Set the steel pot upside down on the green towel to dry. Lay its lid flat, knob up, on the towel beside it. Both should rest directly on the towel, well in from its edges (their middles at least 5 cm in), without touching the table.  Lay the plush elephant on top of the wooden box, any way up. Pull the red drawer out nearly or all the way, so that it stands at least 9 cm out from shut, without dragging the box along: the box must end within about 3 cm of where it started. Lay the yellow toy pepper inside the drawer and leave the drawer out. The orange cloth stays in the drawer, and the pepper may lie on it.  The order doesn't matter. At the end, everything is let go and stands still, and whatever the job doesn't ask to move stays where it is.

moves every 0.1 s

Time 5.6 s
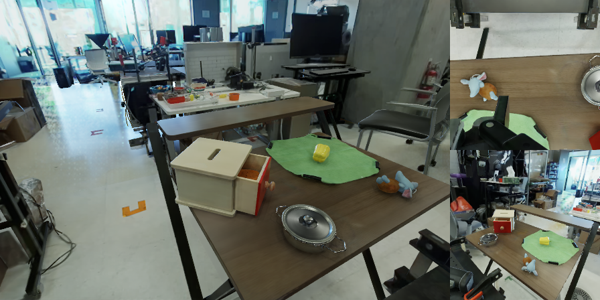C527 R574501321511599498409510460088e627392228

R493513501501498501460
R485526503502496502460
R485527503502496503460
R481535502502495503463
R479539503502495504473
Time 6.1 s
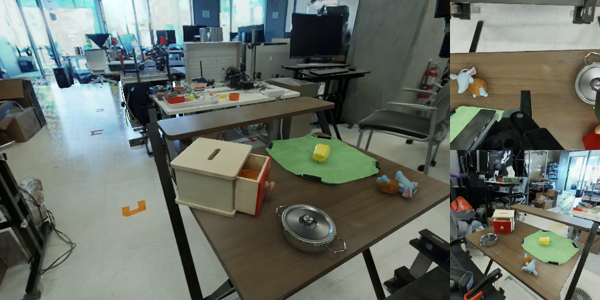C527 R570509322509600500410508457051e625392232

R476542503503494504483
R482533502502495503493
R482534502502494503500
R481535504503494503500
R478540505504493504500
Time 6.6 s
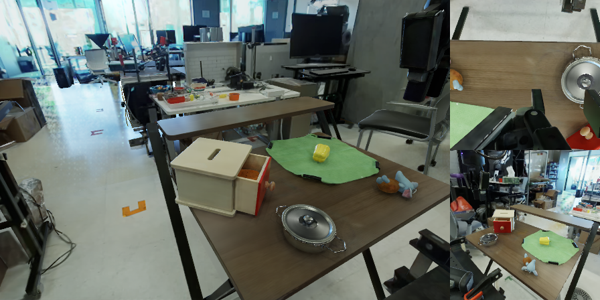C527 R562522323504600502412505452039e620393241

R483532504503494503500
R482535503503494503500
R481536505504494503500
R478540505504493503500
R483532503503495502500
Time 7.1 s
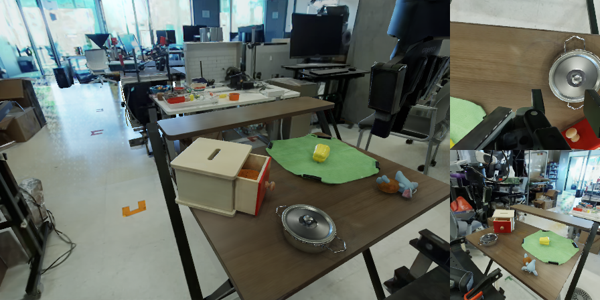C527 R556535325500600506416503446039e615395251

R481534502503495503500
R478536504503495503500
R475539505504495504500
R479532505503497503500
R478534506502496503500
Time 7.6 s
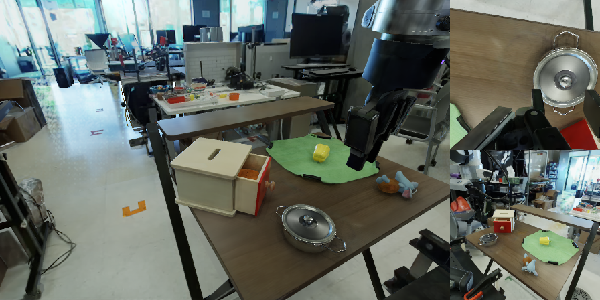C527 R549547324496600508420502441039e609400262

R478534509503496503500
R478534510503496503500
R480533508503497503500
R485523507502498502500
R487519507502498502500
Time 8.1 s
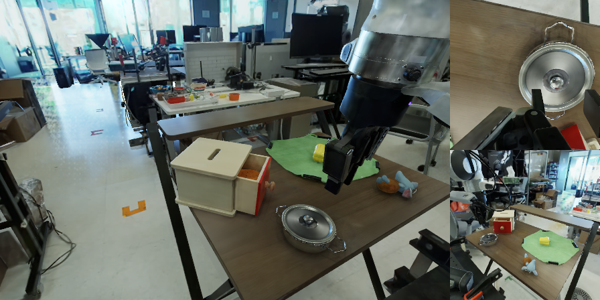C527 R543558325492599510423500437039e603406271

R489515507502498502500
R489513507503499502500
R491513506503499501500
R491512505
R492511504502499501500
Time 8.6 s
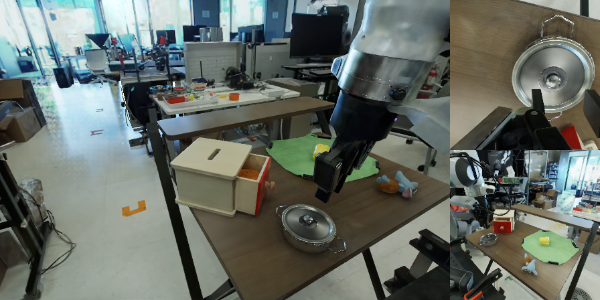C527 R540562326491599511424500435039e599410274

R492510504
R493510505502499502500
R494508505
R496506504
R497503504
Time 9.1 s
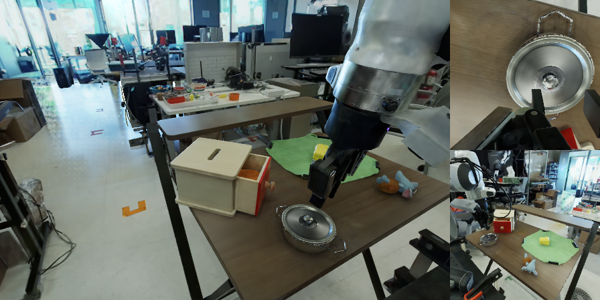C527 R539565327489599511425499434039e597412276

R498501504
R498500503
R498500503
R499501502
hold
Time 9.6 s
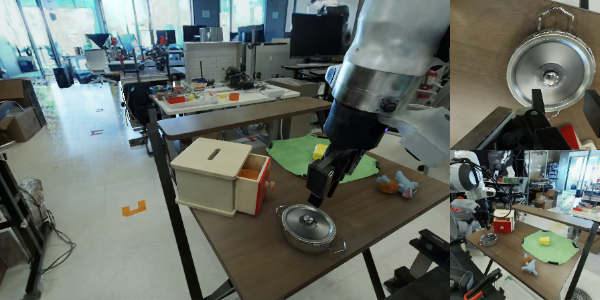C527 R538565327489599512425500434039e596412276

hold
hold
hold
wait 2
R498512502
R497522504
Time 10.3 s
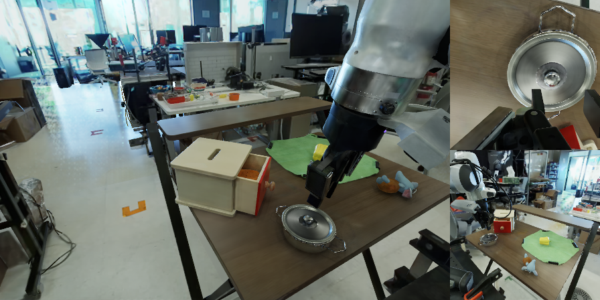C527 R538566328489599513425500434039e595413277

R497525505
R496528505
R496525505
R496522505
R496518505
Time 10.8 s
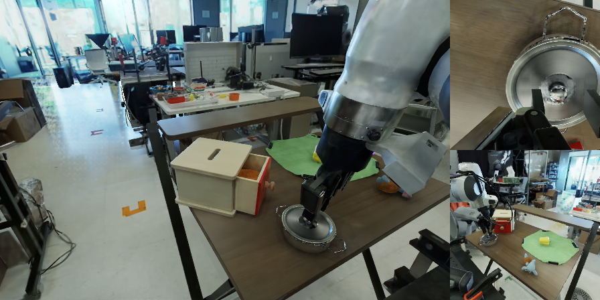C527 R537575329489599513425500434039e591419281

R497513504
R497510503
R498509503
R498509502
R498510502
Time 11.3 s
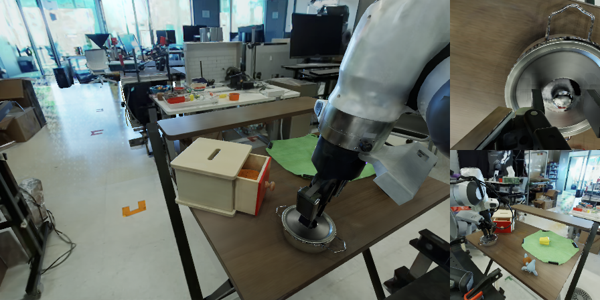C527 R537579330489599513425500434039e588423283

R498508501
R499506501
R499503501
hold
hold
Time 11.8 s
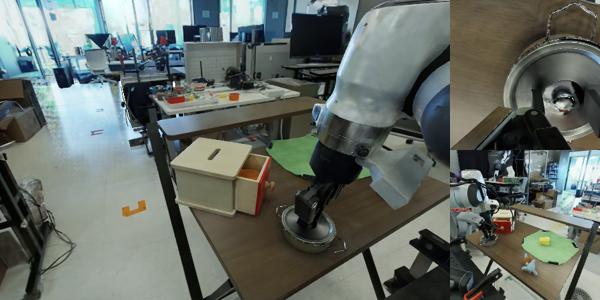C527 R536581330489599513425500434039e587424283

hold
hold
R501501500500500500460
R501501500500500500460
R501501499500500500463
R500500499500500500473
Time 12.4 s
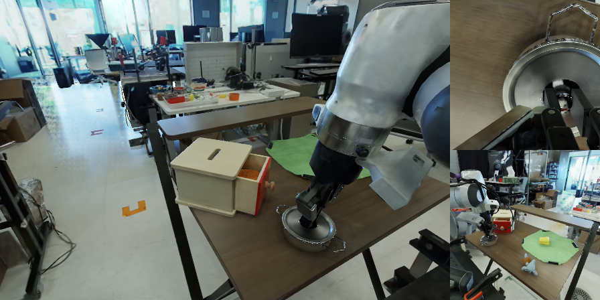C527 R536581330489599513425500434017e587424283

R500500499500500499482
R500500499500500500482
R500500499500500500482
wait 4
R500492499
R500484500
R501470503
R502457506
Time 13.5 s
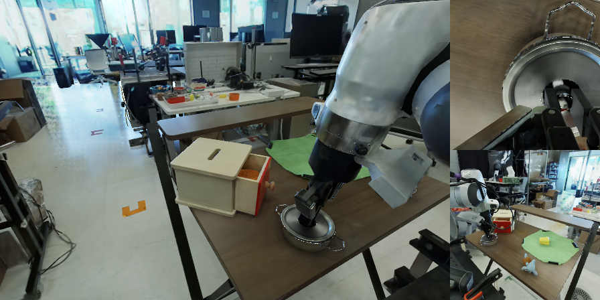C527 R535579331488598514425500434017e588423283

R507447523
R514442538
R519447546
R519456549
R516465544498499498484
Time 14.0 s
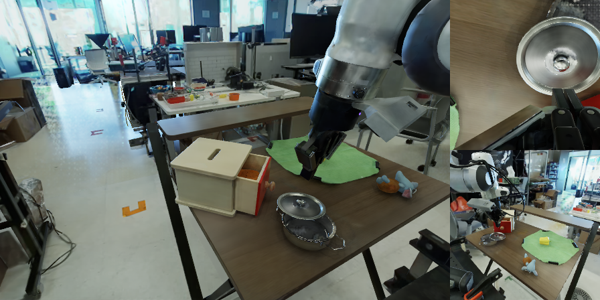C527 R538564346488598515424501435003e599417283

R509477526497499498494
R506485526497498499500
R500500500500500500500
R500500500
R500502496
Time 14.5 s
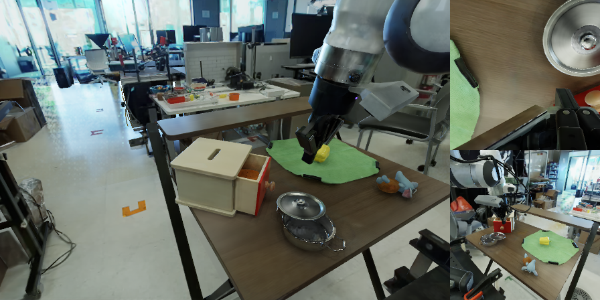C527 R540561352489598515424502435000e602416285

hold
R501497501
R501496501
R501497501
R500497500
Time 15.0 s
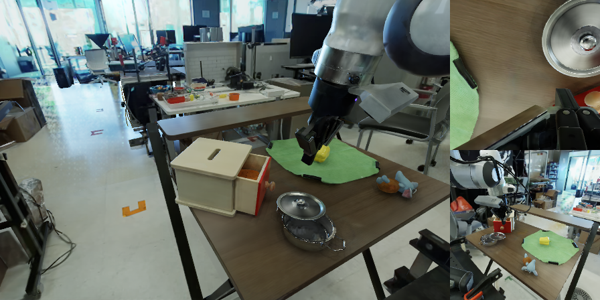C527 R540561353489598516424502435000e602417285

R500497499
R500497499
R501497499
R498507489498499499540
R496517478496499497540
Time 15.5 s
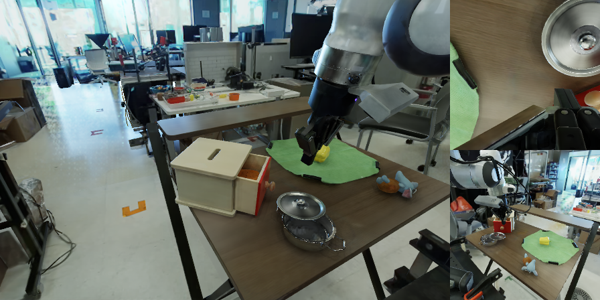C527 R540561352489598515424501435007e601417285

R494526471494498496537
R493532470494499496528
R495530476494500496518
R498530486496501497509
R499527494497501497500
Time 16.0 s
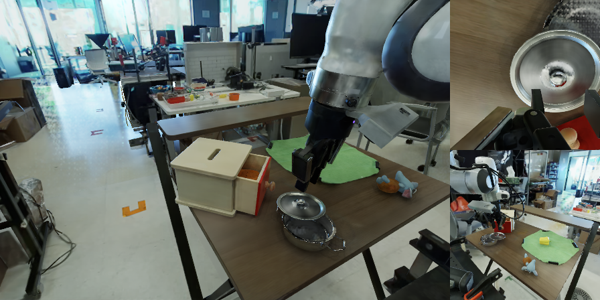C527 R538570342491599509425500434039e598419286

R499524500
R497522503
R495518504
R495517504
R494516505
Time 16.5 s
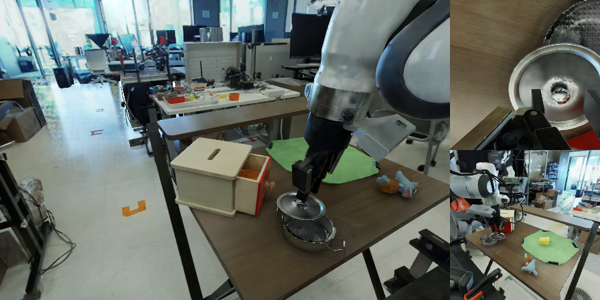C527 R538575341493599508425500434039e596422287

R495516505
R495517505
R495517505
R495514504
R495511504
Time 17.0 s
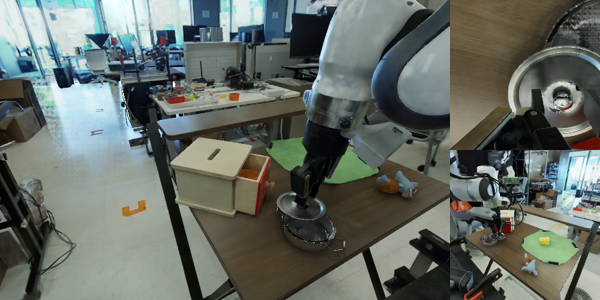C527 R538577342493599508425500434039e594425289

R495509504
R496508504
R496507504
R497507503
R498506502
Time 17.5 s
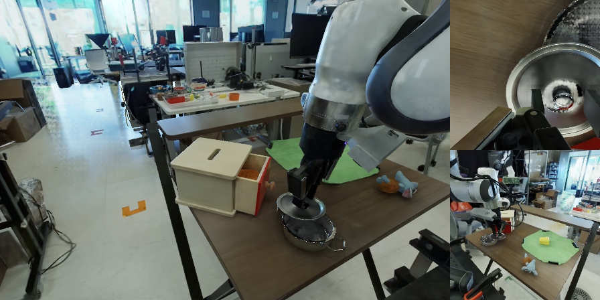C527 R537579342493599508424500435039e594426289

R499504502
hold
hold
R501498500
R501498499
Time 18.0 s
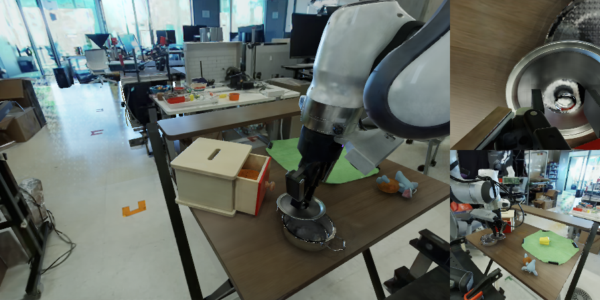C527 R537580343493599509425500434039e593427290

R501498499
R501498499
R501498499
R501498499
R501498499
R501498499
R501498499
R501498499
R501498499
R501498499
R501498499
R501498499
R501499498
R501499498
R501500498
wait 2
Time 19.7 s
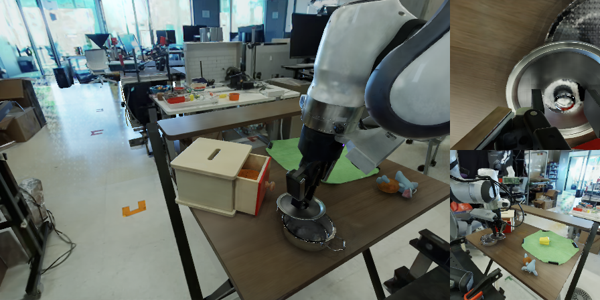C527 R537580343493599508425500434039e593427290

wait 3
R500501499
R501502497
R501502497
R500501498
R499501500500500500460
R499500500500500501460
R499500501500500501463
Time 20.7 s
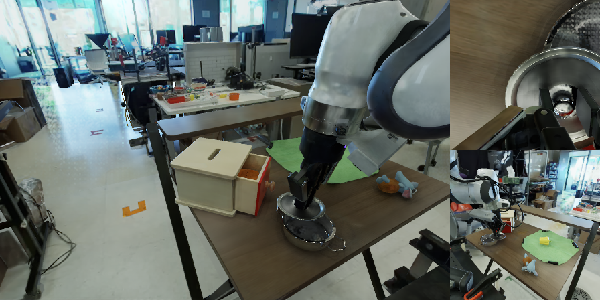C527 R537580342493599508425500434022e593427290

R499500500500500501473
R499500500500500500482
R499500500500500500482
R499500500500500500482
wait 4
R499492501
R500483501
R501470504
R504460506
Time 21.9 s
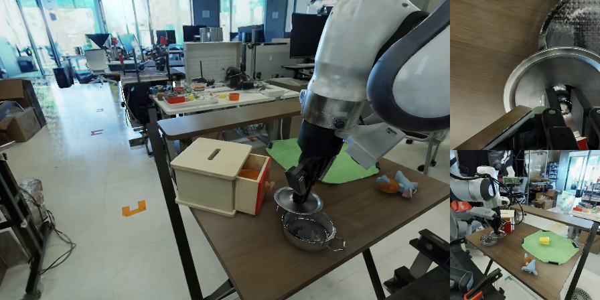C527 R536576343491599509425500434017e595425289

R511453521
R516450536499500499490
R518457543
R516466545
R512474543
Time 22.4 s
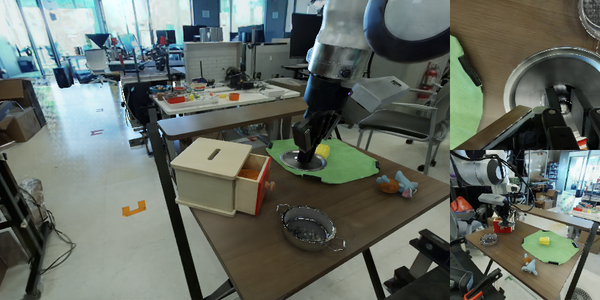C527 R541559357491599512424501435017e603418287

R505486528497498499490
R503496530497498500490
R503504534497498500490
R504509542497499500490
R505516548497499501490
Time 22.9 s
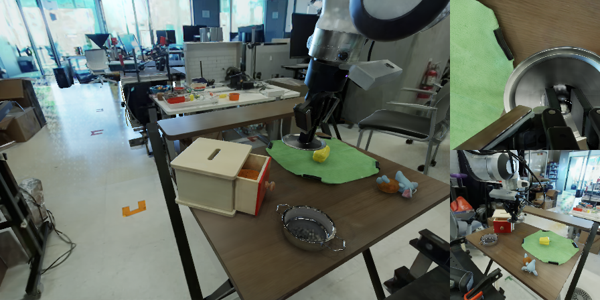C527 R544555370492599513424502435017e606419289

R505522551497499501490
R504526551497499501490
R501523538497499501490
R500524538497498501490
R501524539497498501490
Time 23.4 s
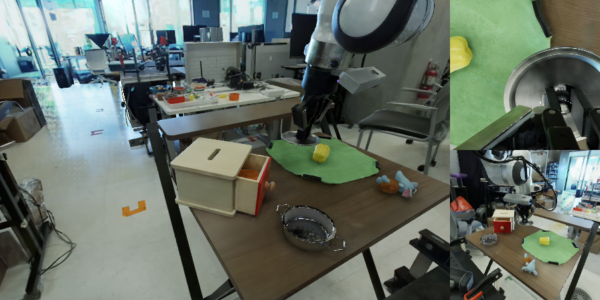C527 R547560384491599514424502435017e607428297

R502525545497499501490
R501522536497499501490
R502525538497499501490
R503528539497499501490
R504530544497499501490
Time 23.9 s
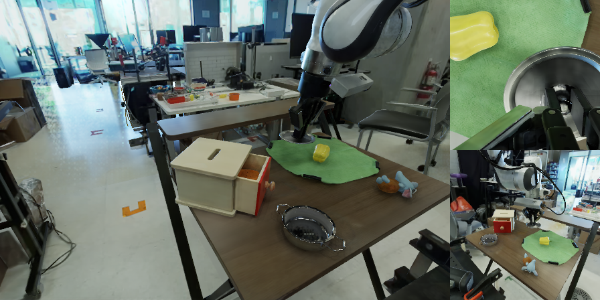C527 R549565397490599514424502435017e608438303

R502526535497499501490
R503530536498498501490
R502532535498498501490
R502533536497498501490
R502529529497499501490
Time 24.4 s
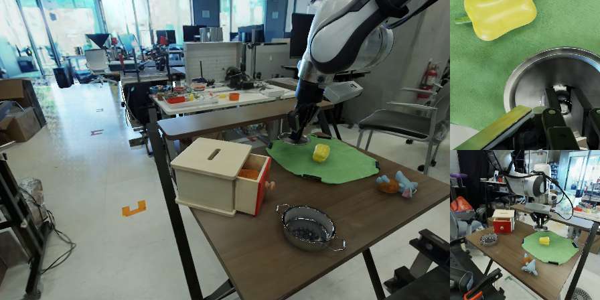C527 R551571409490598514424502435017e607451308

R500531521
R499531513
R498531507497499501490
R498529504497498501490
R497524502497498500490
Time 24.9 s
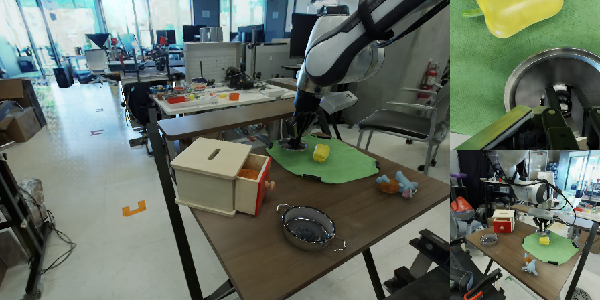C527 R552579414489598514424501435017e607460310

R497521501497498500490
R496519500
R497519500
R497520499
R498520499
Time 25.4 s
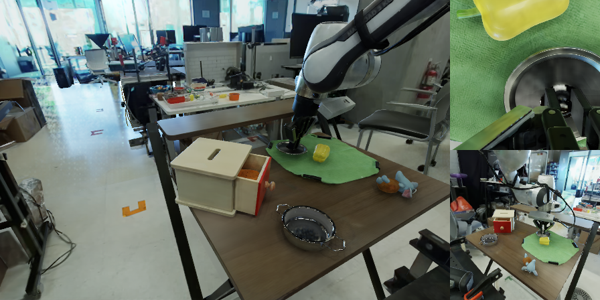C527 R552582414489598514424501435017e606464311

R498518498
R498515498
R498512498
R498511498
R499510498
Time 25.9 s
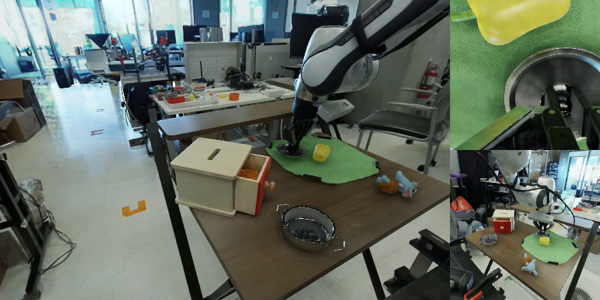C527 R552584414489598513424500435017e606466311

R499509499
R500507500
R501504501
hold
hold
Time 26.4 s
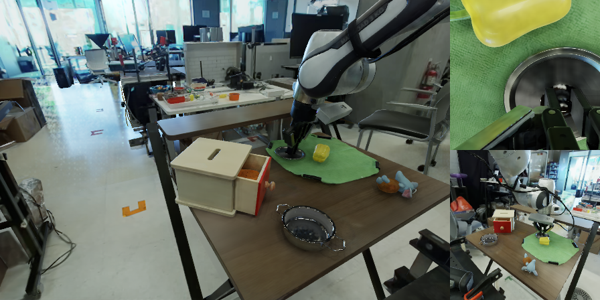C527 R551586414489599512425499434017e605469311

hold
hold
hold
R501500499500501500522
R501500499500501500522
R501500499500501500522
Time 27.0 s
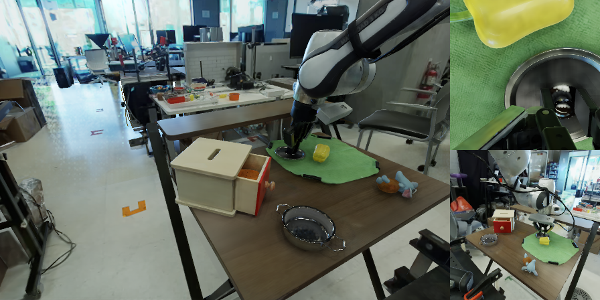C527 R552587414489599512425500434029e605469311

R500500499500500500514
R499499499500500501505
R499499499
R499499499
R499499499
R499499499
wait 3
R499490500
R500482500
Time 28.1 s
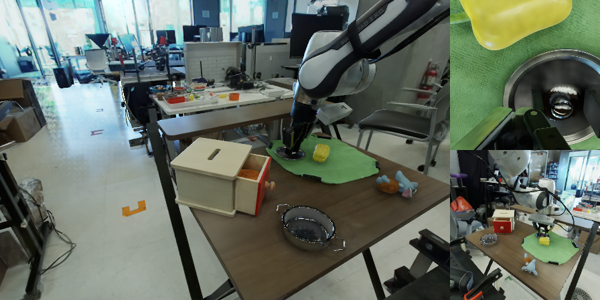C527 R551586414489599512425499434039e605468311

R501469500501499500536
R502458498500499500536
R511451488499492498534
R521447478498485496524
R532459466497482495515
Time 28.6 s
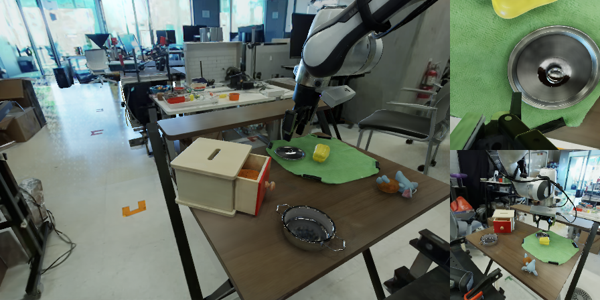C527 R552573414487598513430500428072e608458310

R540471457496481494506
R544483453496482494500
R544490452497482494500
R542492454499482494500
R540492456500482495500
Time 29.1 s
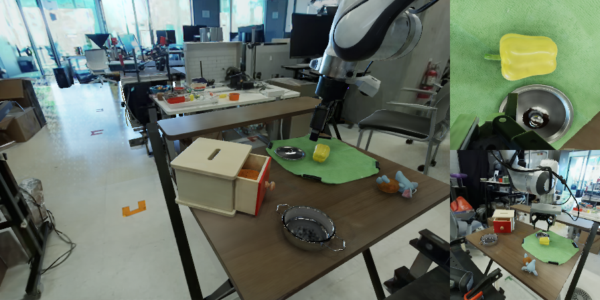C527 R565569400490599505446499416075e616442307

R539491457500482495500
R539490459500482495500
R539489460501482496500
R538489462501483496500
R538489462501483496500
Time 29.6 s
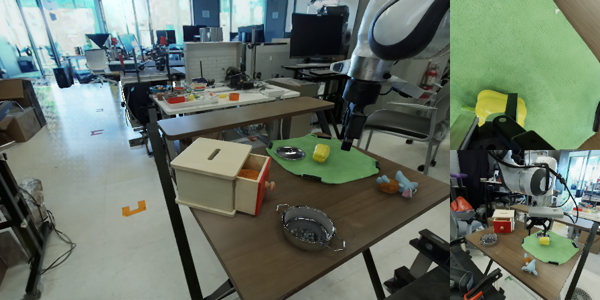C527 R578569385493600501464498407075e624431302

R538489463502483496500
R537488464502482496500
R535488467502483496500
R531488471502484496500
R526488477502487497500
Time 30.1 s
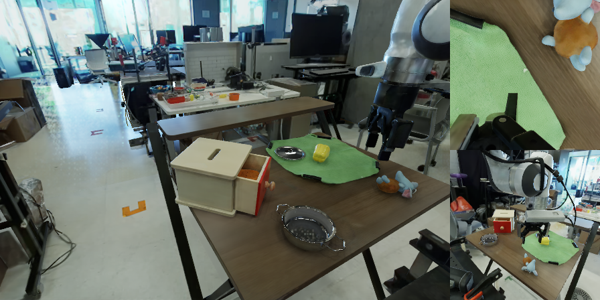C527 R591568371497600498482498402075e629423296

R521488483502489498500
R516489488503490498500
R514490493503491498500
R511491496503492498500
R509491498503494499500
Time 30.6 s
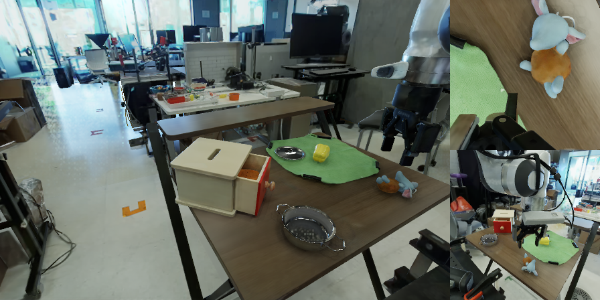C527 R597568365499600497491497400075e632419293

R508491500503494499500
R508491501503494499500
R508491501503494498500
R507491503504495499500
R505491505504496499500
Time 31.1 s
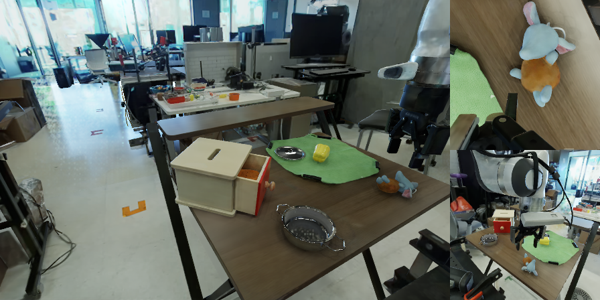C527 R599568362499600496495496400075e633417292

R503491507504497499500
R502491508503497499500
R502491509503497499500
R501492510503497499500
R501493509503498499500
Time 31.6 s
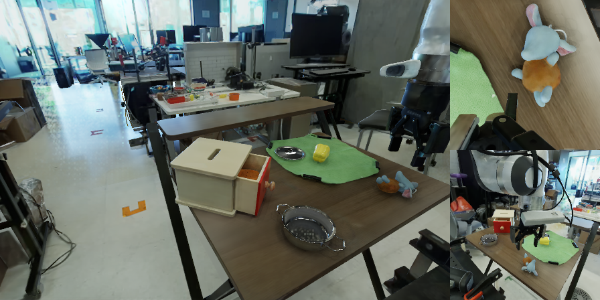C527 R599566362500600498497498400075e633417291

R501495507
R500498504
R500500502
hold
hold
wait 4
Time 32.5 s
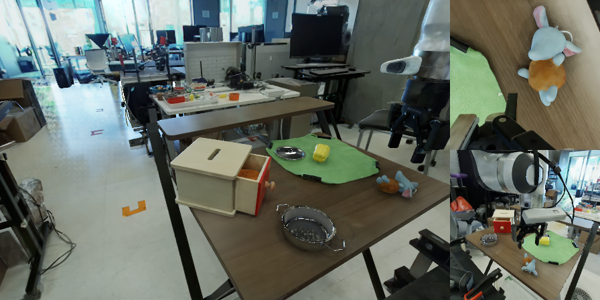C527 R600565364500600500498500400075e633416290

hold
hold
hold
hold
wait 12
R500515500
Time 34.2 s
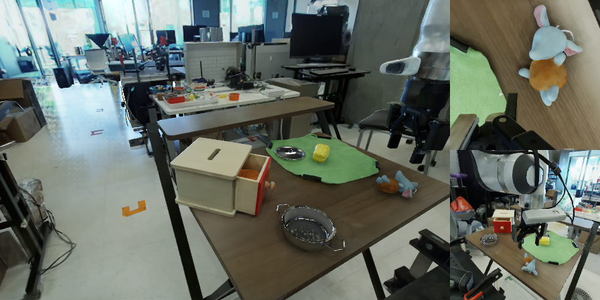C527 R600566364500600500497500400075e633417291

R500529501
R500533502
R501537503
R501535504
R501530505
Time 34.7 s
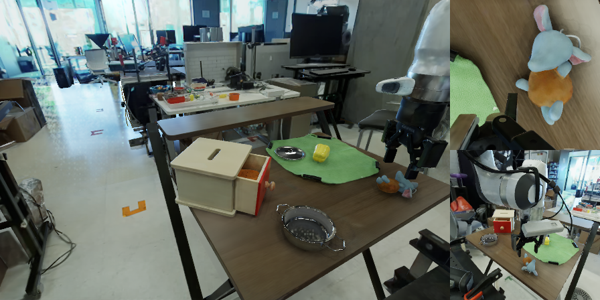C527 R600576363499600499497499400075e633423297

R500525505
R500520505
R501514504
R502511504
R502510503
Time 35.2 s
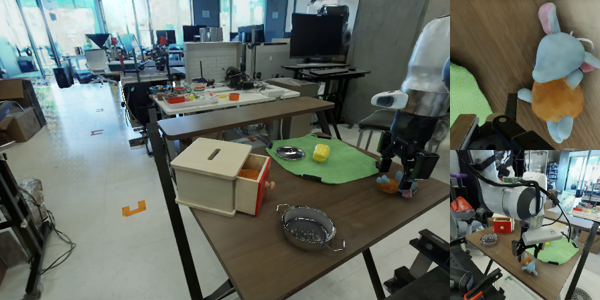C527 R599583364499600499497499400075e633428300

R502510503
R502510502
R502511502
R502509502
R502506502
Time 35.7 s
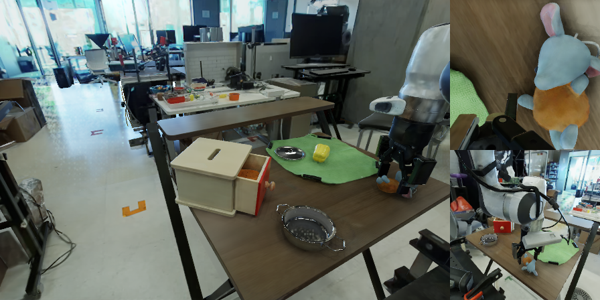C527 R599586364499600499497499400075e632431302

R502503502
R503501502
R503501502
R502500501
hold
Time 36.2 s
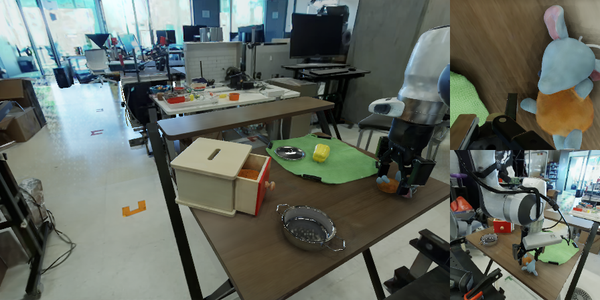C527 R600587365500600499497499400075e631431302

hold
hold
hold
hold
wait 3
R500499500500500500460
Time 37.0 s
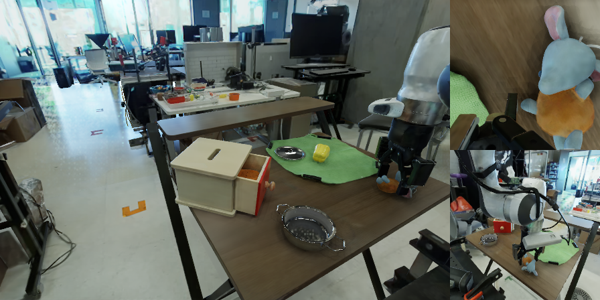C527 R600587365500600500497500400074e630431302

R500499500500500500460
R500499500500500500460
R500499500500500500460
R500499499500500500460
R500499499500500500460
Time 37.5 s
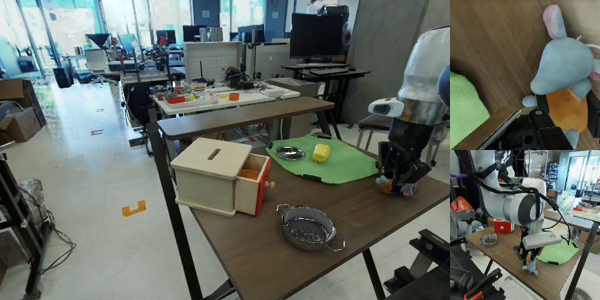C527 R600587365500600500497500400032e630431302

R500499499500500500466
R500499499500500500469
R500499499500500500469
R500499499500500500469
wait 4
R500492499
R500485499
R496473498
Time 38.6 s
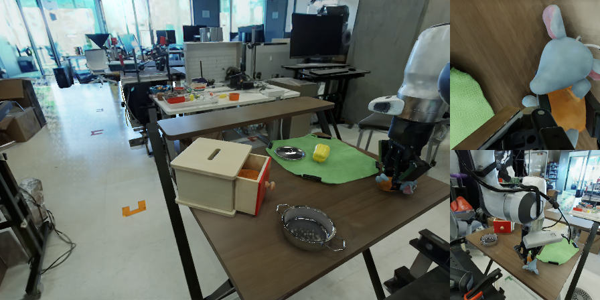C527 R600585366501600501498501400030e630430301

R492464497
R479464495
R470469493497501500490
R461474492496501500490
R470484491496501500490
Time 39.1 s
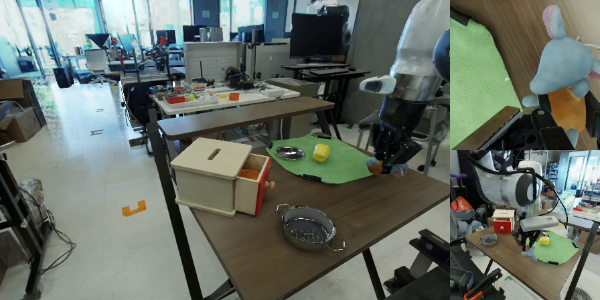C527 R590574366499600503499503400030e628424297

R469487492496502499490
R467487495497502499490
R461485497497502499490
R468488499497501499490
R466486500497501499490
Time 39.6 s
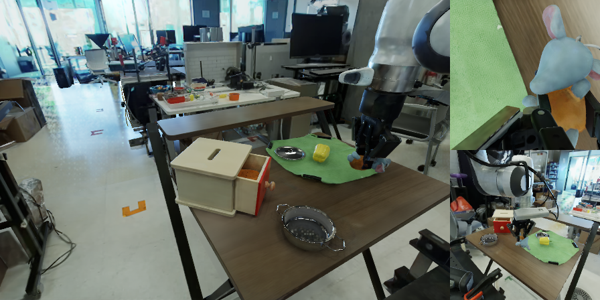C527 R577570365499600503499503400030e623422296

R464486500497502499490
R460484501497502499490
R468488501497502499490
R466487500496501499490
R464486500496501499490
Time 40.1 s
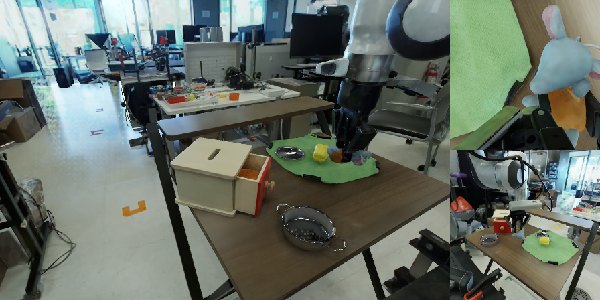C527 R564565365500600503499503400030e618421295

R459485501496502499490
R467488501497502499490
R465489500497502500490
R463489500496501500490
R458488500496501500490
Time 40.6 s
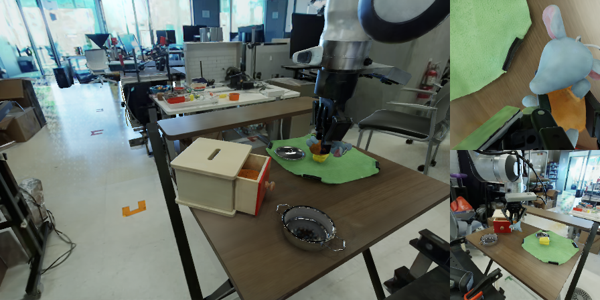C527 R551559365500600503498503400030e613421293

R466491501496501500490
R463492501496502500490
R460493501496502500490
R455492501495502500490
R463496501495502500490
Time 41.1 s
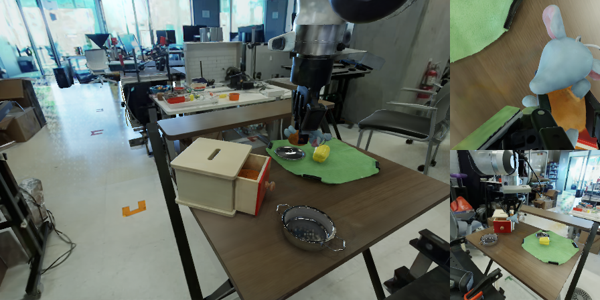C527 R537553365500600504498504400030e607422292

R461496501495502500490
R459496502495502500490
R454494502495501500490
R463497501495501501490
R461497501495501501490
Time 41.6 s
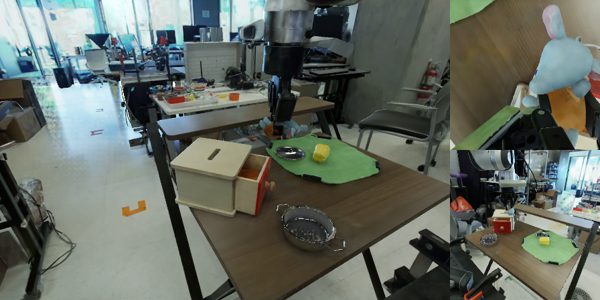C527 R524548365500600504499504400030e601425292

R459497501495502500490
R454496502495502500490
R462499501495502500490
R460501501494502500490
R458502501494502500490
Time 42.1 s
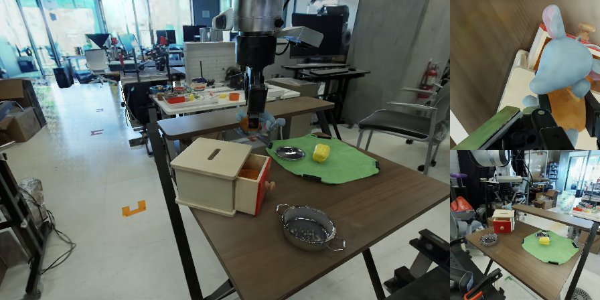C527 R510544365501600504498504400030e595429293

R453502502494502501490
R462504502495501501490
R461511501495501500490
R460517502495502500490
R458521503495502500490
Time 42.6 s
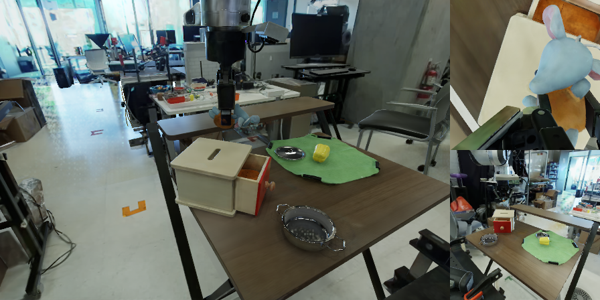C527 R496542365500600504499504400030e587437293

R466521504495502500490
R475527504495502499490
R484530505496502499490
R489530505496502499490
R492529504496501499490
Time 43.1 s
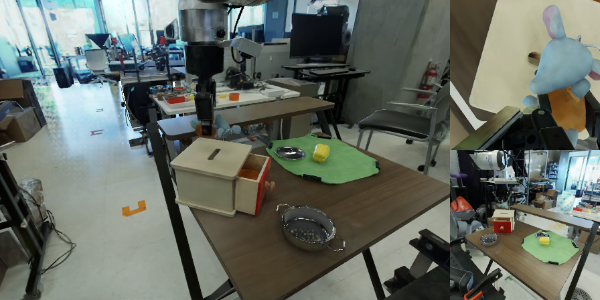C527 R487548365500600503498503400030e580448293

R495525504496501499490
R498522503497501499490
R500520503497501499490
R502519502497501499490
R503519502497501499490
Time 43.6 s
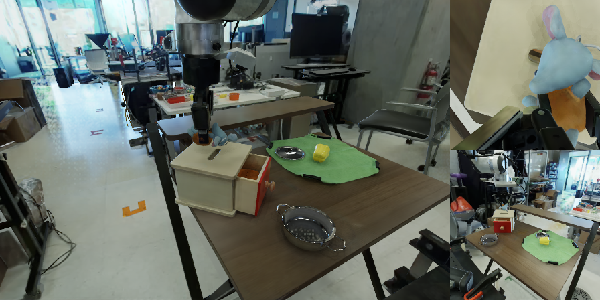C527 R485553365499600502497502400030e578453294

R503520502497500499490
R502518502
R502516502
R502513502
R502512502
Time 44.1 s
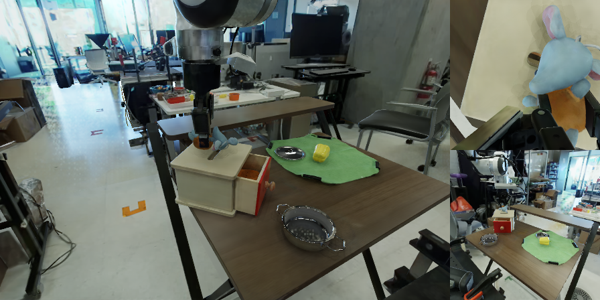C527 R485555365500600502497502400030e578455294

R502511503
R502511503
R502510502
R501507500
R500503499
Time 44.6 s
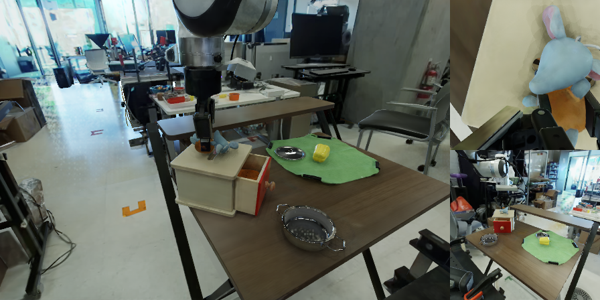C527 R486558366500600501497501400030e577457294

hold
R500497498
R501498499
R501499499
R502499499
R502499499
R502499499
R502499499
R502499499
R502499499
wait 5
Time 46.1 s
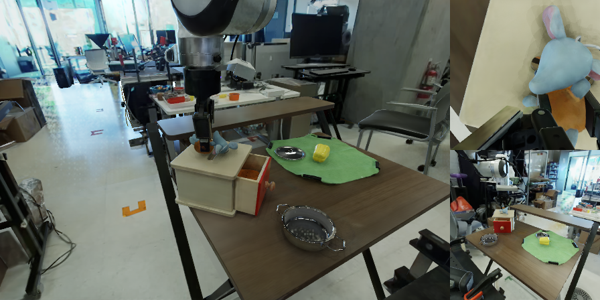C527 R486558366500600500498500400030e577458294

hold
hold
hold
hold
hold
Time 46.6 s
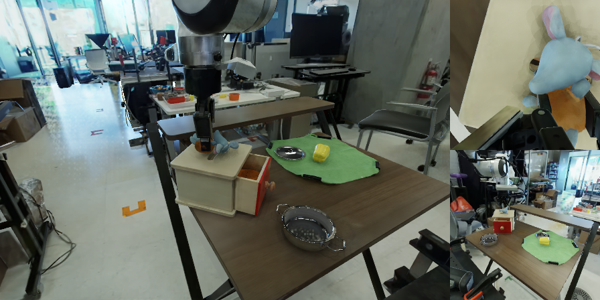C527 R486558365501600500498500400030e577457294

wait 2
R498501500
R498501500
R498501500
R498500500500501500531
R498500500500501500531
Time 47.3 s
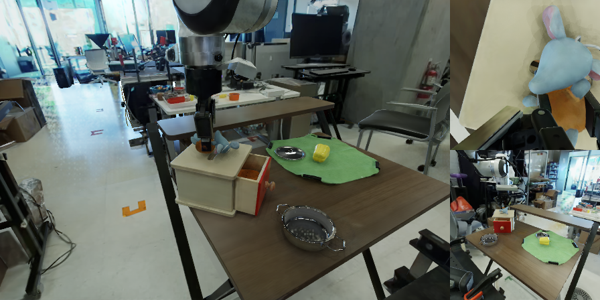C527 R486558365501600499498499400034e577457294

R498500500500501500531
R498500501500501500524
R498500501500500500515
R498500501500500500506
R498500501
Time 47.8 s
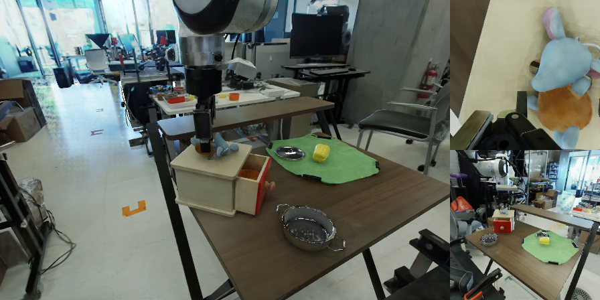C527 R486558365501600499497499400062e577457294

R498500501
R498501500
R498501500
R499502500
R499502500
R500502500
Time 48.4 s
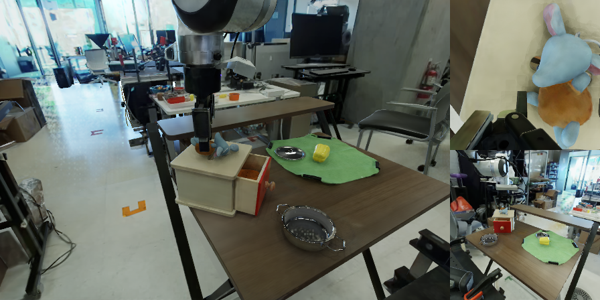C527 R486557366500600500497500400062e577457294

R500486500
R501470500
R507459495500503500494
R515452488500505500494
R529468478500509500495
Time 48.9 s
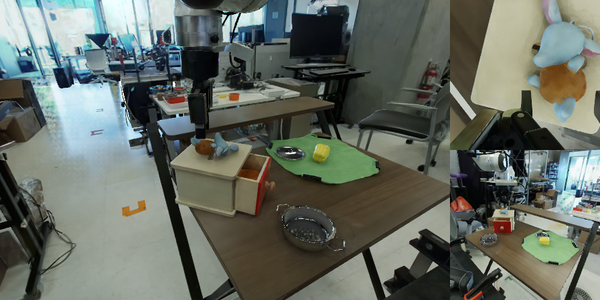C527 R485548366499600500494500400055e578453293

R541486469500511499500
R550503464500513500500
R544508469500510500500
R546510467500511500500
R546509467501512501500
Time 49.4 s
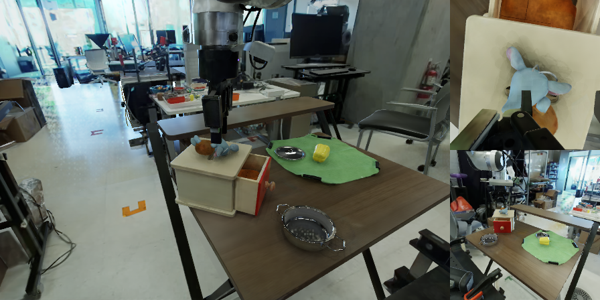C527 R495550358499600499479499402055e585439293

R548509464502513501500
R542505470502510501500
R544504469502511501500
R545504469503512501500
R548506466503513502500
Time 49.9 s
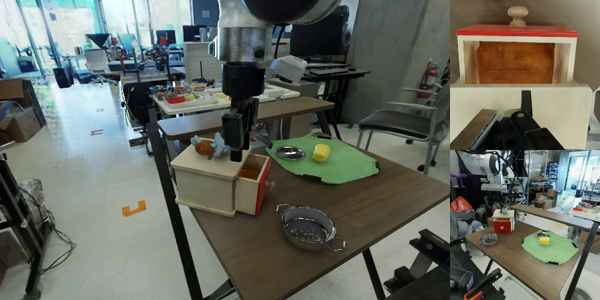C527 R506556349499600500465499406055e590430290

R541503471502510501500
R542503470502511502500
R543503469502512502500
R546505466503514502500
R540502471502510502500
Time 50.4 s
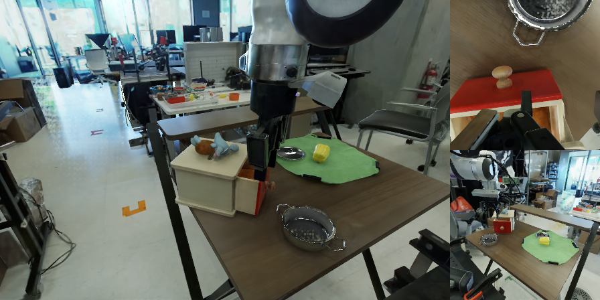C527 R517561340498600500451499413055e594423287

R540502470503510502500
R541502469503511502500
R544504466503513502500
R537501471503510501500
R537502470503510501500
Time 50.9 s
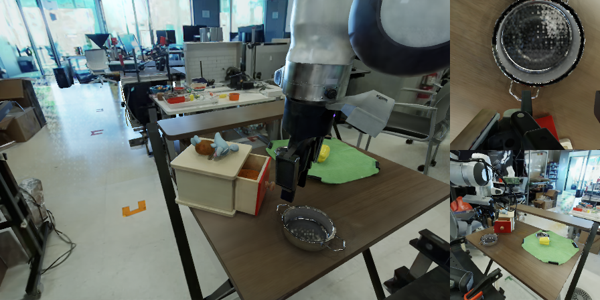C527 R529566332497600501438499421055e596418283

R537501470503511502500
R537502469503511502500
R535501471503509502500
R531499474503507501500
R526497477503506501500
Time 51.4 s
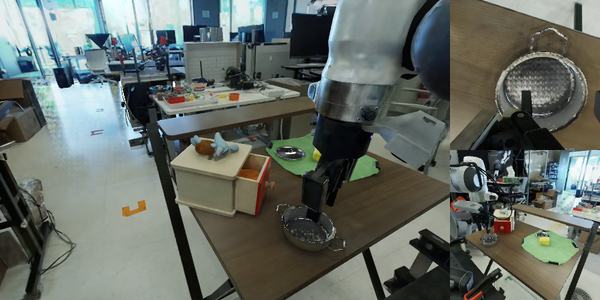C527 R539571324497600502428499431055e597416281

R522495480503505501500
R519494482503503501500
R516493484503502501500
R515493485503502502500
R514493486503501502500
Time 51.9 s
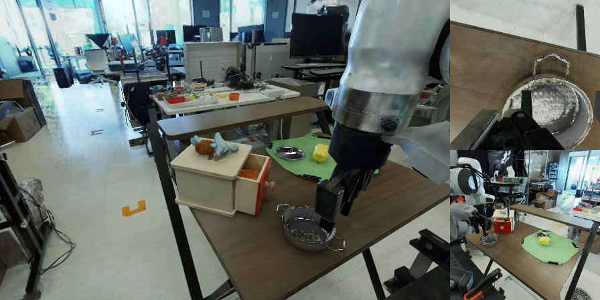C527 R543572321497600502424499435055e596415279

R514494486503501502500
R514494486503501501500
R511492487
R508491489
R506490491
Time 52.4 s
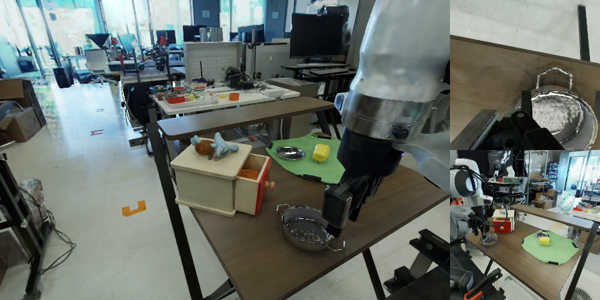C527 R545573319497600503422500438055e595414278

R506489492502498502500
R506490492502498502500
R506490492502498501500
R507491492
R506493493
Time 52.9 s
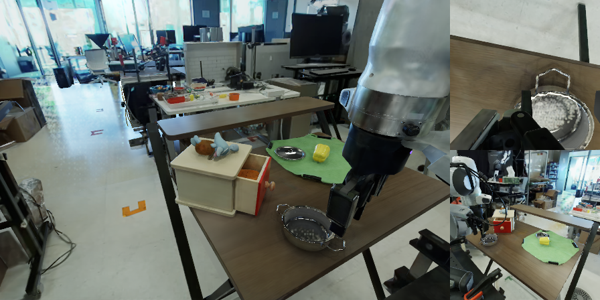C527 R546571318496600505423500436055e596413277

R503496496
R501499498
hold
R498503501
R498503501
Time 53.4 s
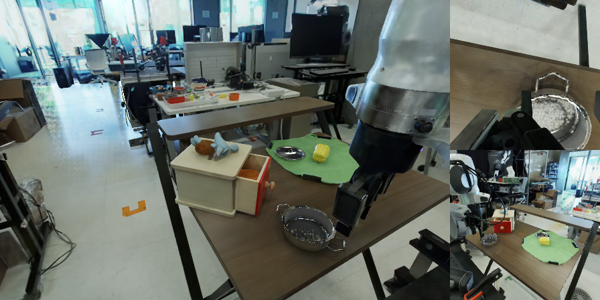C527 R547570316496600505423500436055e597411275

R498503502
R498503502
R498503502
R498503502
R498503502
R498503502
R499503501
R499503501
hold
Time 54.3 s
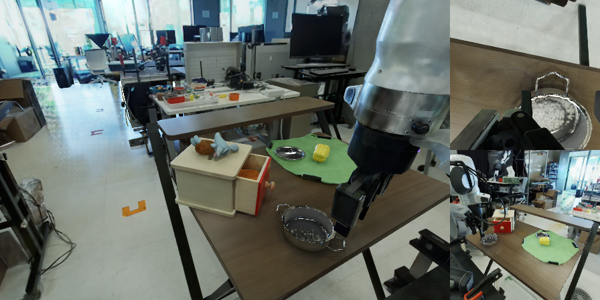C527 R547571317496600505423500436055e597412276

hold
hold
hold
hold
R500510501500501501500
R499520502
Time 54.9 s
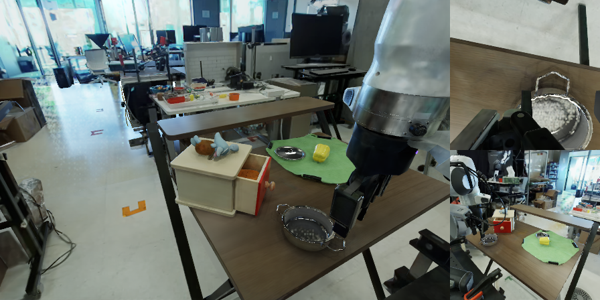C527 R547572317496600505423500437055e596413277

R499524502
R498526502500502500500
R497524502
R496521502
R496517502
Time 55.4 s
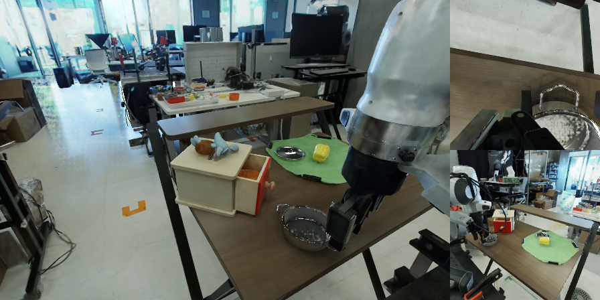C527 R547580318496600505422500438055e591418280

R497512502
R498510502
R498510502
R499510502
R498511501
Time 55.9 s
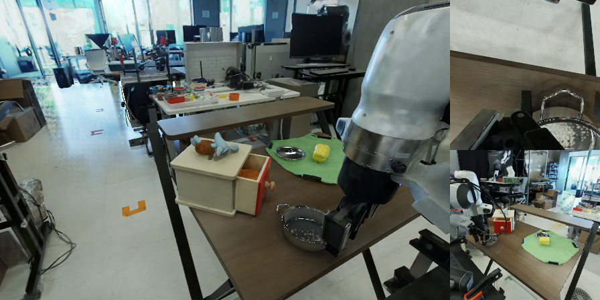C527 R547584318496600505422500438055e589422282

R499509501
R498506500
R499503500
hold
hold
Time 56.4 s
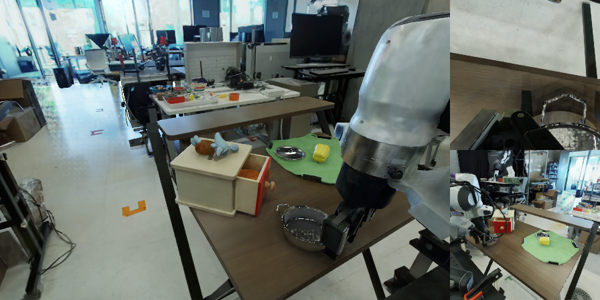C527 R546585318496600505422500438055e588423282

hold
R499500500500501500460
R499500499500501500460
R500500500500500500460
R500500500500500500460
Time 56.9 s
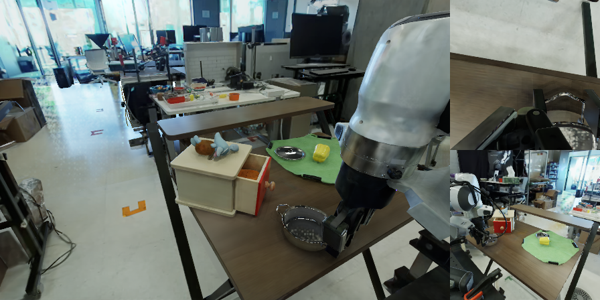C527 R546585318496600505421500438036e588423282

R501500500500500500463
R501500500500500500463
R501500500500500500463
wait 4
R500495500
R500491500
R502481501
R504471502500498500490
R518471509500494500490
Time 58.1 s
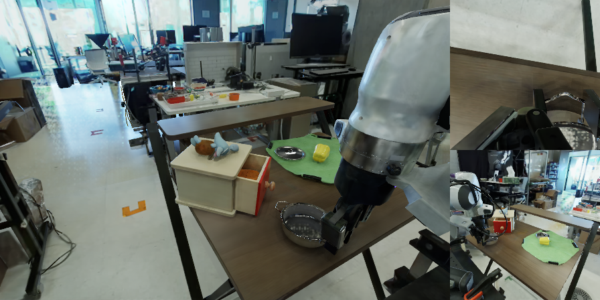C527 R545584320495600506421500438036e589422283

R533474514499490499490
R543479516498488498490
R549484518498486498490
R549487518498485498490
R547488517499484498490
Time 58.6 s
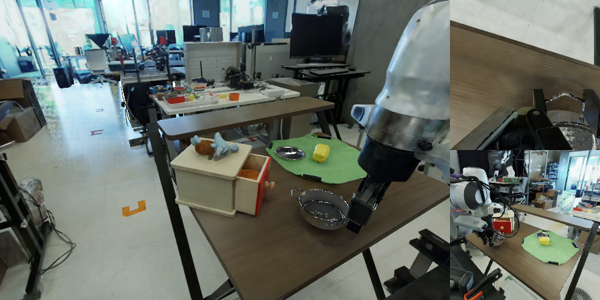C527 R559580328494600506431500428036e600419287

R534489510499488499490
R533489510499487499490
R534488512499486499490
R540488516499485499490
R534489513499488498490
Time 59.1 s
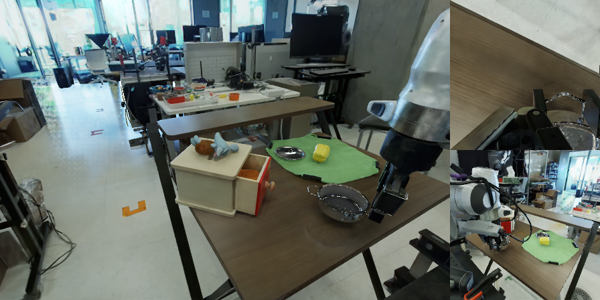C527 R572580334493600505442500418036e611419291

R536489514499488498490
R536489515499486498490
R539489519499484498490
R531490516499488499490
R533490519499488499490
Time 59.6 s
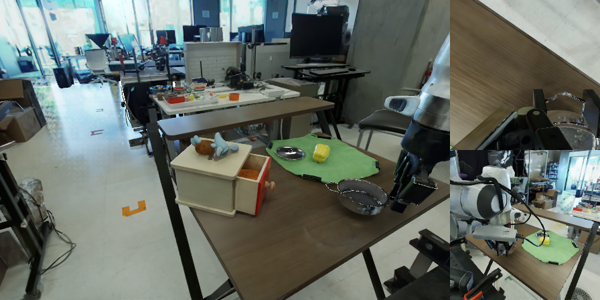C527 R585580340493600504454500411036e623419293

R534492520499486499490
R538493523499484499490
R530494519499488499490
R531496520499488499490
R532497520499486499490
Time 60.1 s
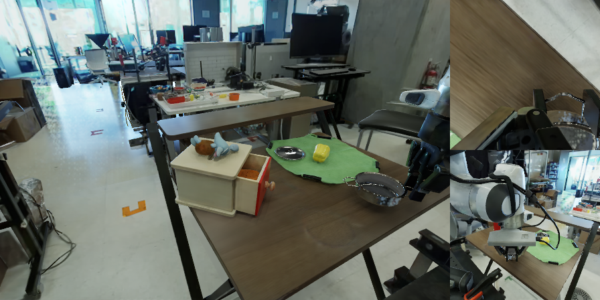C527 R598579347493600503467501406036e634420294

R535497523499484499490
R528497519499488500490
R527501519499489500490
R523504516499489500490
R521505515499489500490
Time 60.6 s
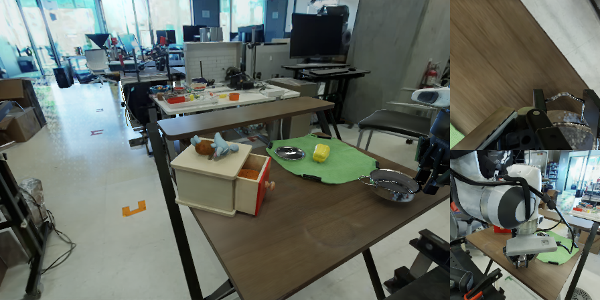C527 R610579353494600502480501402036e642422294

R518505514498490500490
R514503512498492500490
R508504509499495500490
R503505507499496501490
R500506504499497500490
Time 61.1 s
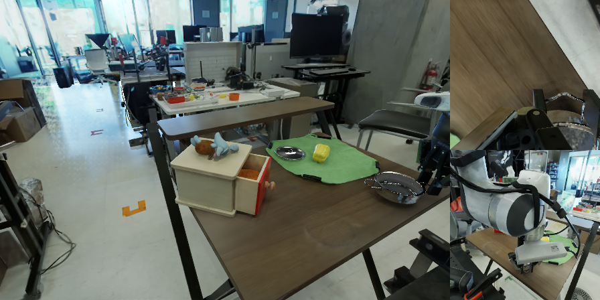C527 R614582356493600501486500401036e646425296

R500507504
R501507504
R502507505
R502506505
R501503506
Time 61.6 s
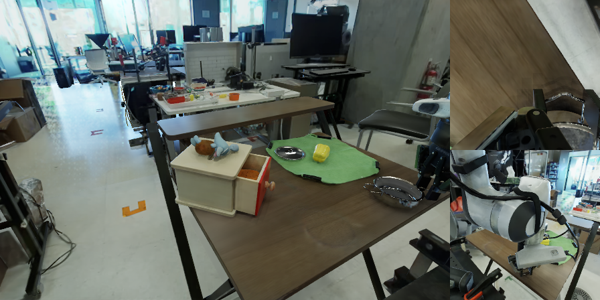C527 R614585355493600500487500401036e646428297

R500501506
R500501505
R500501505
R500501505
R500501504
R500501503
hold
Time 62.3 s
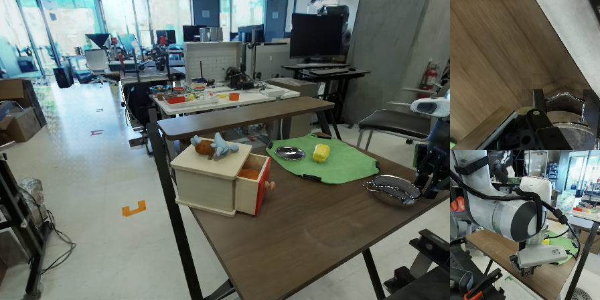C527 R614585357493600501487500401036e646428298

hold
hold
hold
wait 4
R501501498499500500519
R501501498499500500519
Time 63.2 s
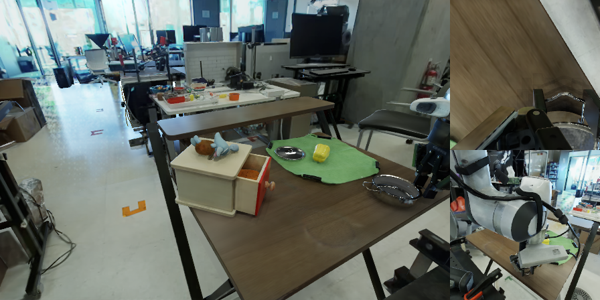C527 R614586357493600501488500401039e646428298

R501501498499500500519
R500500499500500500513
R500497500
R500495501
R500495501
R500495501
R500495500
R500496500
R500496499
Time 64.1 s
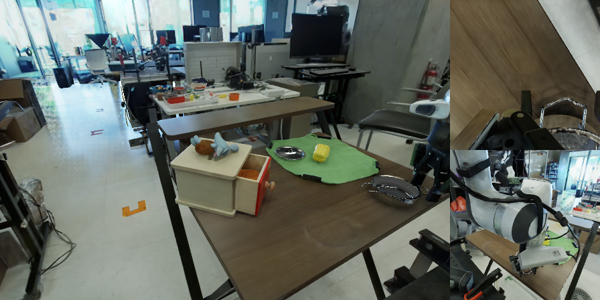C527 R614587357493600501488500401055e646429298

R500496499
R500490498
R499484497
R494474496499501501492
R489466494499502502492
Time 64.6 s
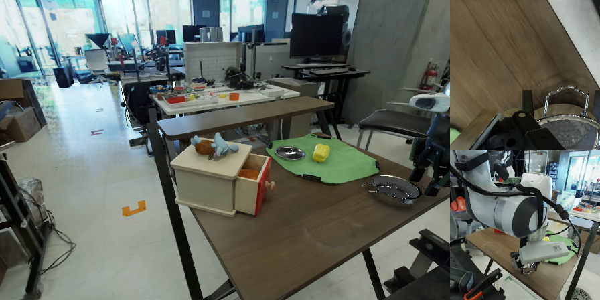C527 R612582358493600502489501401050e646426297

R478469491499503503494
R468476489499504504500
R460483486499505505500
R467491488498505504500
R465493490499506505500
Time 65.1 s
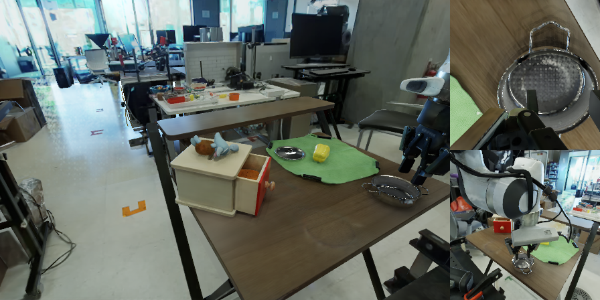C527 R601575356489599502487501401047e643421293

R462492492500507505500
R456491493501508506500
R463492495501507505500
R461491495501507505500
R460490496501507506500
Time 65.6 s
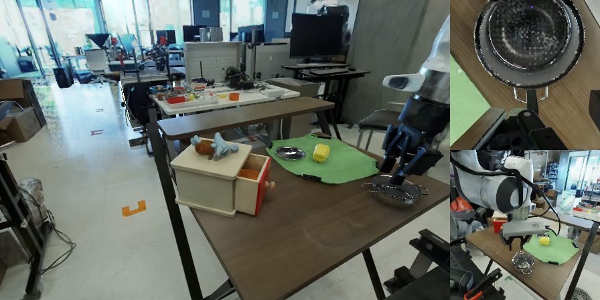C527 R587572354484599503483500401047e639421294

R455489496502508507500
R464491497501507506500
R462491496501507505500
R460491497501507506500
R455490497502508506500
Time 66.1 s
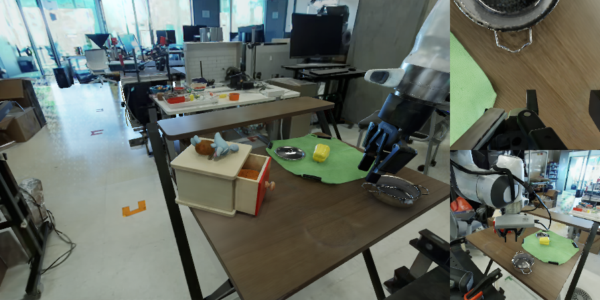C527 R572570352479598505479501402047e633420294

R463491498501507505500
R462491498501507505500
R461491499501507506500
R456490500502508507500
R464492501501507506500
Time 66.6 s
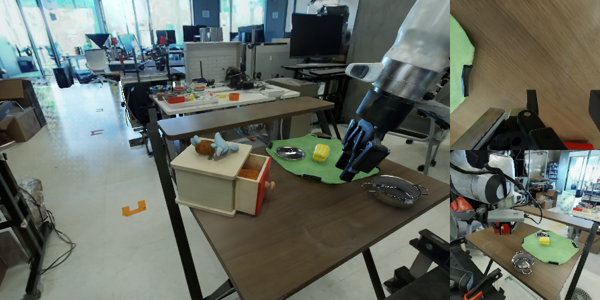C527 R557567350474596508475501403047e627420294

R461492502501507505500
R461492503501508505500
R461492504501508506500
R464494504501507505500
R476497505501506504500
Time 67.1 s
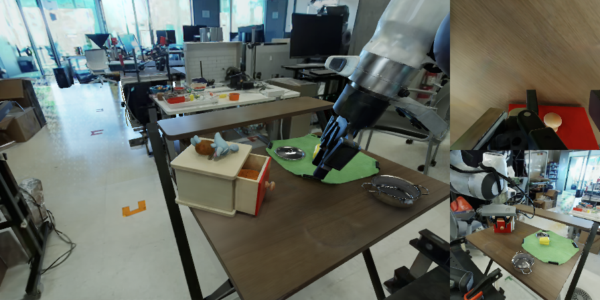C527 R543564348469595510471500404047e620420294

R481498506501506504500
R484499506501506504500
R484499506500506503500
R485500506500506503500
R485500506500505503500
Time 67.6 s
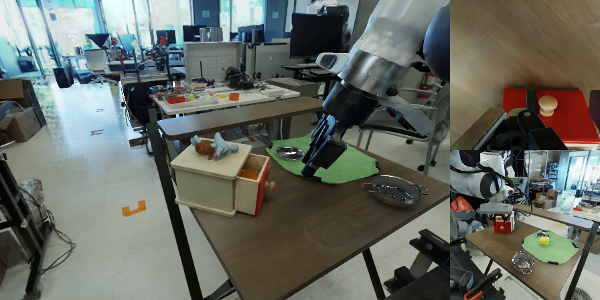C527 R537562347467594511469501405047e617420293

R486501506500505503500
R488501505500505503500
R488502505500505503500
R489502505500505503500
R492503506500505502500
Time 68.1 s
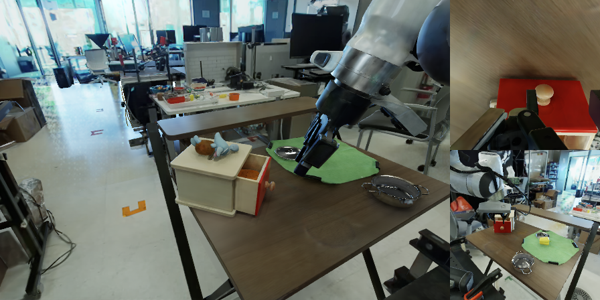C527 R534561347466593512468501405047e615420293

R494503506500504502500
R496503507499504502500
R497503507499504502500
R498503506499504502500
R498504506499504502500
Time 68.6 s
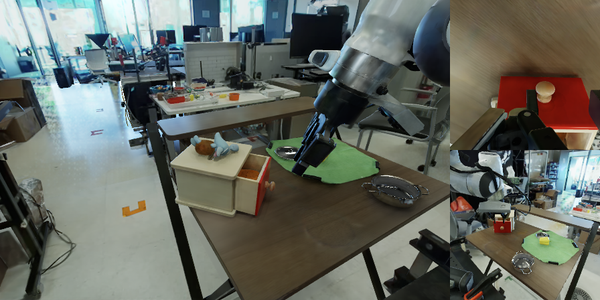C527 R533561348466593513466501406047e614421293

R498504505499503502500
R497504503
R497504502
R498503501
hold
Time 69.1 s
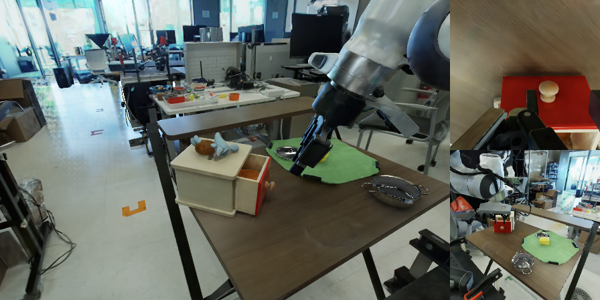C527 R533562349465593513464499407047e614422294

hold
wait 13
R493511502
R487522505
R484525506
R480531508
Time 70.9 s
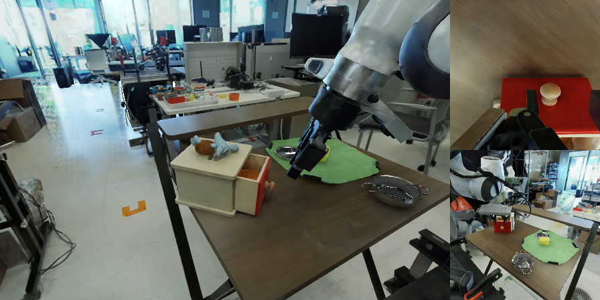C527 R531565349465593513465500406047e612424296

R480532509500499500500
R481530510
R483527510
R485524510
R489519508
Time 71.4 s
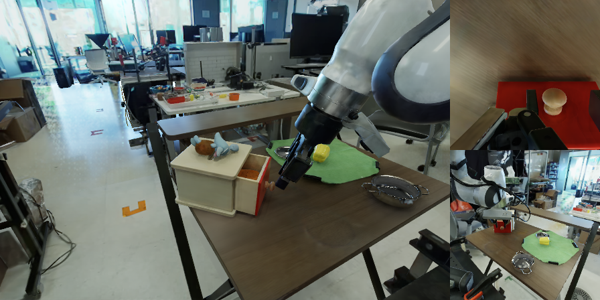C527 R527572351465593512465499406047e608431299

R490517507
R491516506
R491517505
R491517504
R491518504
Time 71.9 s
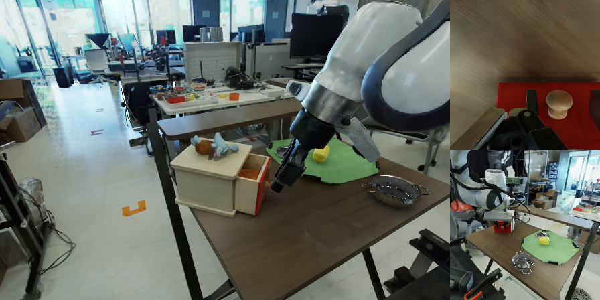C527 R525575352465593512466499406047e606433300

R492516504
R494513504
R495511503
R496509503
R496509502
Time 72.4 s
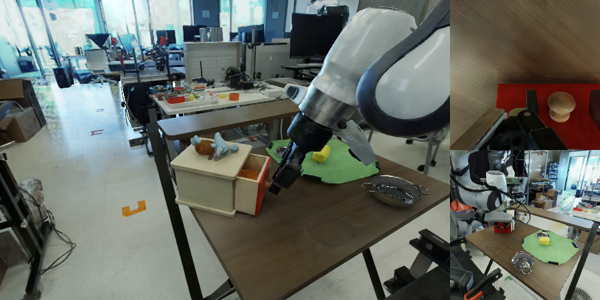C527 R524576353465593512466499406047e605435301

R496509502
R496508501
R497506501
R498504501
R500501501
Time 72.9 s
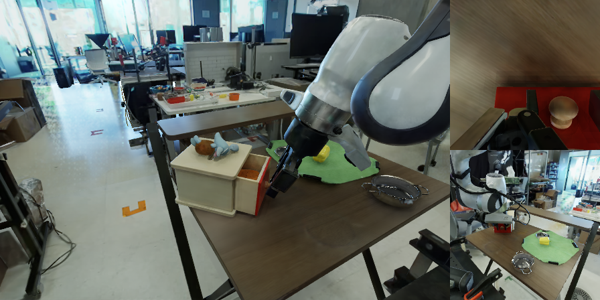C527 R523579353465593512466500406047e603437301

hold
R501498500
R501498499
R501498499
R501499499
R501498499
R501498499
R501499499
R501499499
R501499499
R501499499
R501499499
R501499499
R501499499
R501499499
R501499499500500500460
R501499499500500500460
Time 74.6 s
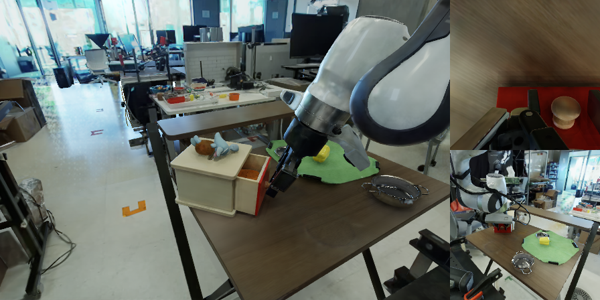C527 R523579353465593513465500406040e603437301

R501499499500500500460
R501499499500500500465
R501499499500500500475
R501499499500500500476
R501499499500500500476
R501499499500500500476
R501499499
hold
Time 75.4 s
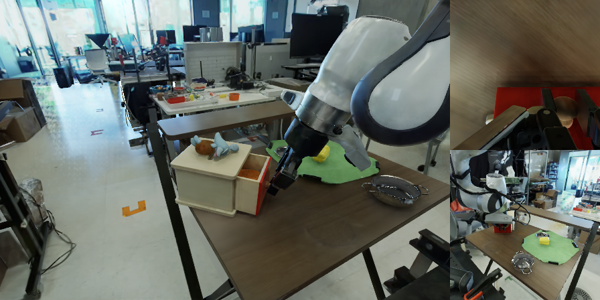C527 R523579353465593512465500406023e603437301

hold
hold
R507499497
R515499495
R520498493
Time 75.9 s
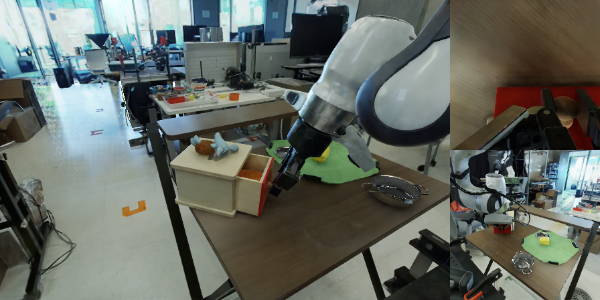C527 R525579352465593512465499406024e604436301

R522498493
R520498494
R514498497
R511498499
R510499500
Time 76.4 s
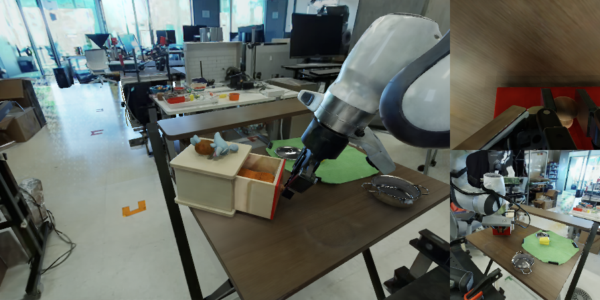C527 R531579349465593512464498407024e607434301

R510499500
R511499500
R511499500
R509499501
R506499502
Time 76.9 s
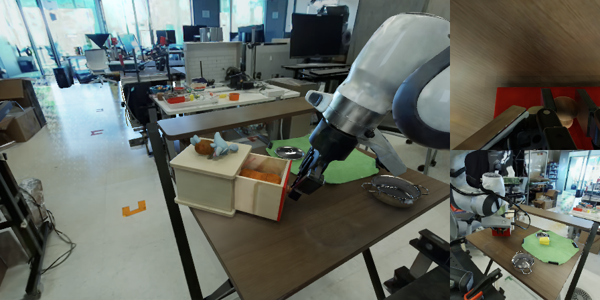C527 R534579348465593512464498407024e609433301

R503499503
R502499504
R501499504
R501499503
R500499503
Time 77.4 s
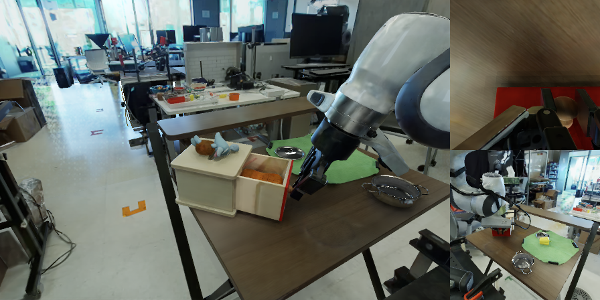C527 R535579348465593512465499406024e609433301

R500499502
R499499502
R499499502
R498499501
R498499501
R498499501
R498499501
R498499501
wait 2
R499500501500500500520
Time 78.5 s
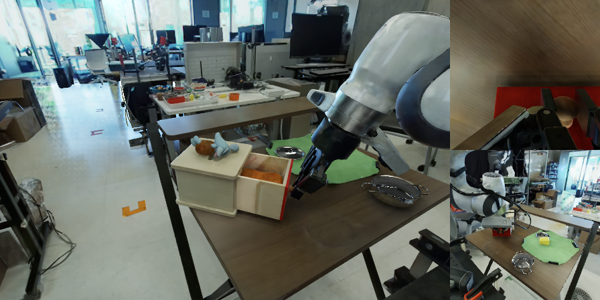C527 R535578349465593512465500406024e609432301

R499500501500500500520
R499500501500500500520
R500502499500500500513
R501504497
R501506497
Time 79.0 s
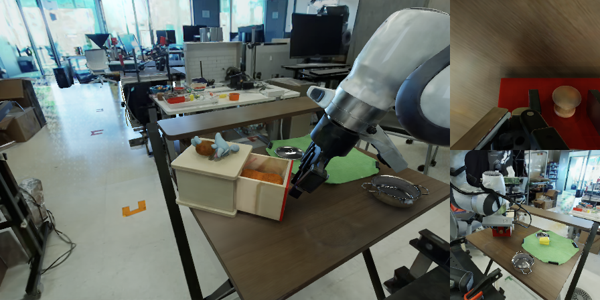C527 R534577350465593514465501406043e609432300

R501506496
R501506496
R501506497
R501505498
R500504500
R500502501
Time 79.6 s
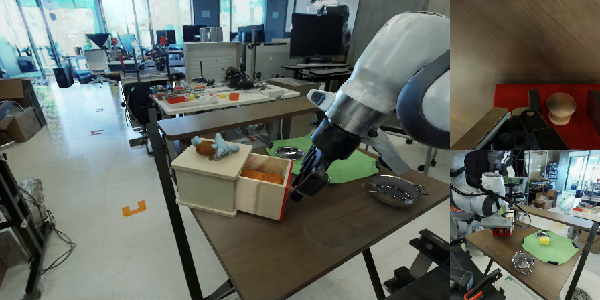C527 R535578348465593513465500406043e609432300

R504490500
R508478499
R514467503501497499522
R521458505501494498522
R528464514501487495520
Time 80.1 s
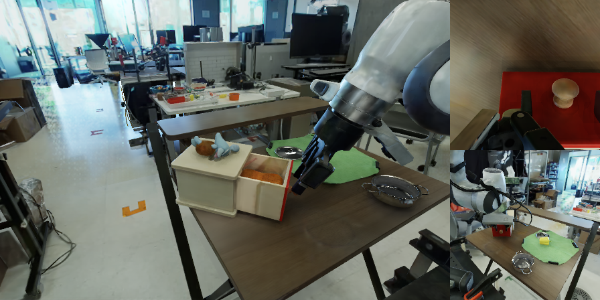C527 R536572350464592513468501405060e614430300

R533473522501481492510
R533483529501477491500
R529489535502475491500
R523492538502475491500
R519496540501474492500
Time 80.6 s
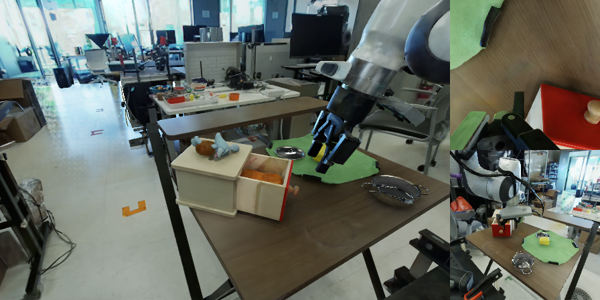C527 R548567361472596507497506400066e627428300

R516498540501474493500
R515498541501474494500
R517498542501475494500
R518498543501475494500
R518497543501475494500
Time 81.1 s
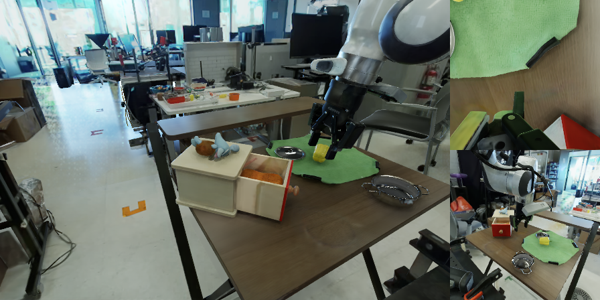C527 R556567375481598502530508405066e632434304

R518497543500475494500
R518497543500475493500
R518497543500475493500
R518497544501475494500
R517497542501476494500
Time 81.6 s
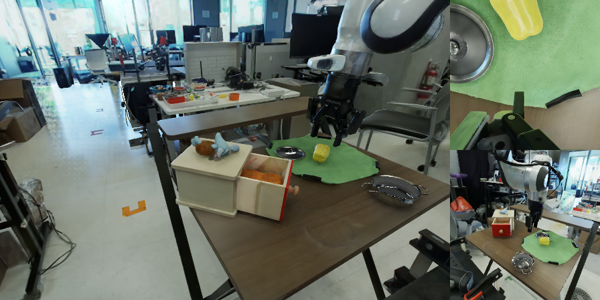C527 R564566389490600500559506420066e633440307

R511498532500482496500
R508498528500484496500
R507498524499486496500
R507498523499487496500
R507498521499489496500
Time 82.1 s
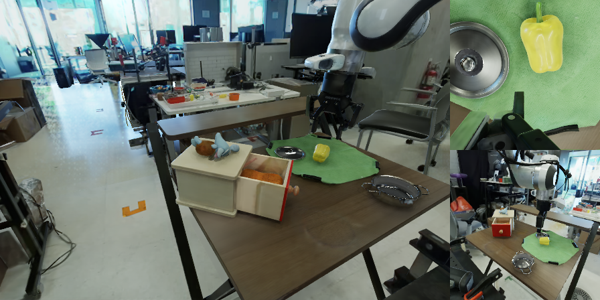C527 R568566398496600500574503433066e631446309

R505498516499492498500
R505498514499494498500
R506498512499494498500
R507498512499494498500
R507498512499494498500
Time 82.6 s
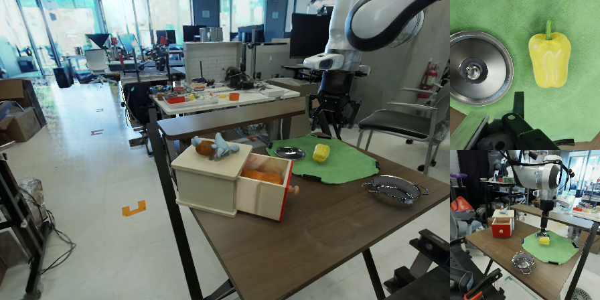C527 R570566402498600501580502440066e630449310

R507498512499494497500
R506498511499495497500
R504498509499497498500
R503498507
R504498505
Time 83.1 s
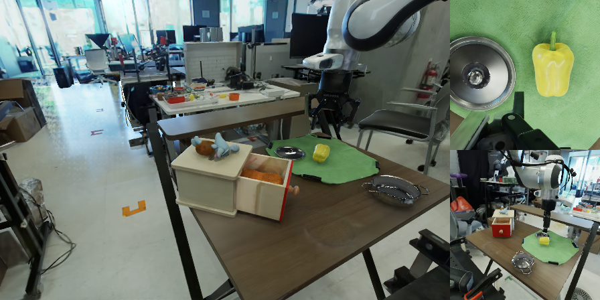C527 R570566404499600501583501444066e629450311

R504498503
R504498503
R504498503
R503498503
R502499502
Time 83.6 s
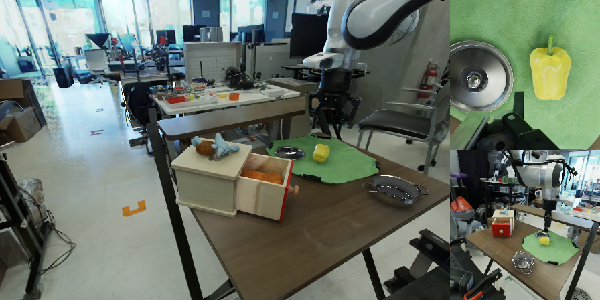C527 R572565405500600501583500444066e629451311

hold
hold
hold
R499500498
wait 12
R500514499
R501528499
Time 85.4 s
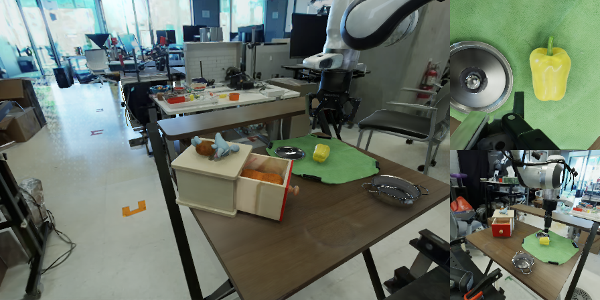C527 R572566404500600500583499444066e629452311

R501533500
R501538502
R500536507
R499532510503499500500
R499527513504499500500
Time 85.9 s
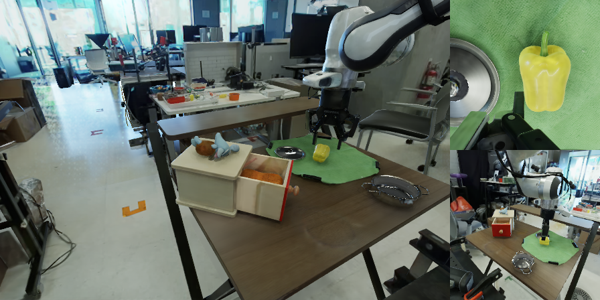C527 R572577401500600496583498444066e628457313

R499523514504499500500
R499517514504499500500
R500514514504499500500
R500513513504499500500
R500514513504499499500
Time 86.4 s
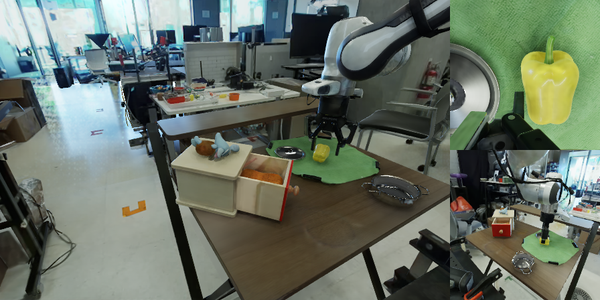C527 R572582401499600496583498444066e627461313

R500515512504499499500
R500516512505499499500
R500514512505499499500
R500511512504499499500
R501508513504499499500
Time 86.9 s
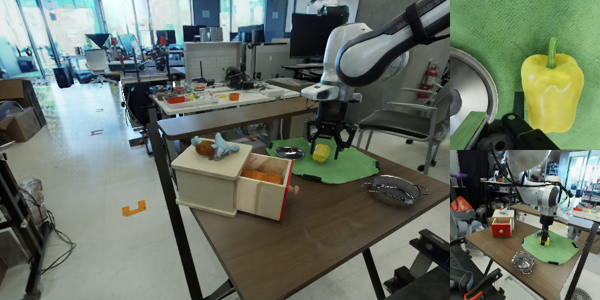C527 R572585401499600496583499444066e627463314

R501506513504499499500
R501506512504499499500
R501506511504499499500
R500506509504499499500
R500505507
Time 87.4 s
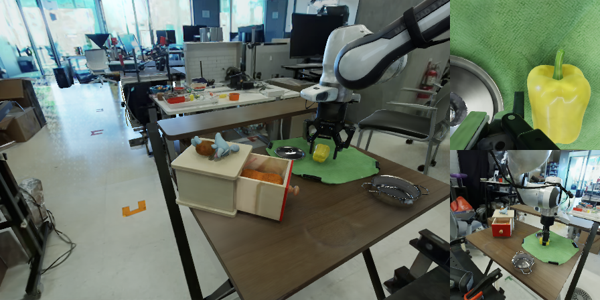C527 R572586404500600499583500444066e626464314

R500503504
R500501502
hold
hold
hold
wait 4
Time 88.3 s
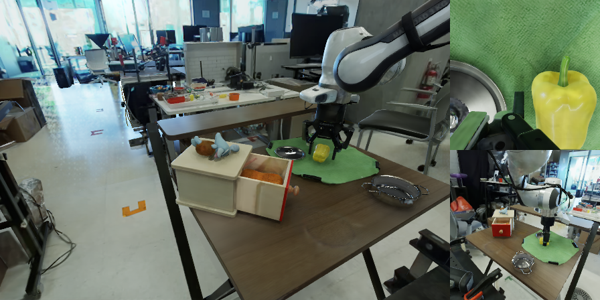C527 R572587405500600500583500444066e626465314

hold
hold
hold
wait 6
R501499499500500500460
R501499499500500500460
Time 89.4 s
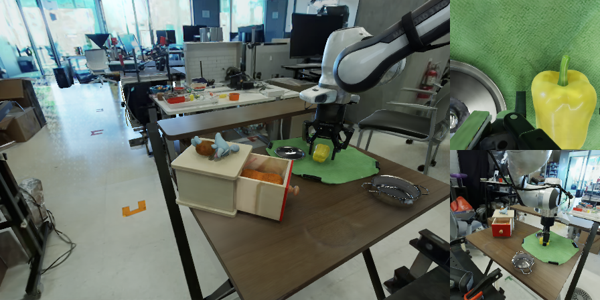C527 R572587405500600500583500444058e626465314

R501499499500500500460
R501498499500500500460
R501498499500500500460
R501499499500500500460
R501499500500500500460
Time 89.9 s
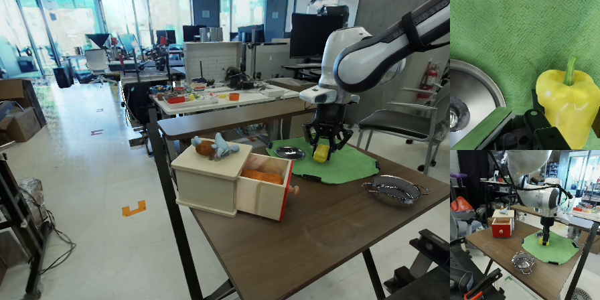C527 R572587405500600500583500444039e626465314

R501499500500500500460
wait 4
R501492500
R500485500
R497472497500502500490
R494462494499504500490
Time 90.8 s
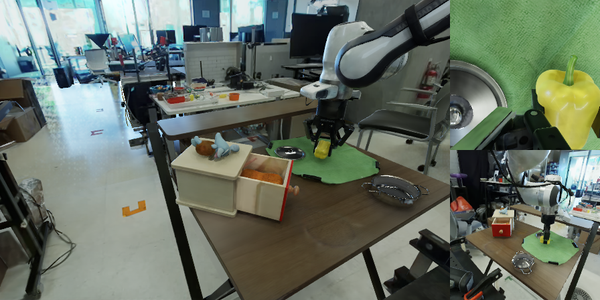C527 R572583405501600502582500443039e626461313

R484457483498512501490
R475456472498518501490
R469459463497523501490
R466462459497525501490
R465467459497526501490
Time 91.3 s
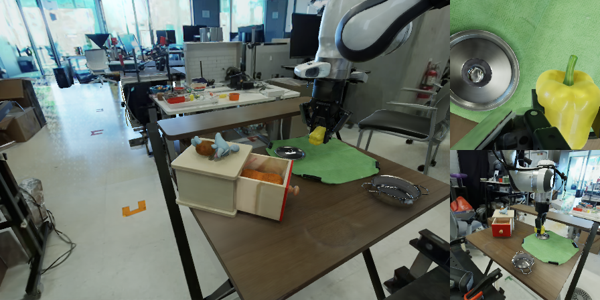C527 R564569398501600502566501425039e625449310

R464470461498526501490
R471478471498520501490
R470481472499519501490
R468483472499520501490
R473487477499517501490
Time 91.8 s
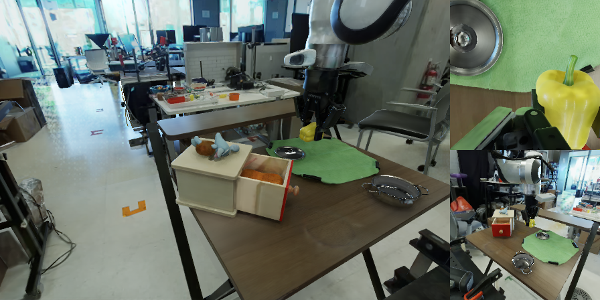C527 R553562386501600500544500410039e621439306

R469488475499518501490
R466488474500520501490
R469490478500517501490
R466489475500517501490
R464488473500519501490
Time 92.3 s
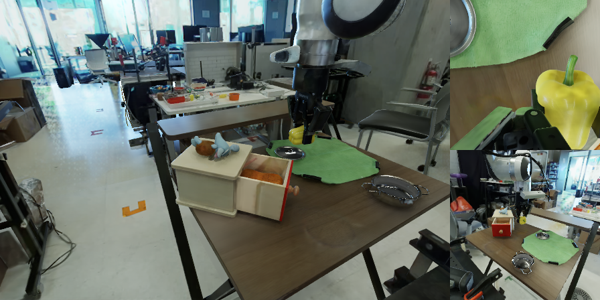C527 R544560377501600500522500402039e616435303

R469489477500517501490
R466489475500518501490
R464488474500519501490
R468489478500516501490
R465489475500517501490
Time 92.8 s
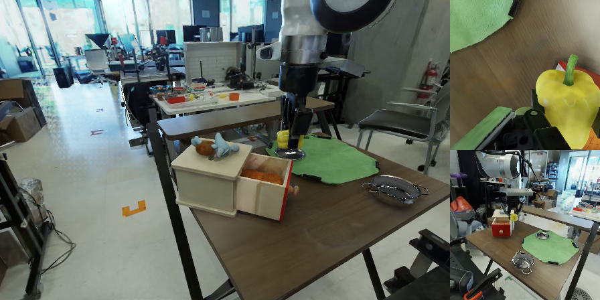C527 R534557367501600500499500400039e610431300

R462488473500519501490
R466489477500517501490
R463491474500518501490
R461492472500519501490
R467494477500516501490
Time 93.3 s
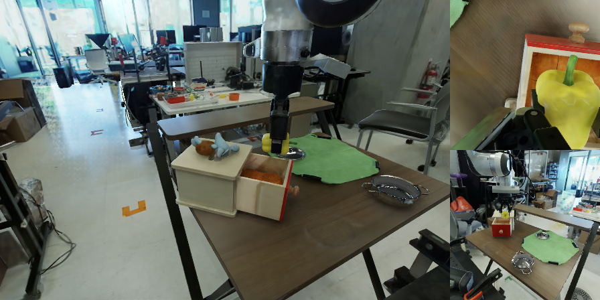C527 R524556358501600500475500403039e604429296

R472508482499511501490
R479520488499508501490
R483523493499506502490
R484527496499503502490
R484527498
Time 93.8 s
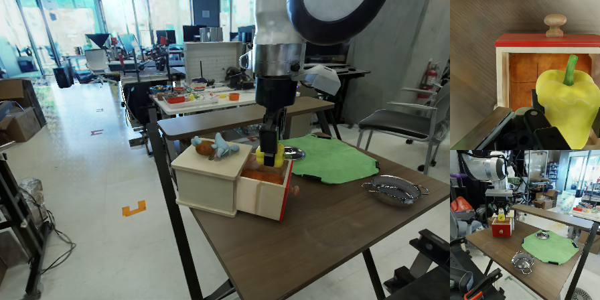C527 R521561354502600500465501406039e600430295

R483526499
R483523500
R482518502
R482515503
R481513504
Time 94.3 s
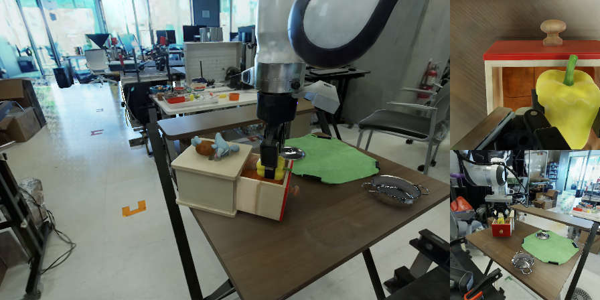C527 R522568352501600499465500407039e599433297

R481513505
R481514505
R481515505
R481513505
R481512505
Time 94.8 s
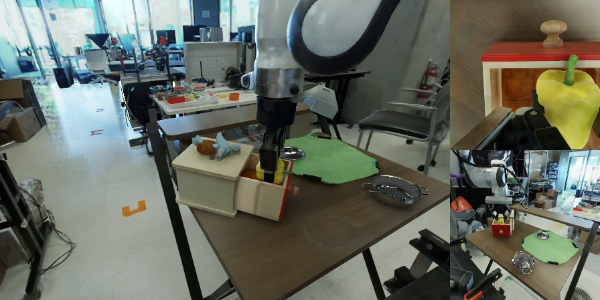C527 R521570352501600499464500407039e598434297

R482511505
R482511504
R482511504
R482511504
R484510504
R488507505
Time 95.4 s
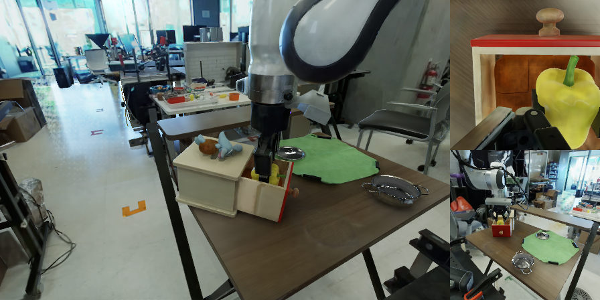C527 R518573352501600499466499406039e596437298

R493502506
R497496507
R500493506
R502494503
R503495499
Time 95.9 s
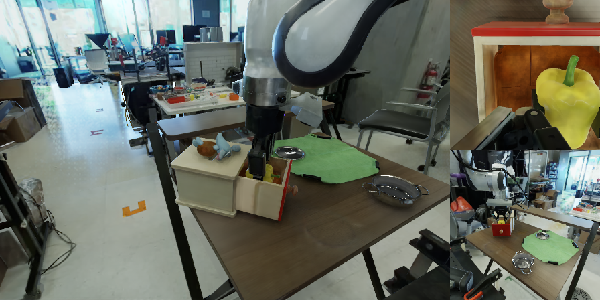C527 R516573354500600500465500406039e595439299

R504497498
R504497497
R504497497
R504497497
R504497497
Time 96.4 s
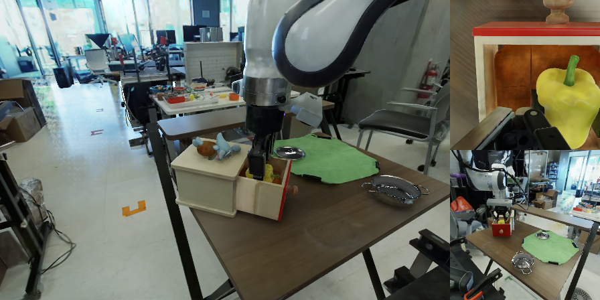C527 R516573354500600500465500406039e595439299

R504497497
R504497497
R504497497
R503498498
R502498499
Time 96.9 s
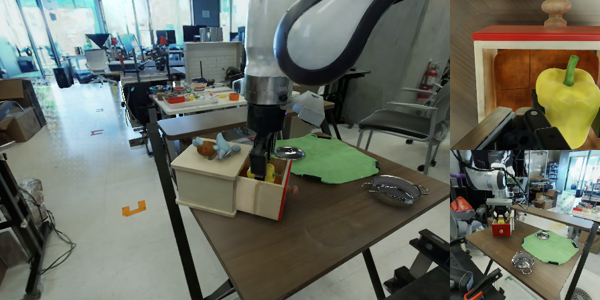C527 R517573354501600500466500406039e595438298

hold
hold
hold
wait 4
R499501500500500500514
R499501500500500500514
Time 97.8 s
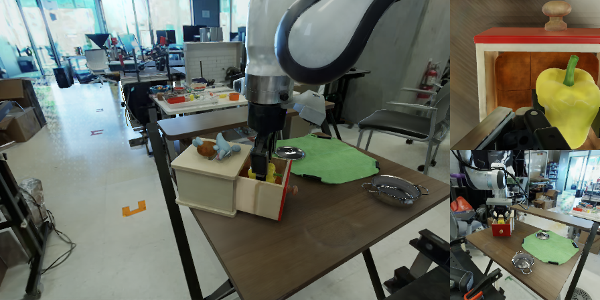C527 R517572354501600500466500406041e596438298

R499501500500500500514
R499501500500500500509
hold
hold
hold
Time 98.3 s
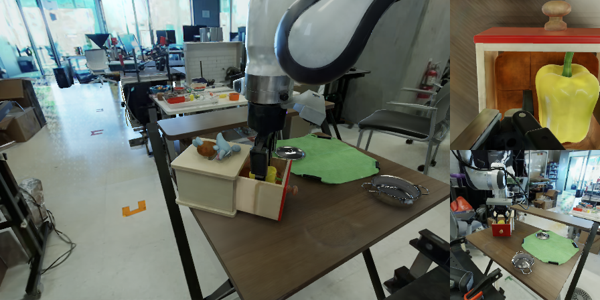C527 R517572354501600500466500406053e596437298

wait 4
R499485500
R499469500
R505454503499500498500
R512443506498500496500
R526452511497498490500
R536465516496497486500
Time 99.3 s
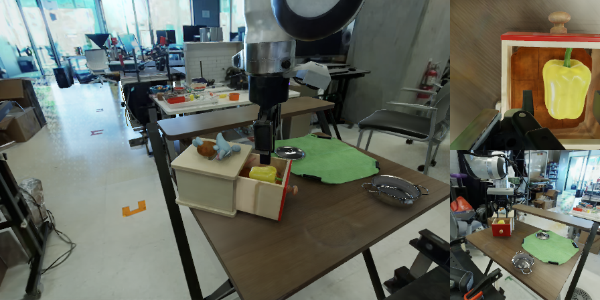C527 R521558356508600499468502405053e598431296

R534480515495497487500
R534490517495497486500
R536494520495497484500
R530497520496497486500
R530504519496496484500
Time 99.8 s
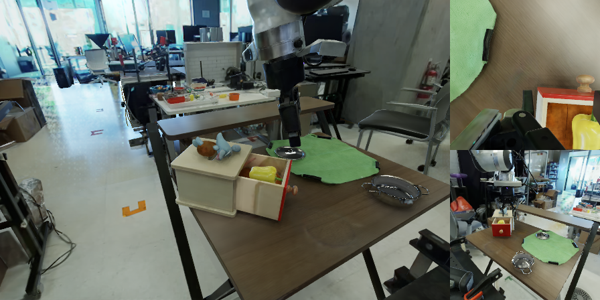C527 R537552361528596494472502404053e597431295

R532511517496495482500
R525513514497496485500
R525521510497496484500
R527525507497495483500
R524524506497496485500
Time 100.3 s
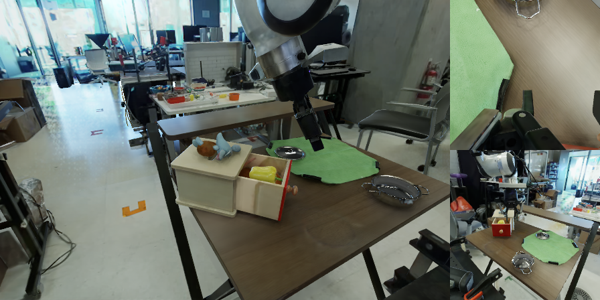C527 R550556362548587490477502403053e593437297

R526528505497495484500
R528529505497495483500
R526526505497495484500
R525527505497495484500
R523525505497495485500
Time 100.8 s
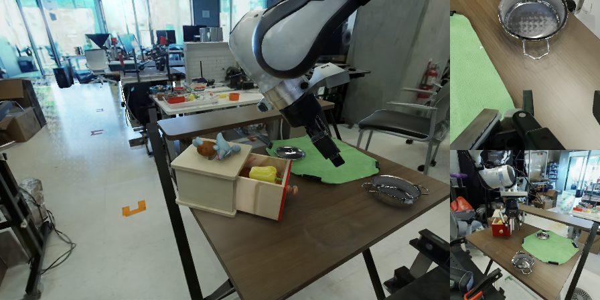C527 R562565361566575489482501402053e588446298

R521523505498496486500
R517521505498496489500
R513518505499497491500
R510514505499497492500
R508512506499497493500
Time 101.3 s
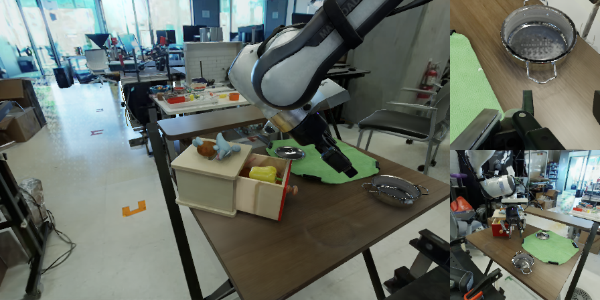C527 R570571360575565489485500401053e585454299

R506510506500497494500
R505510505500498495500
R505510505500498495500
R505510504500498495500
R504510505500497495500
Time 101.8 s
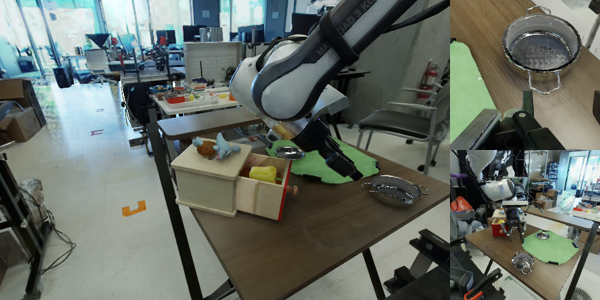C527 R573573360579560489487499401053e584457299

R502508505500498496500
R499507505500498498500
R498505505
R497504505
R497504505
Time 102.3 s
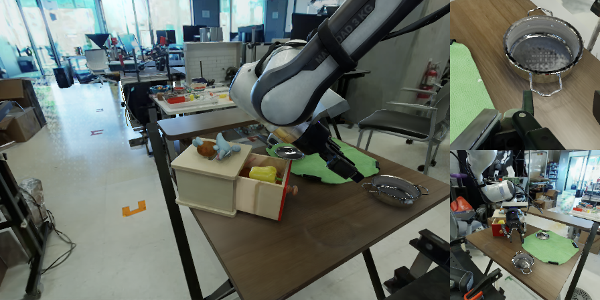C527 R574574360580559489487499401053e583459299

R498504505
R498504504
R498504502
R499503501
hold
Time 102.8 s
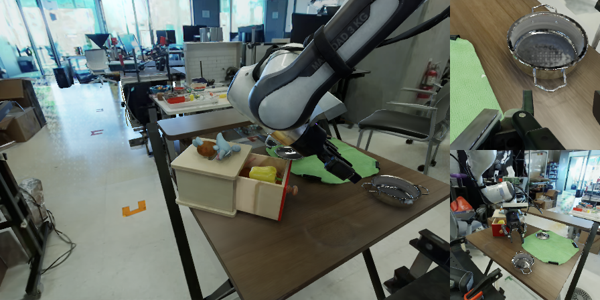C527 R573575361580559490489500401053e582460299

hold
hold
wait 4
R510506498
R518512498
R521514497
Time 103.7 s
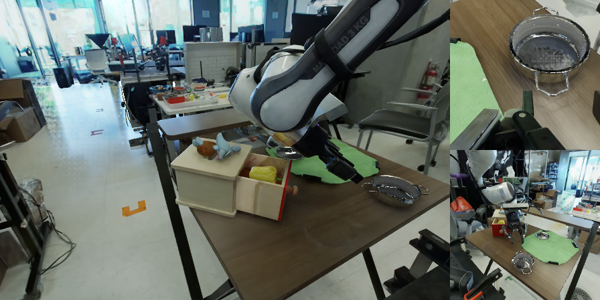C527 R575575361581557490488499401053e582461299

R522517497
R519518498
R515517498
R512515498501499503500
R508513498502499503500
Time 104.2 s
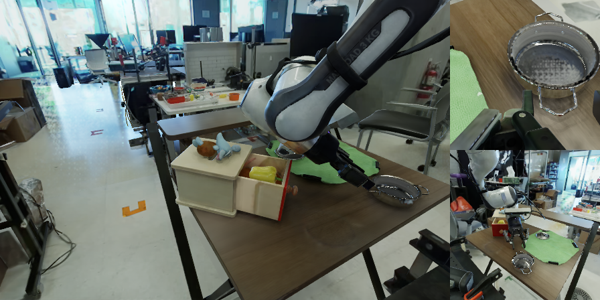C527 R582579361582556490489498401053e584461300

R507512498502500503500
R507511498502500503500
R508511498502500503500
R508512498502500503500
R507511498502501503500
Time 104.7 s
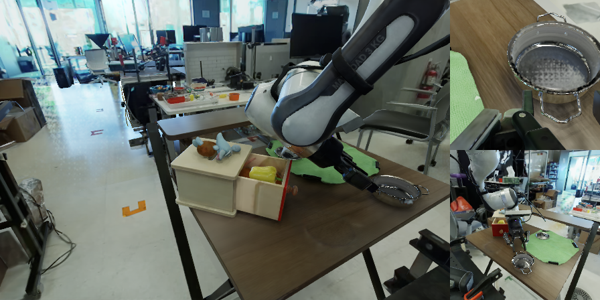C527 R584581361582556490489498401053e585461301

R504509498502501503500
R502508498503501503500
R500508498503500503500
R500507498503500503500
R500507498503500503500
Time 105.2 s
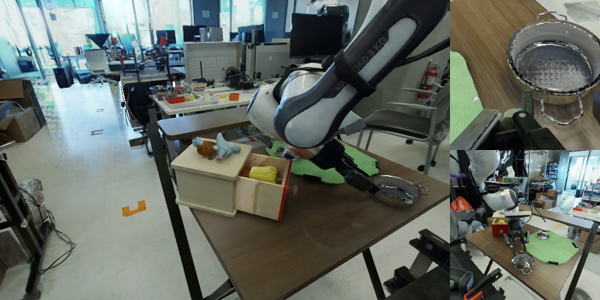C527 R585583361582556490489498401053e585461301

R501505498502501503500
R501501499
R501498500
R500496500
R499496499
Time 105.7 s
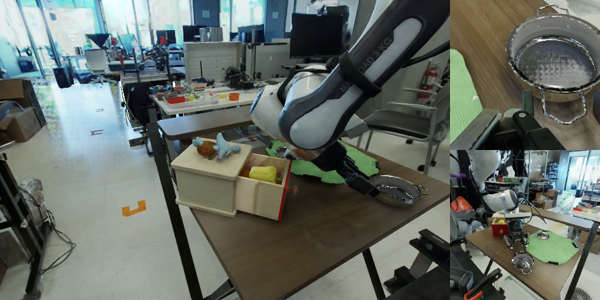C527 R585584361581558491489500401053e586460301

R498497498
R498499498
R499501498
hold
hold
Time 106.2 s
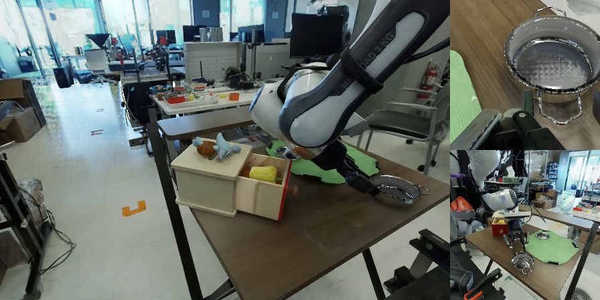C527 R585583360581558491489500401053e586459301

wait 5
R498502501
R498503502
R498503502
R498503502
R498503502500500500460
R498503502500500500460
R498503503500500500460
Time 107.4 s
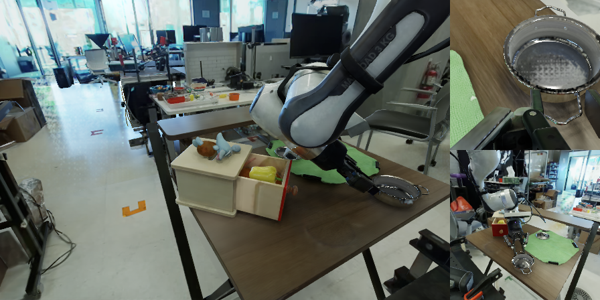C527 R585583360581559491489500401038e586459301

R498503503500500500460
R499503502500500500464
R499503501500500500464
R500503501500500499464
R500503500
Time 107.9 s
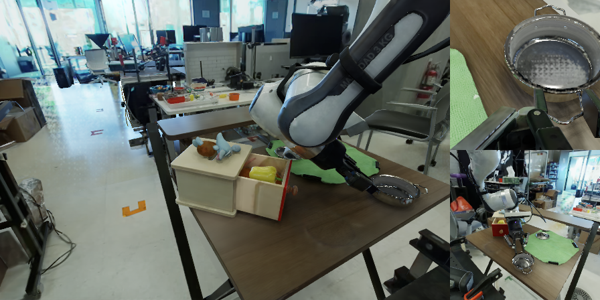C527 R585583361580559491488500401035e586460301

R500503500
R500503499
R500503499
R500492499
R500481499
R500469501502501500490
R500457502505502501490
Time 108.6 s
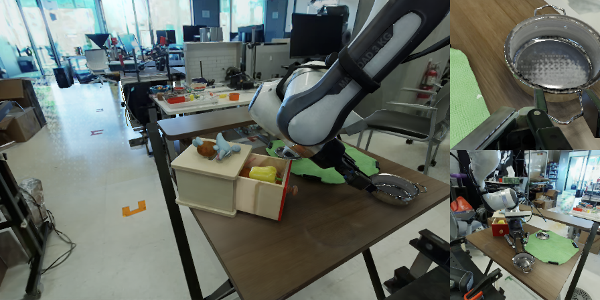C527 R584582362580559491488501401035e586459301

R501452503512506503490
R504451502518510504490
R506456501521512506490
R509461499523513506490
R511465498523513506490
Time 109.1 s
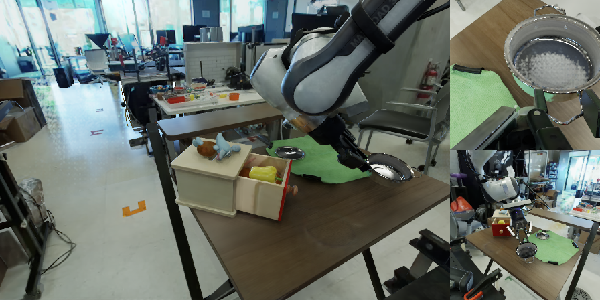C527 R582571368576565497476523406035e589448299

R512467498524513506490
R511467498524513507490
R511466498524513507490
R512465499525512506490
R512464499525512506490
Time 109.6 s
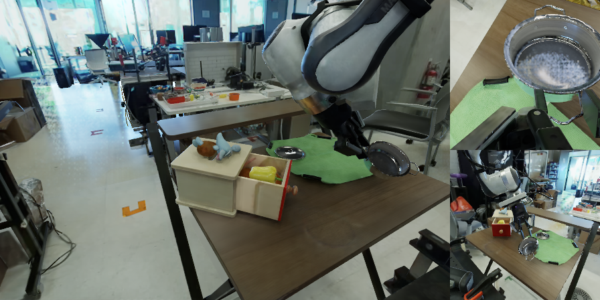C527 R582564371569572505457546422035e592437296

R512464500525512505490
R511465500525512505490
R510466501526511504490
R510467501526511504490
R510470502526511505490
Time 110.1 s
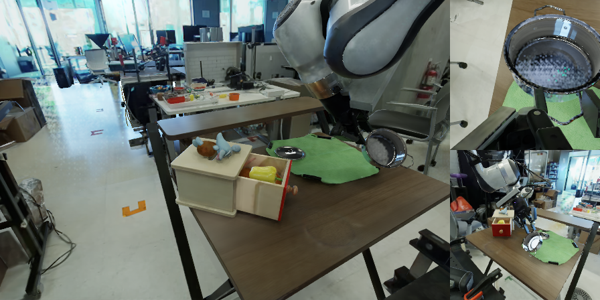C527 R583556376566574516442563448035e593429292

R510472504525511505490
R510474506525512505490
R510476507525512505490
R510479509526512506490
R509481510526511506490
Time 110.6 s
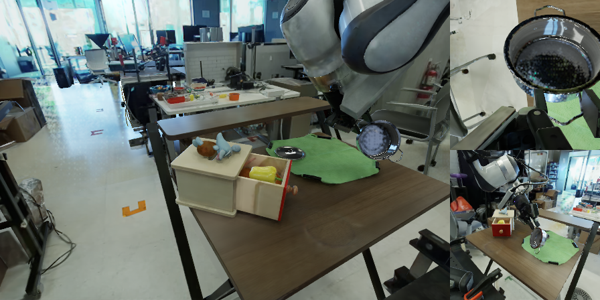C527 R583552382564571529431570480035e593426289

R509483511525511506490
R509484512525511505490
R508485513525512505490
R508487515525512505490
R507491516525512506490
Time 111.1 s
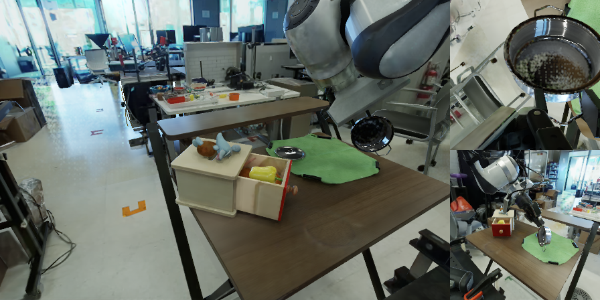C527 R584549388564566540425565513035e590427288

R506494519525511506490
R505495521525511505490
R504496523525511505490
R503497524526512505490
R503497525526512505490
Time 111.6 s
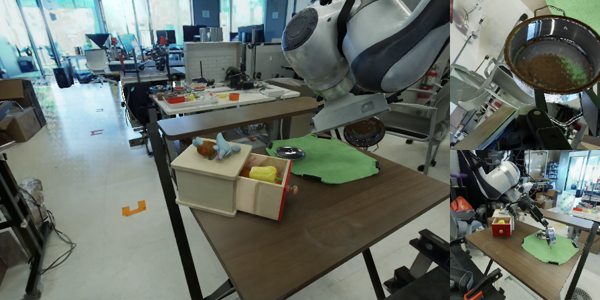C527 R585550395566558548425549544035e586431288

R504497525526512504490
R504497525526512504490
R505497525526512503490
R505497525526513502490
R505497524527513502490
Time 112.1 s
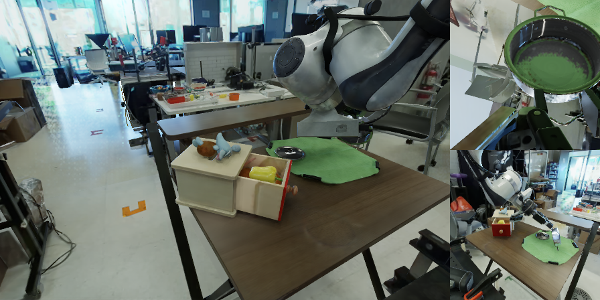C527 R586553403569549553430525567035e581441291

R504498524527513502490
R504505523526512502490
R504511522524512501490
R503518515517508500490
R502523509510506499490
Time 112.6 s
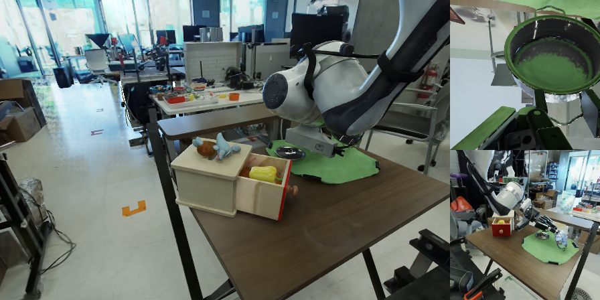C527 R586560410573538556439502579035e577454293

R496522500503504500490
R490520493499503503490
R486523487496503506490
R485526483494503508490
R485530483493502509490
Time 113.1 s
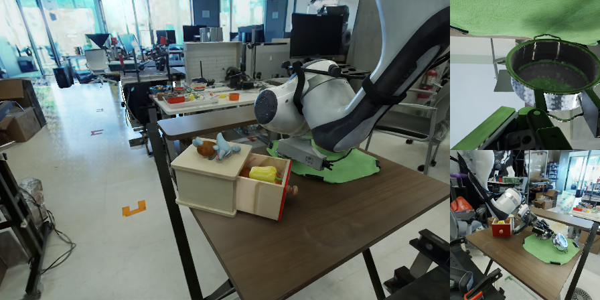C527 R581569408573541555440500580035e576461294

R487531485492502509490
R492524489493502508490
R496521492494502507490
R498519495494502507490
R499517495494502506490
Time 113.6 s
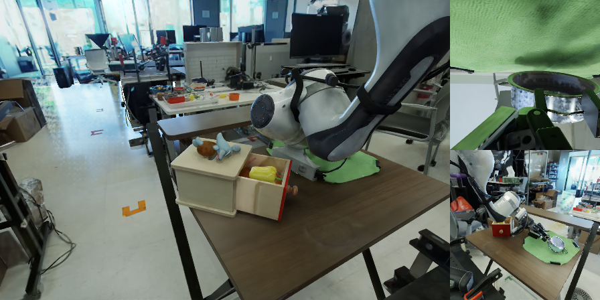C527 R577577404570549553440499580035e576464295

R499515496494502506490
R500513496494501505490
R500512496494501505490
R500511496494501504490
R500511496494501504490
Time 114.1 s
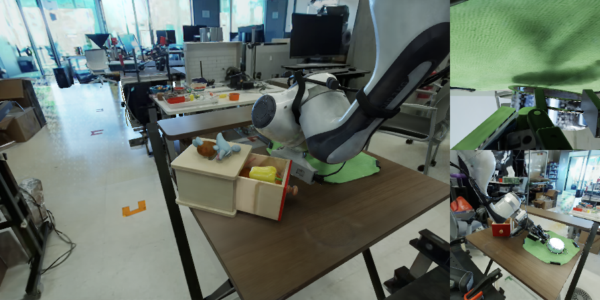C527 R576581403568553551440499580035e577465296

R500511496494501504490
R501509497495501503490
R502506497495501503490
R502504498496501502490
R502503498496500502490
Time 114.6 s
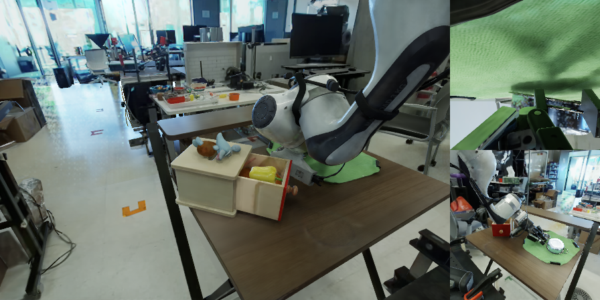C527 R576583403567555550441499580035e577466296

R502502498496500502490
R502502498496500502490
R503501498496501501490
R503500498
R502499498
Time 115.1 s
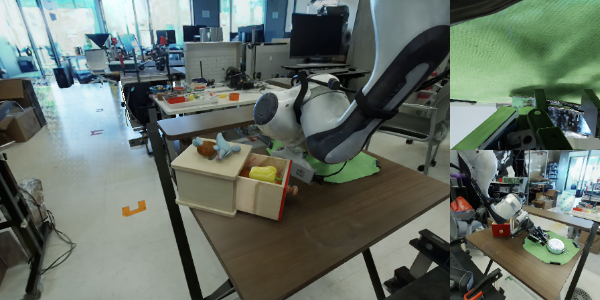C527 R576584403566558548441501581035e578466297

R501498498
R500498497
R500498498
R500498498
R500498498
R500497498
R500497498
R501498498
R501498498
R502498498
R502498498
R502498498
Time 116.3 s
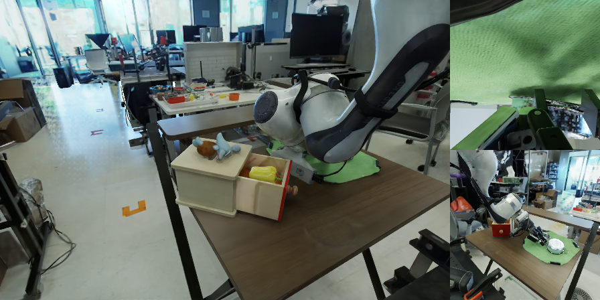C527 R576584403566558547441501581035e578465297

R502498499
R501498499
R501498500
R501498500
R500498501
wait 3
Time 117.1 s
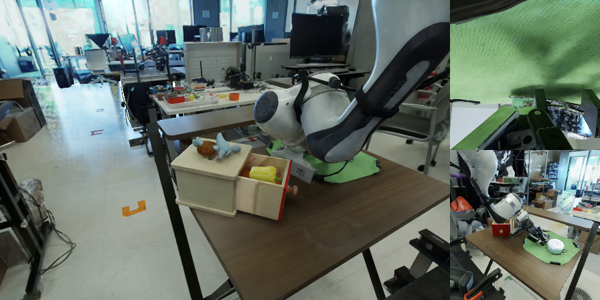C527 R576584402566558547441501581035e578465297

R499499501501499500521
R499499501501499500521
R499499501501499500521
R500499501501499500515
R501500501501499500505
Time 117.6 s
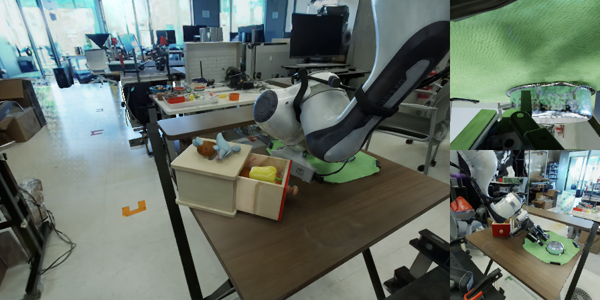C527 R576584402566558547441501581055e578465297

hold
hold
hold
hold
hold
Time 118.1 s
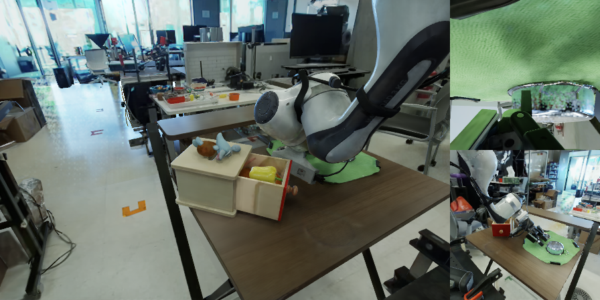C527 R577584402567557548441501581055e578464297

R498501501
R498501501
R497482500
R496463499
R497447498
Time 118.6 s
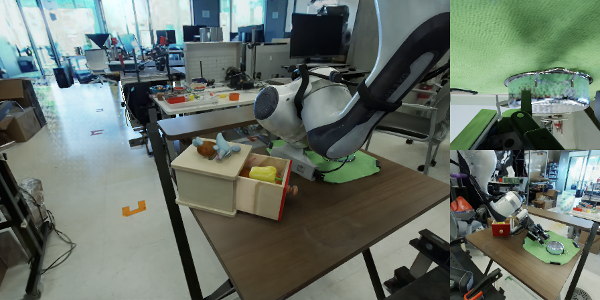C527 R576579403566557549441500581055e578461296

R498437497
R501453495
R503472493497500499500
R505489492497500498500
R504500493497500498500
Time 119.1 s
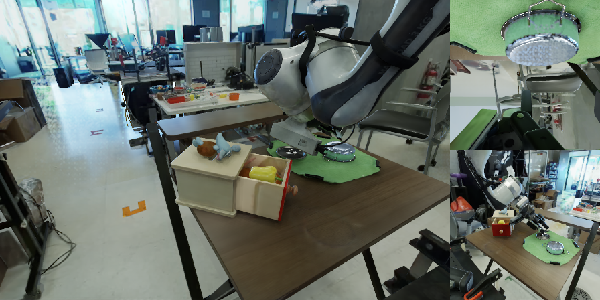C527 R575565403565558549441498581055e579449293

R503503496497500498500
R501502498
hold
hold
hold
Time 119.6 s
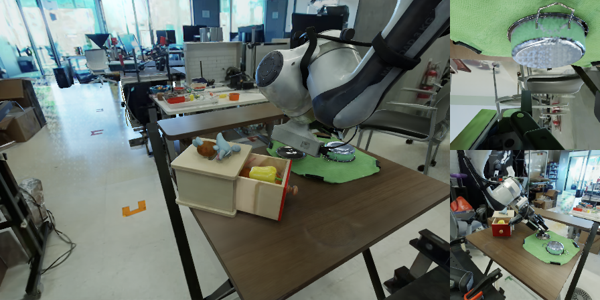C527 R576565402565558549440500580055e579449293

hold
hold
hold
hold
hold
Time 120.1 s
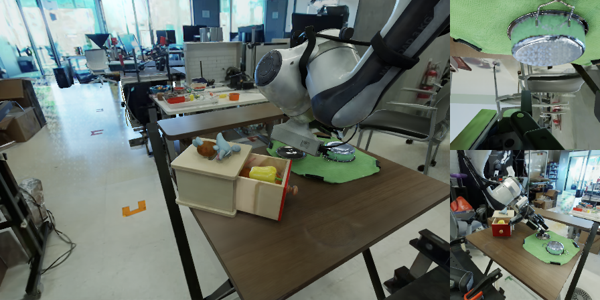C527 R576565402566558548440501580055e579449293

R500502500
R500502501
R501502501
R501502501
R501502501
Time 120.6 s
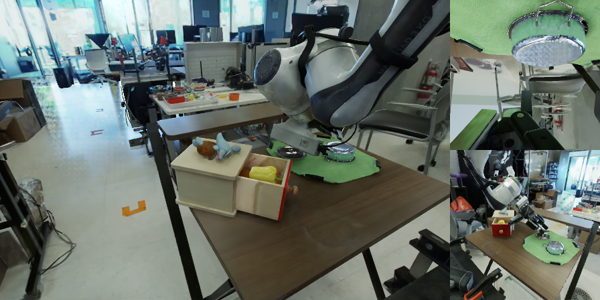C527 R575565402566558548441501581055e579449293

R500502501
R500502501
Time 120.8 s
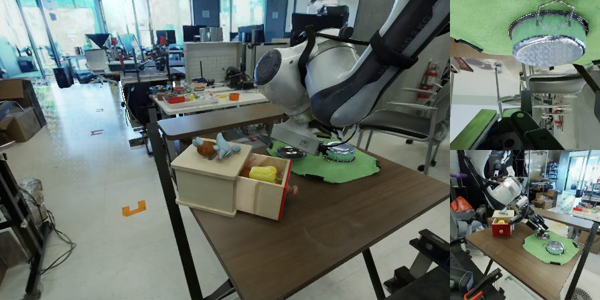C527 R576565402566558548441501581055e579449293

done
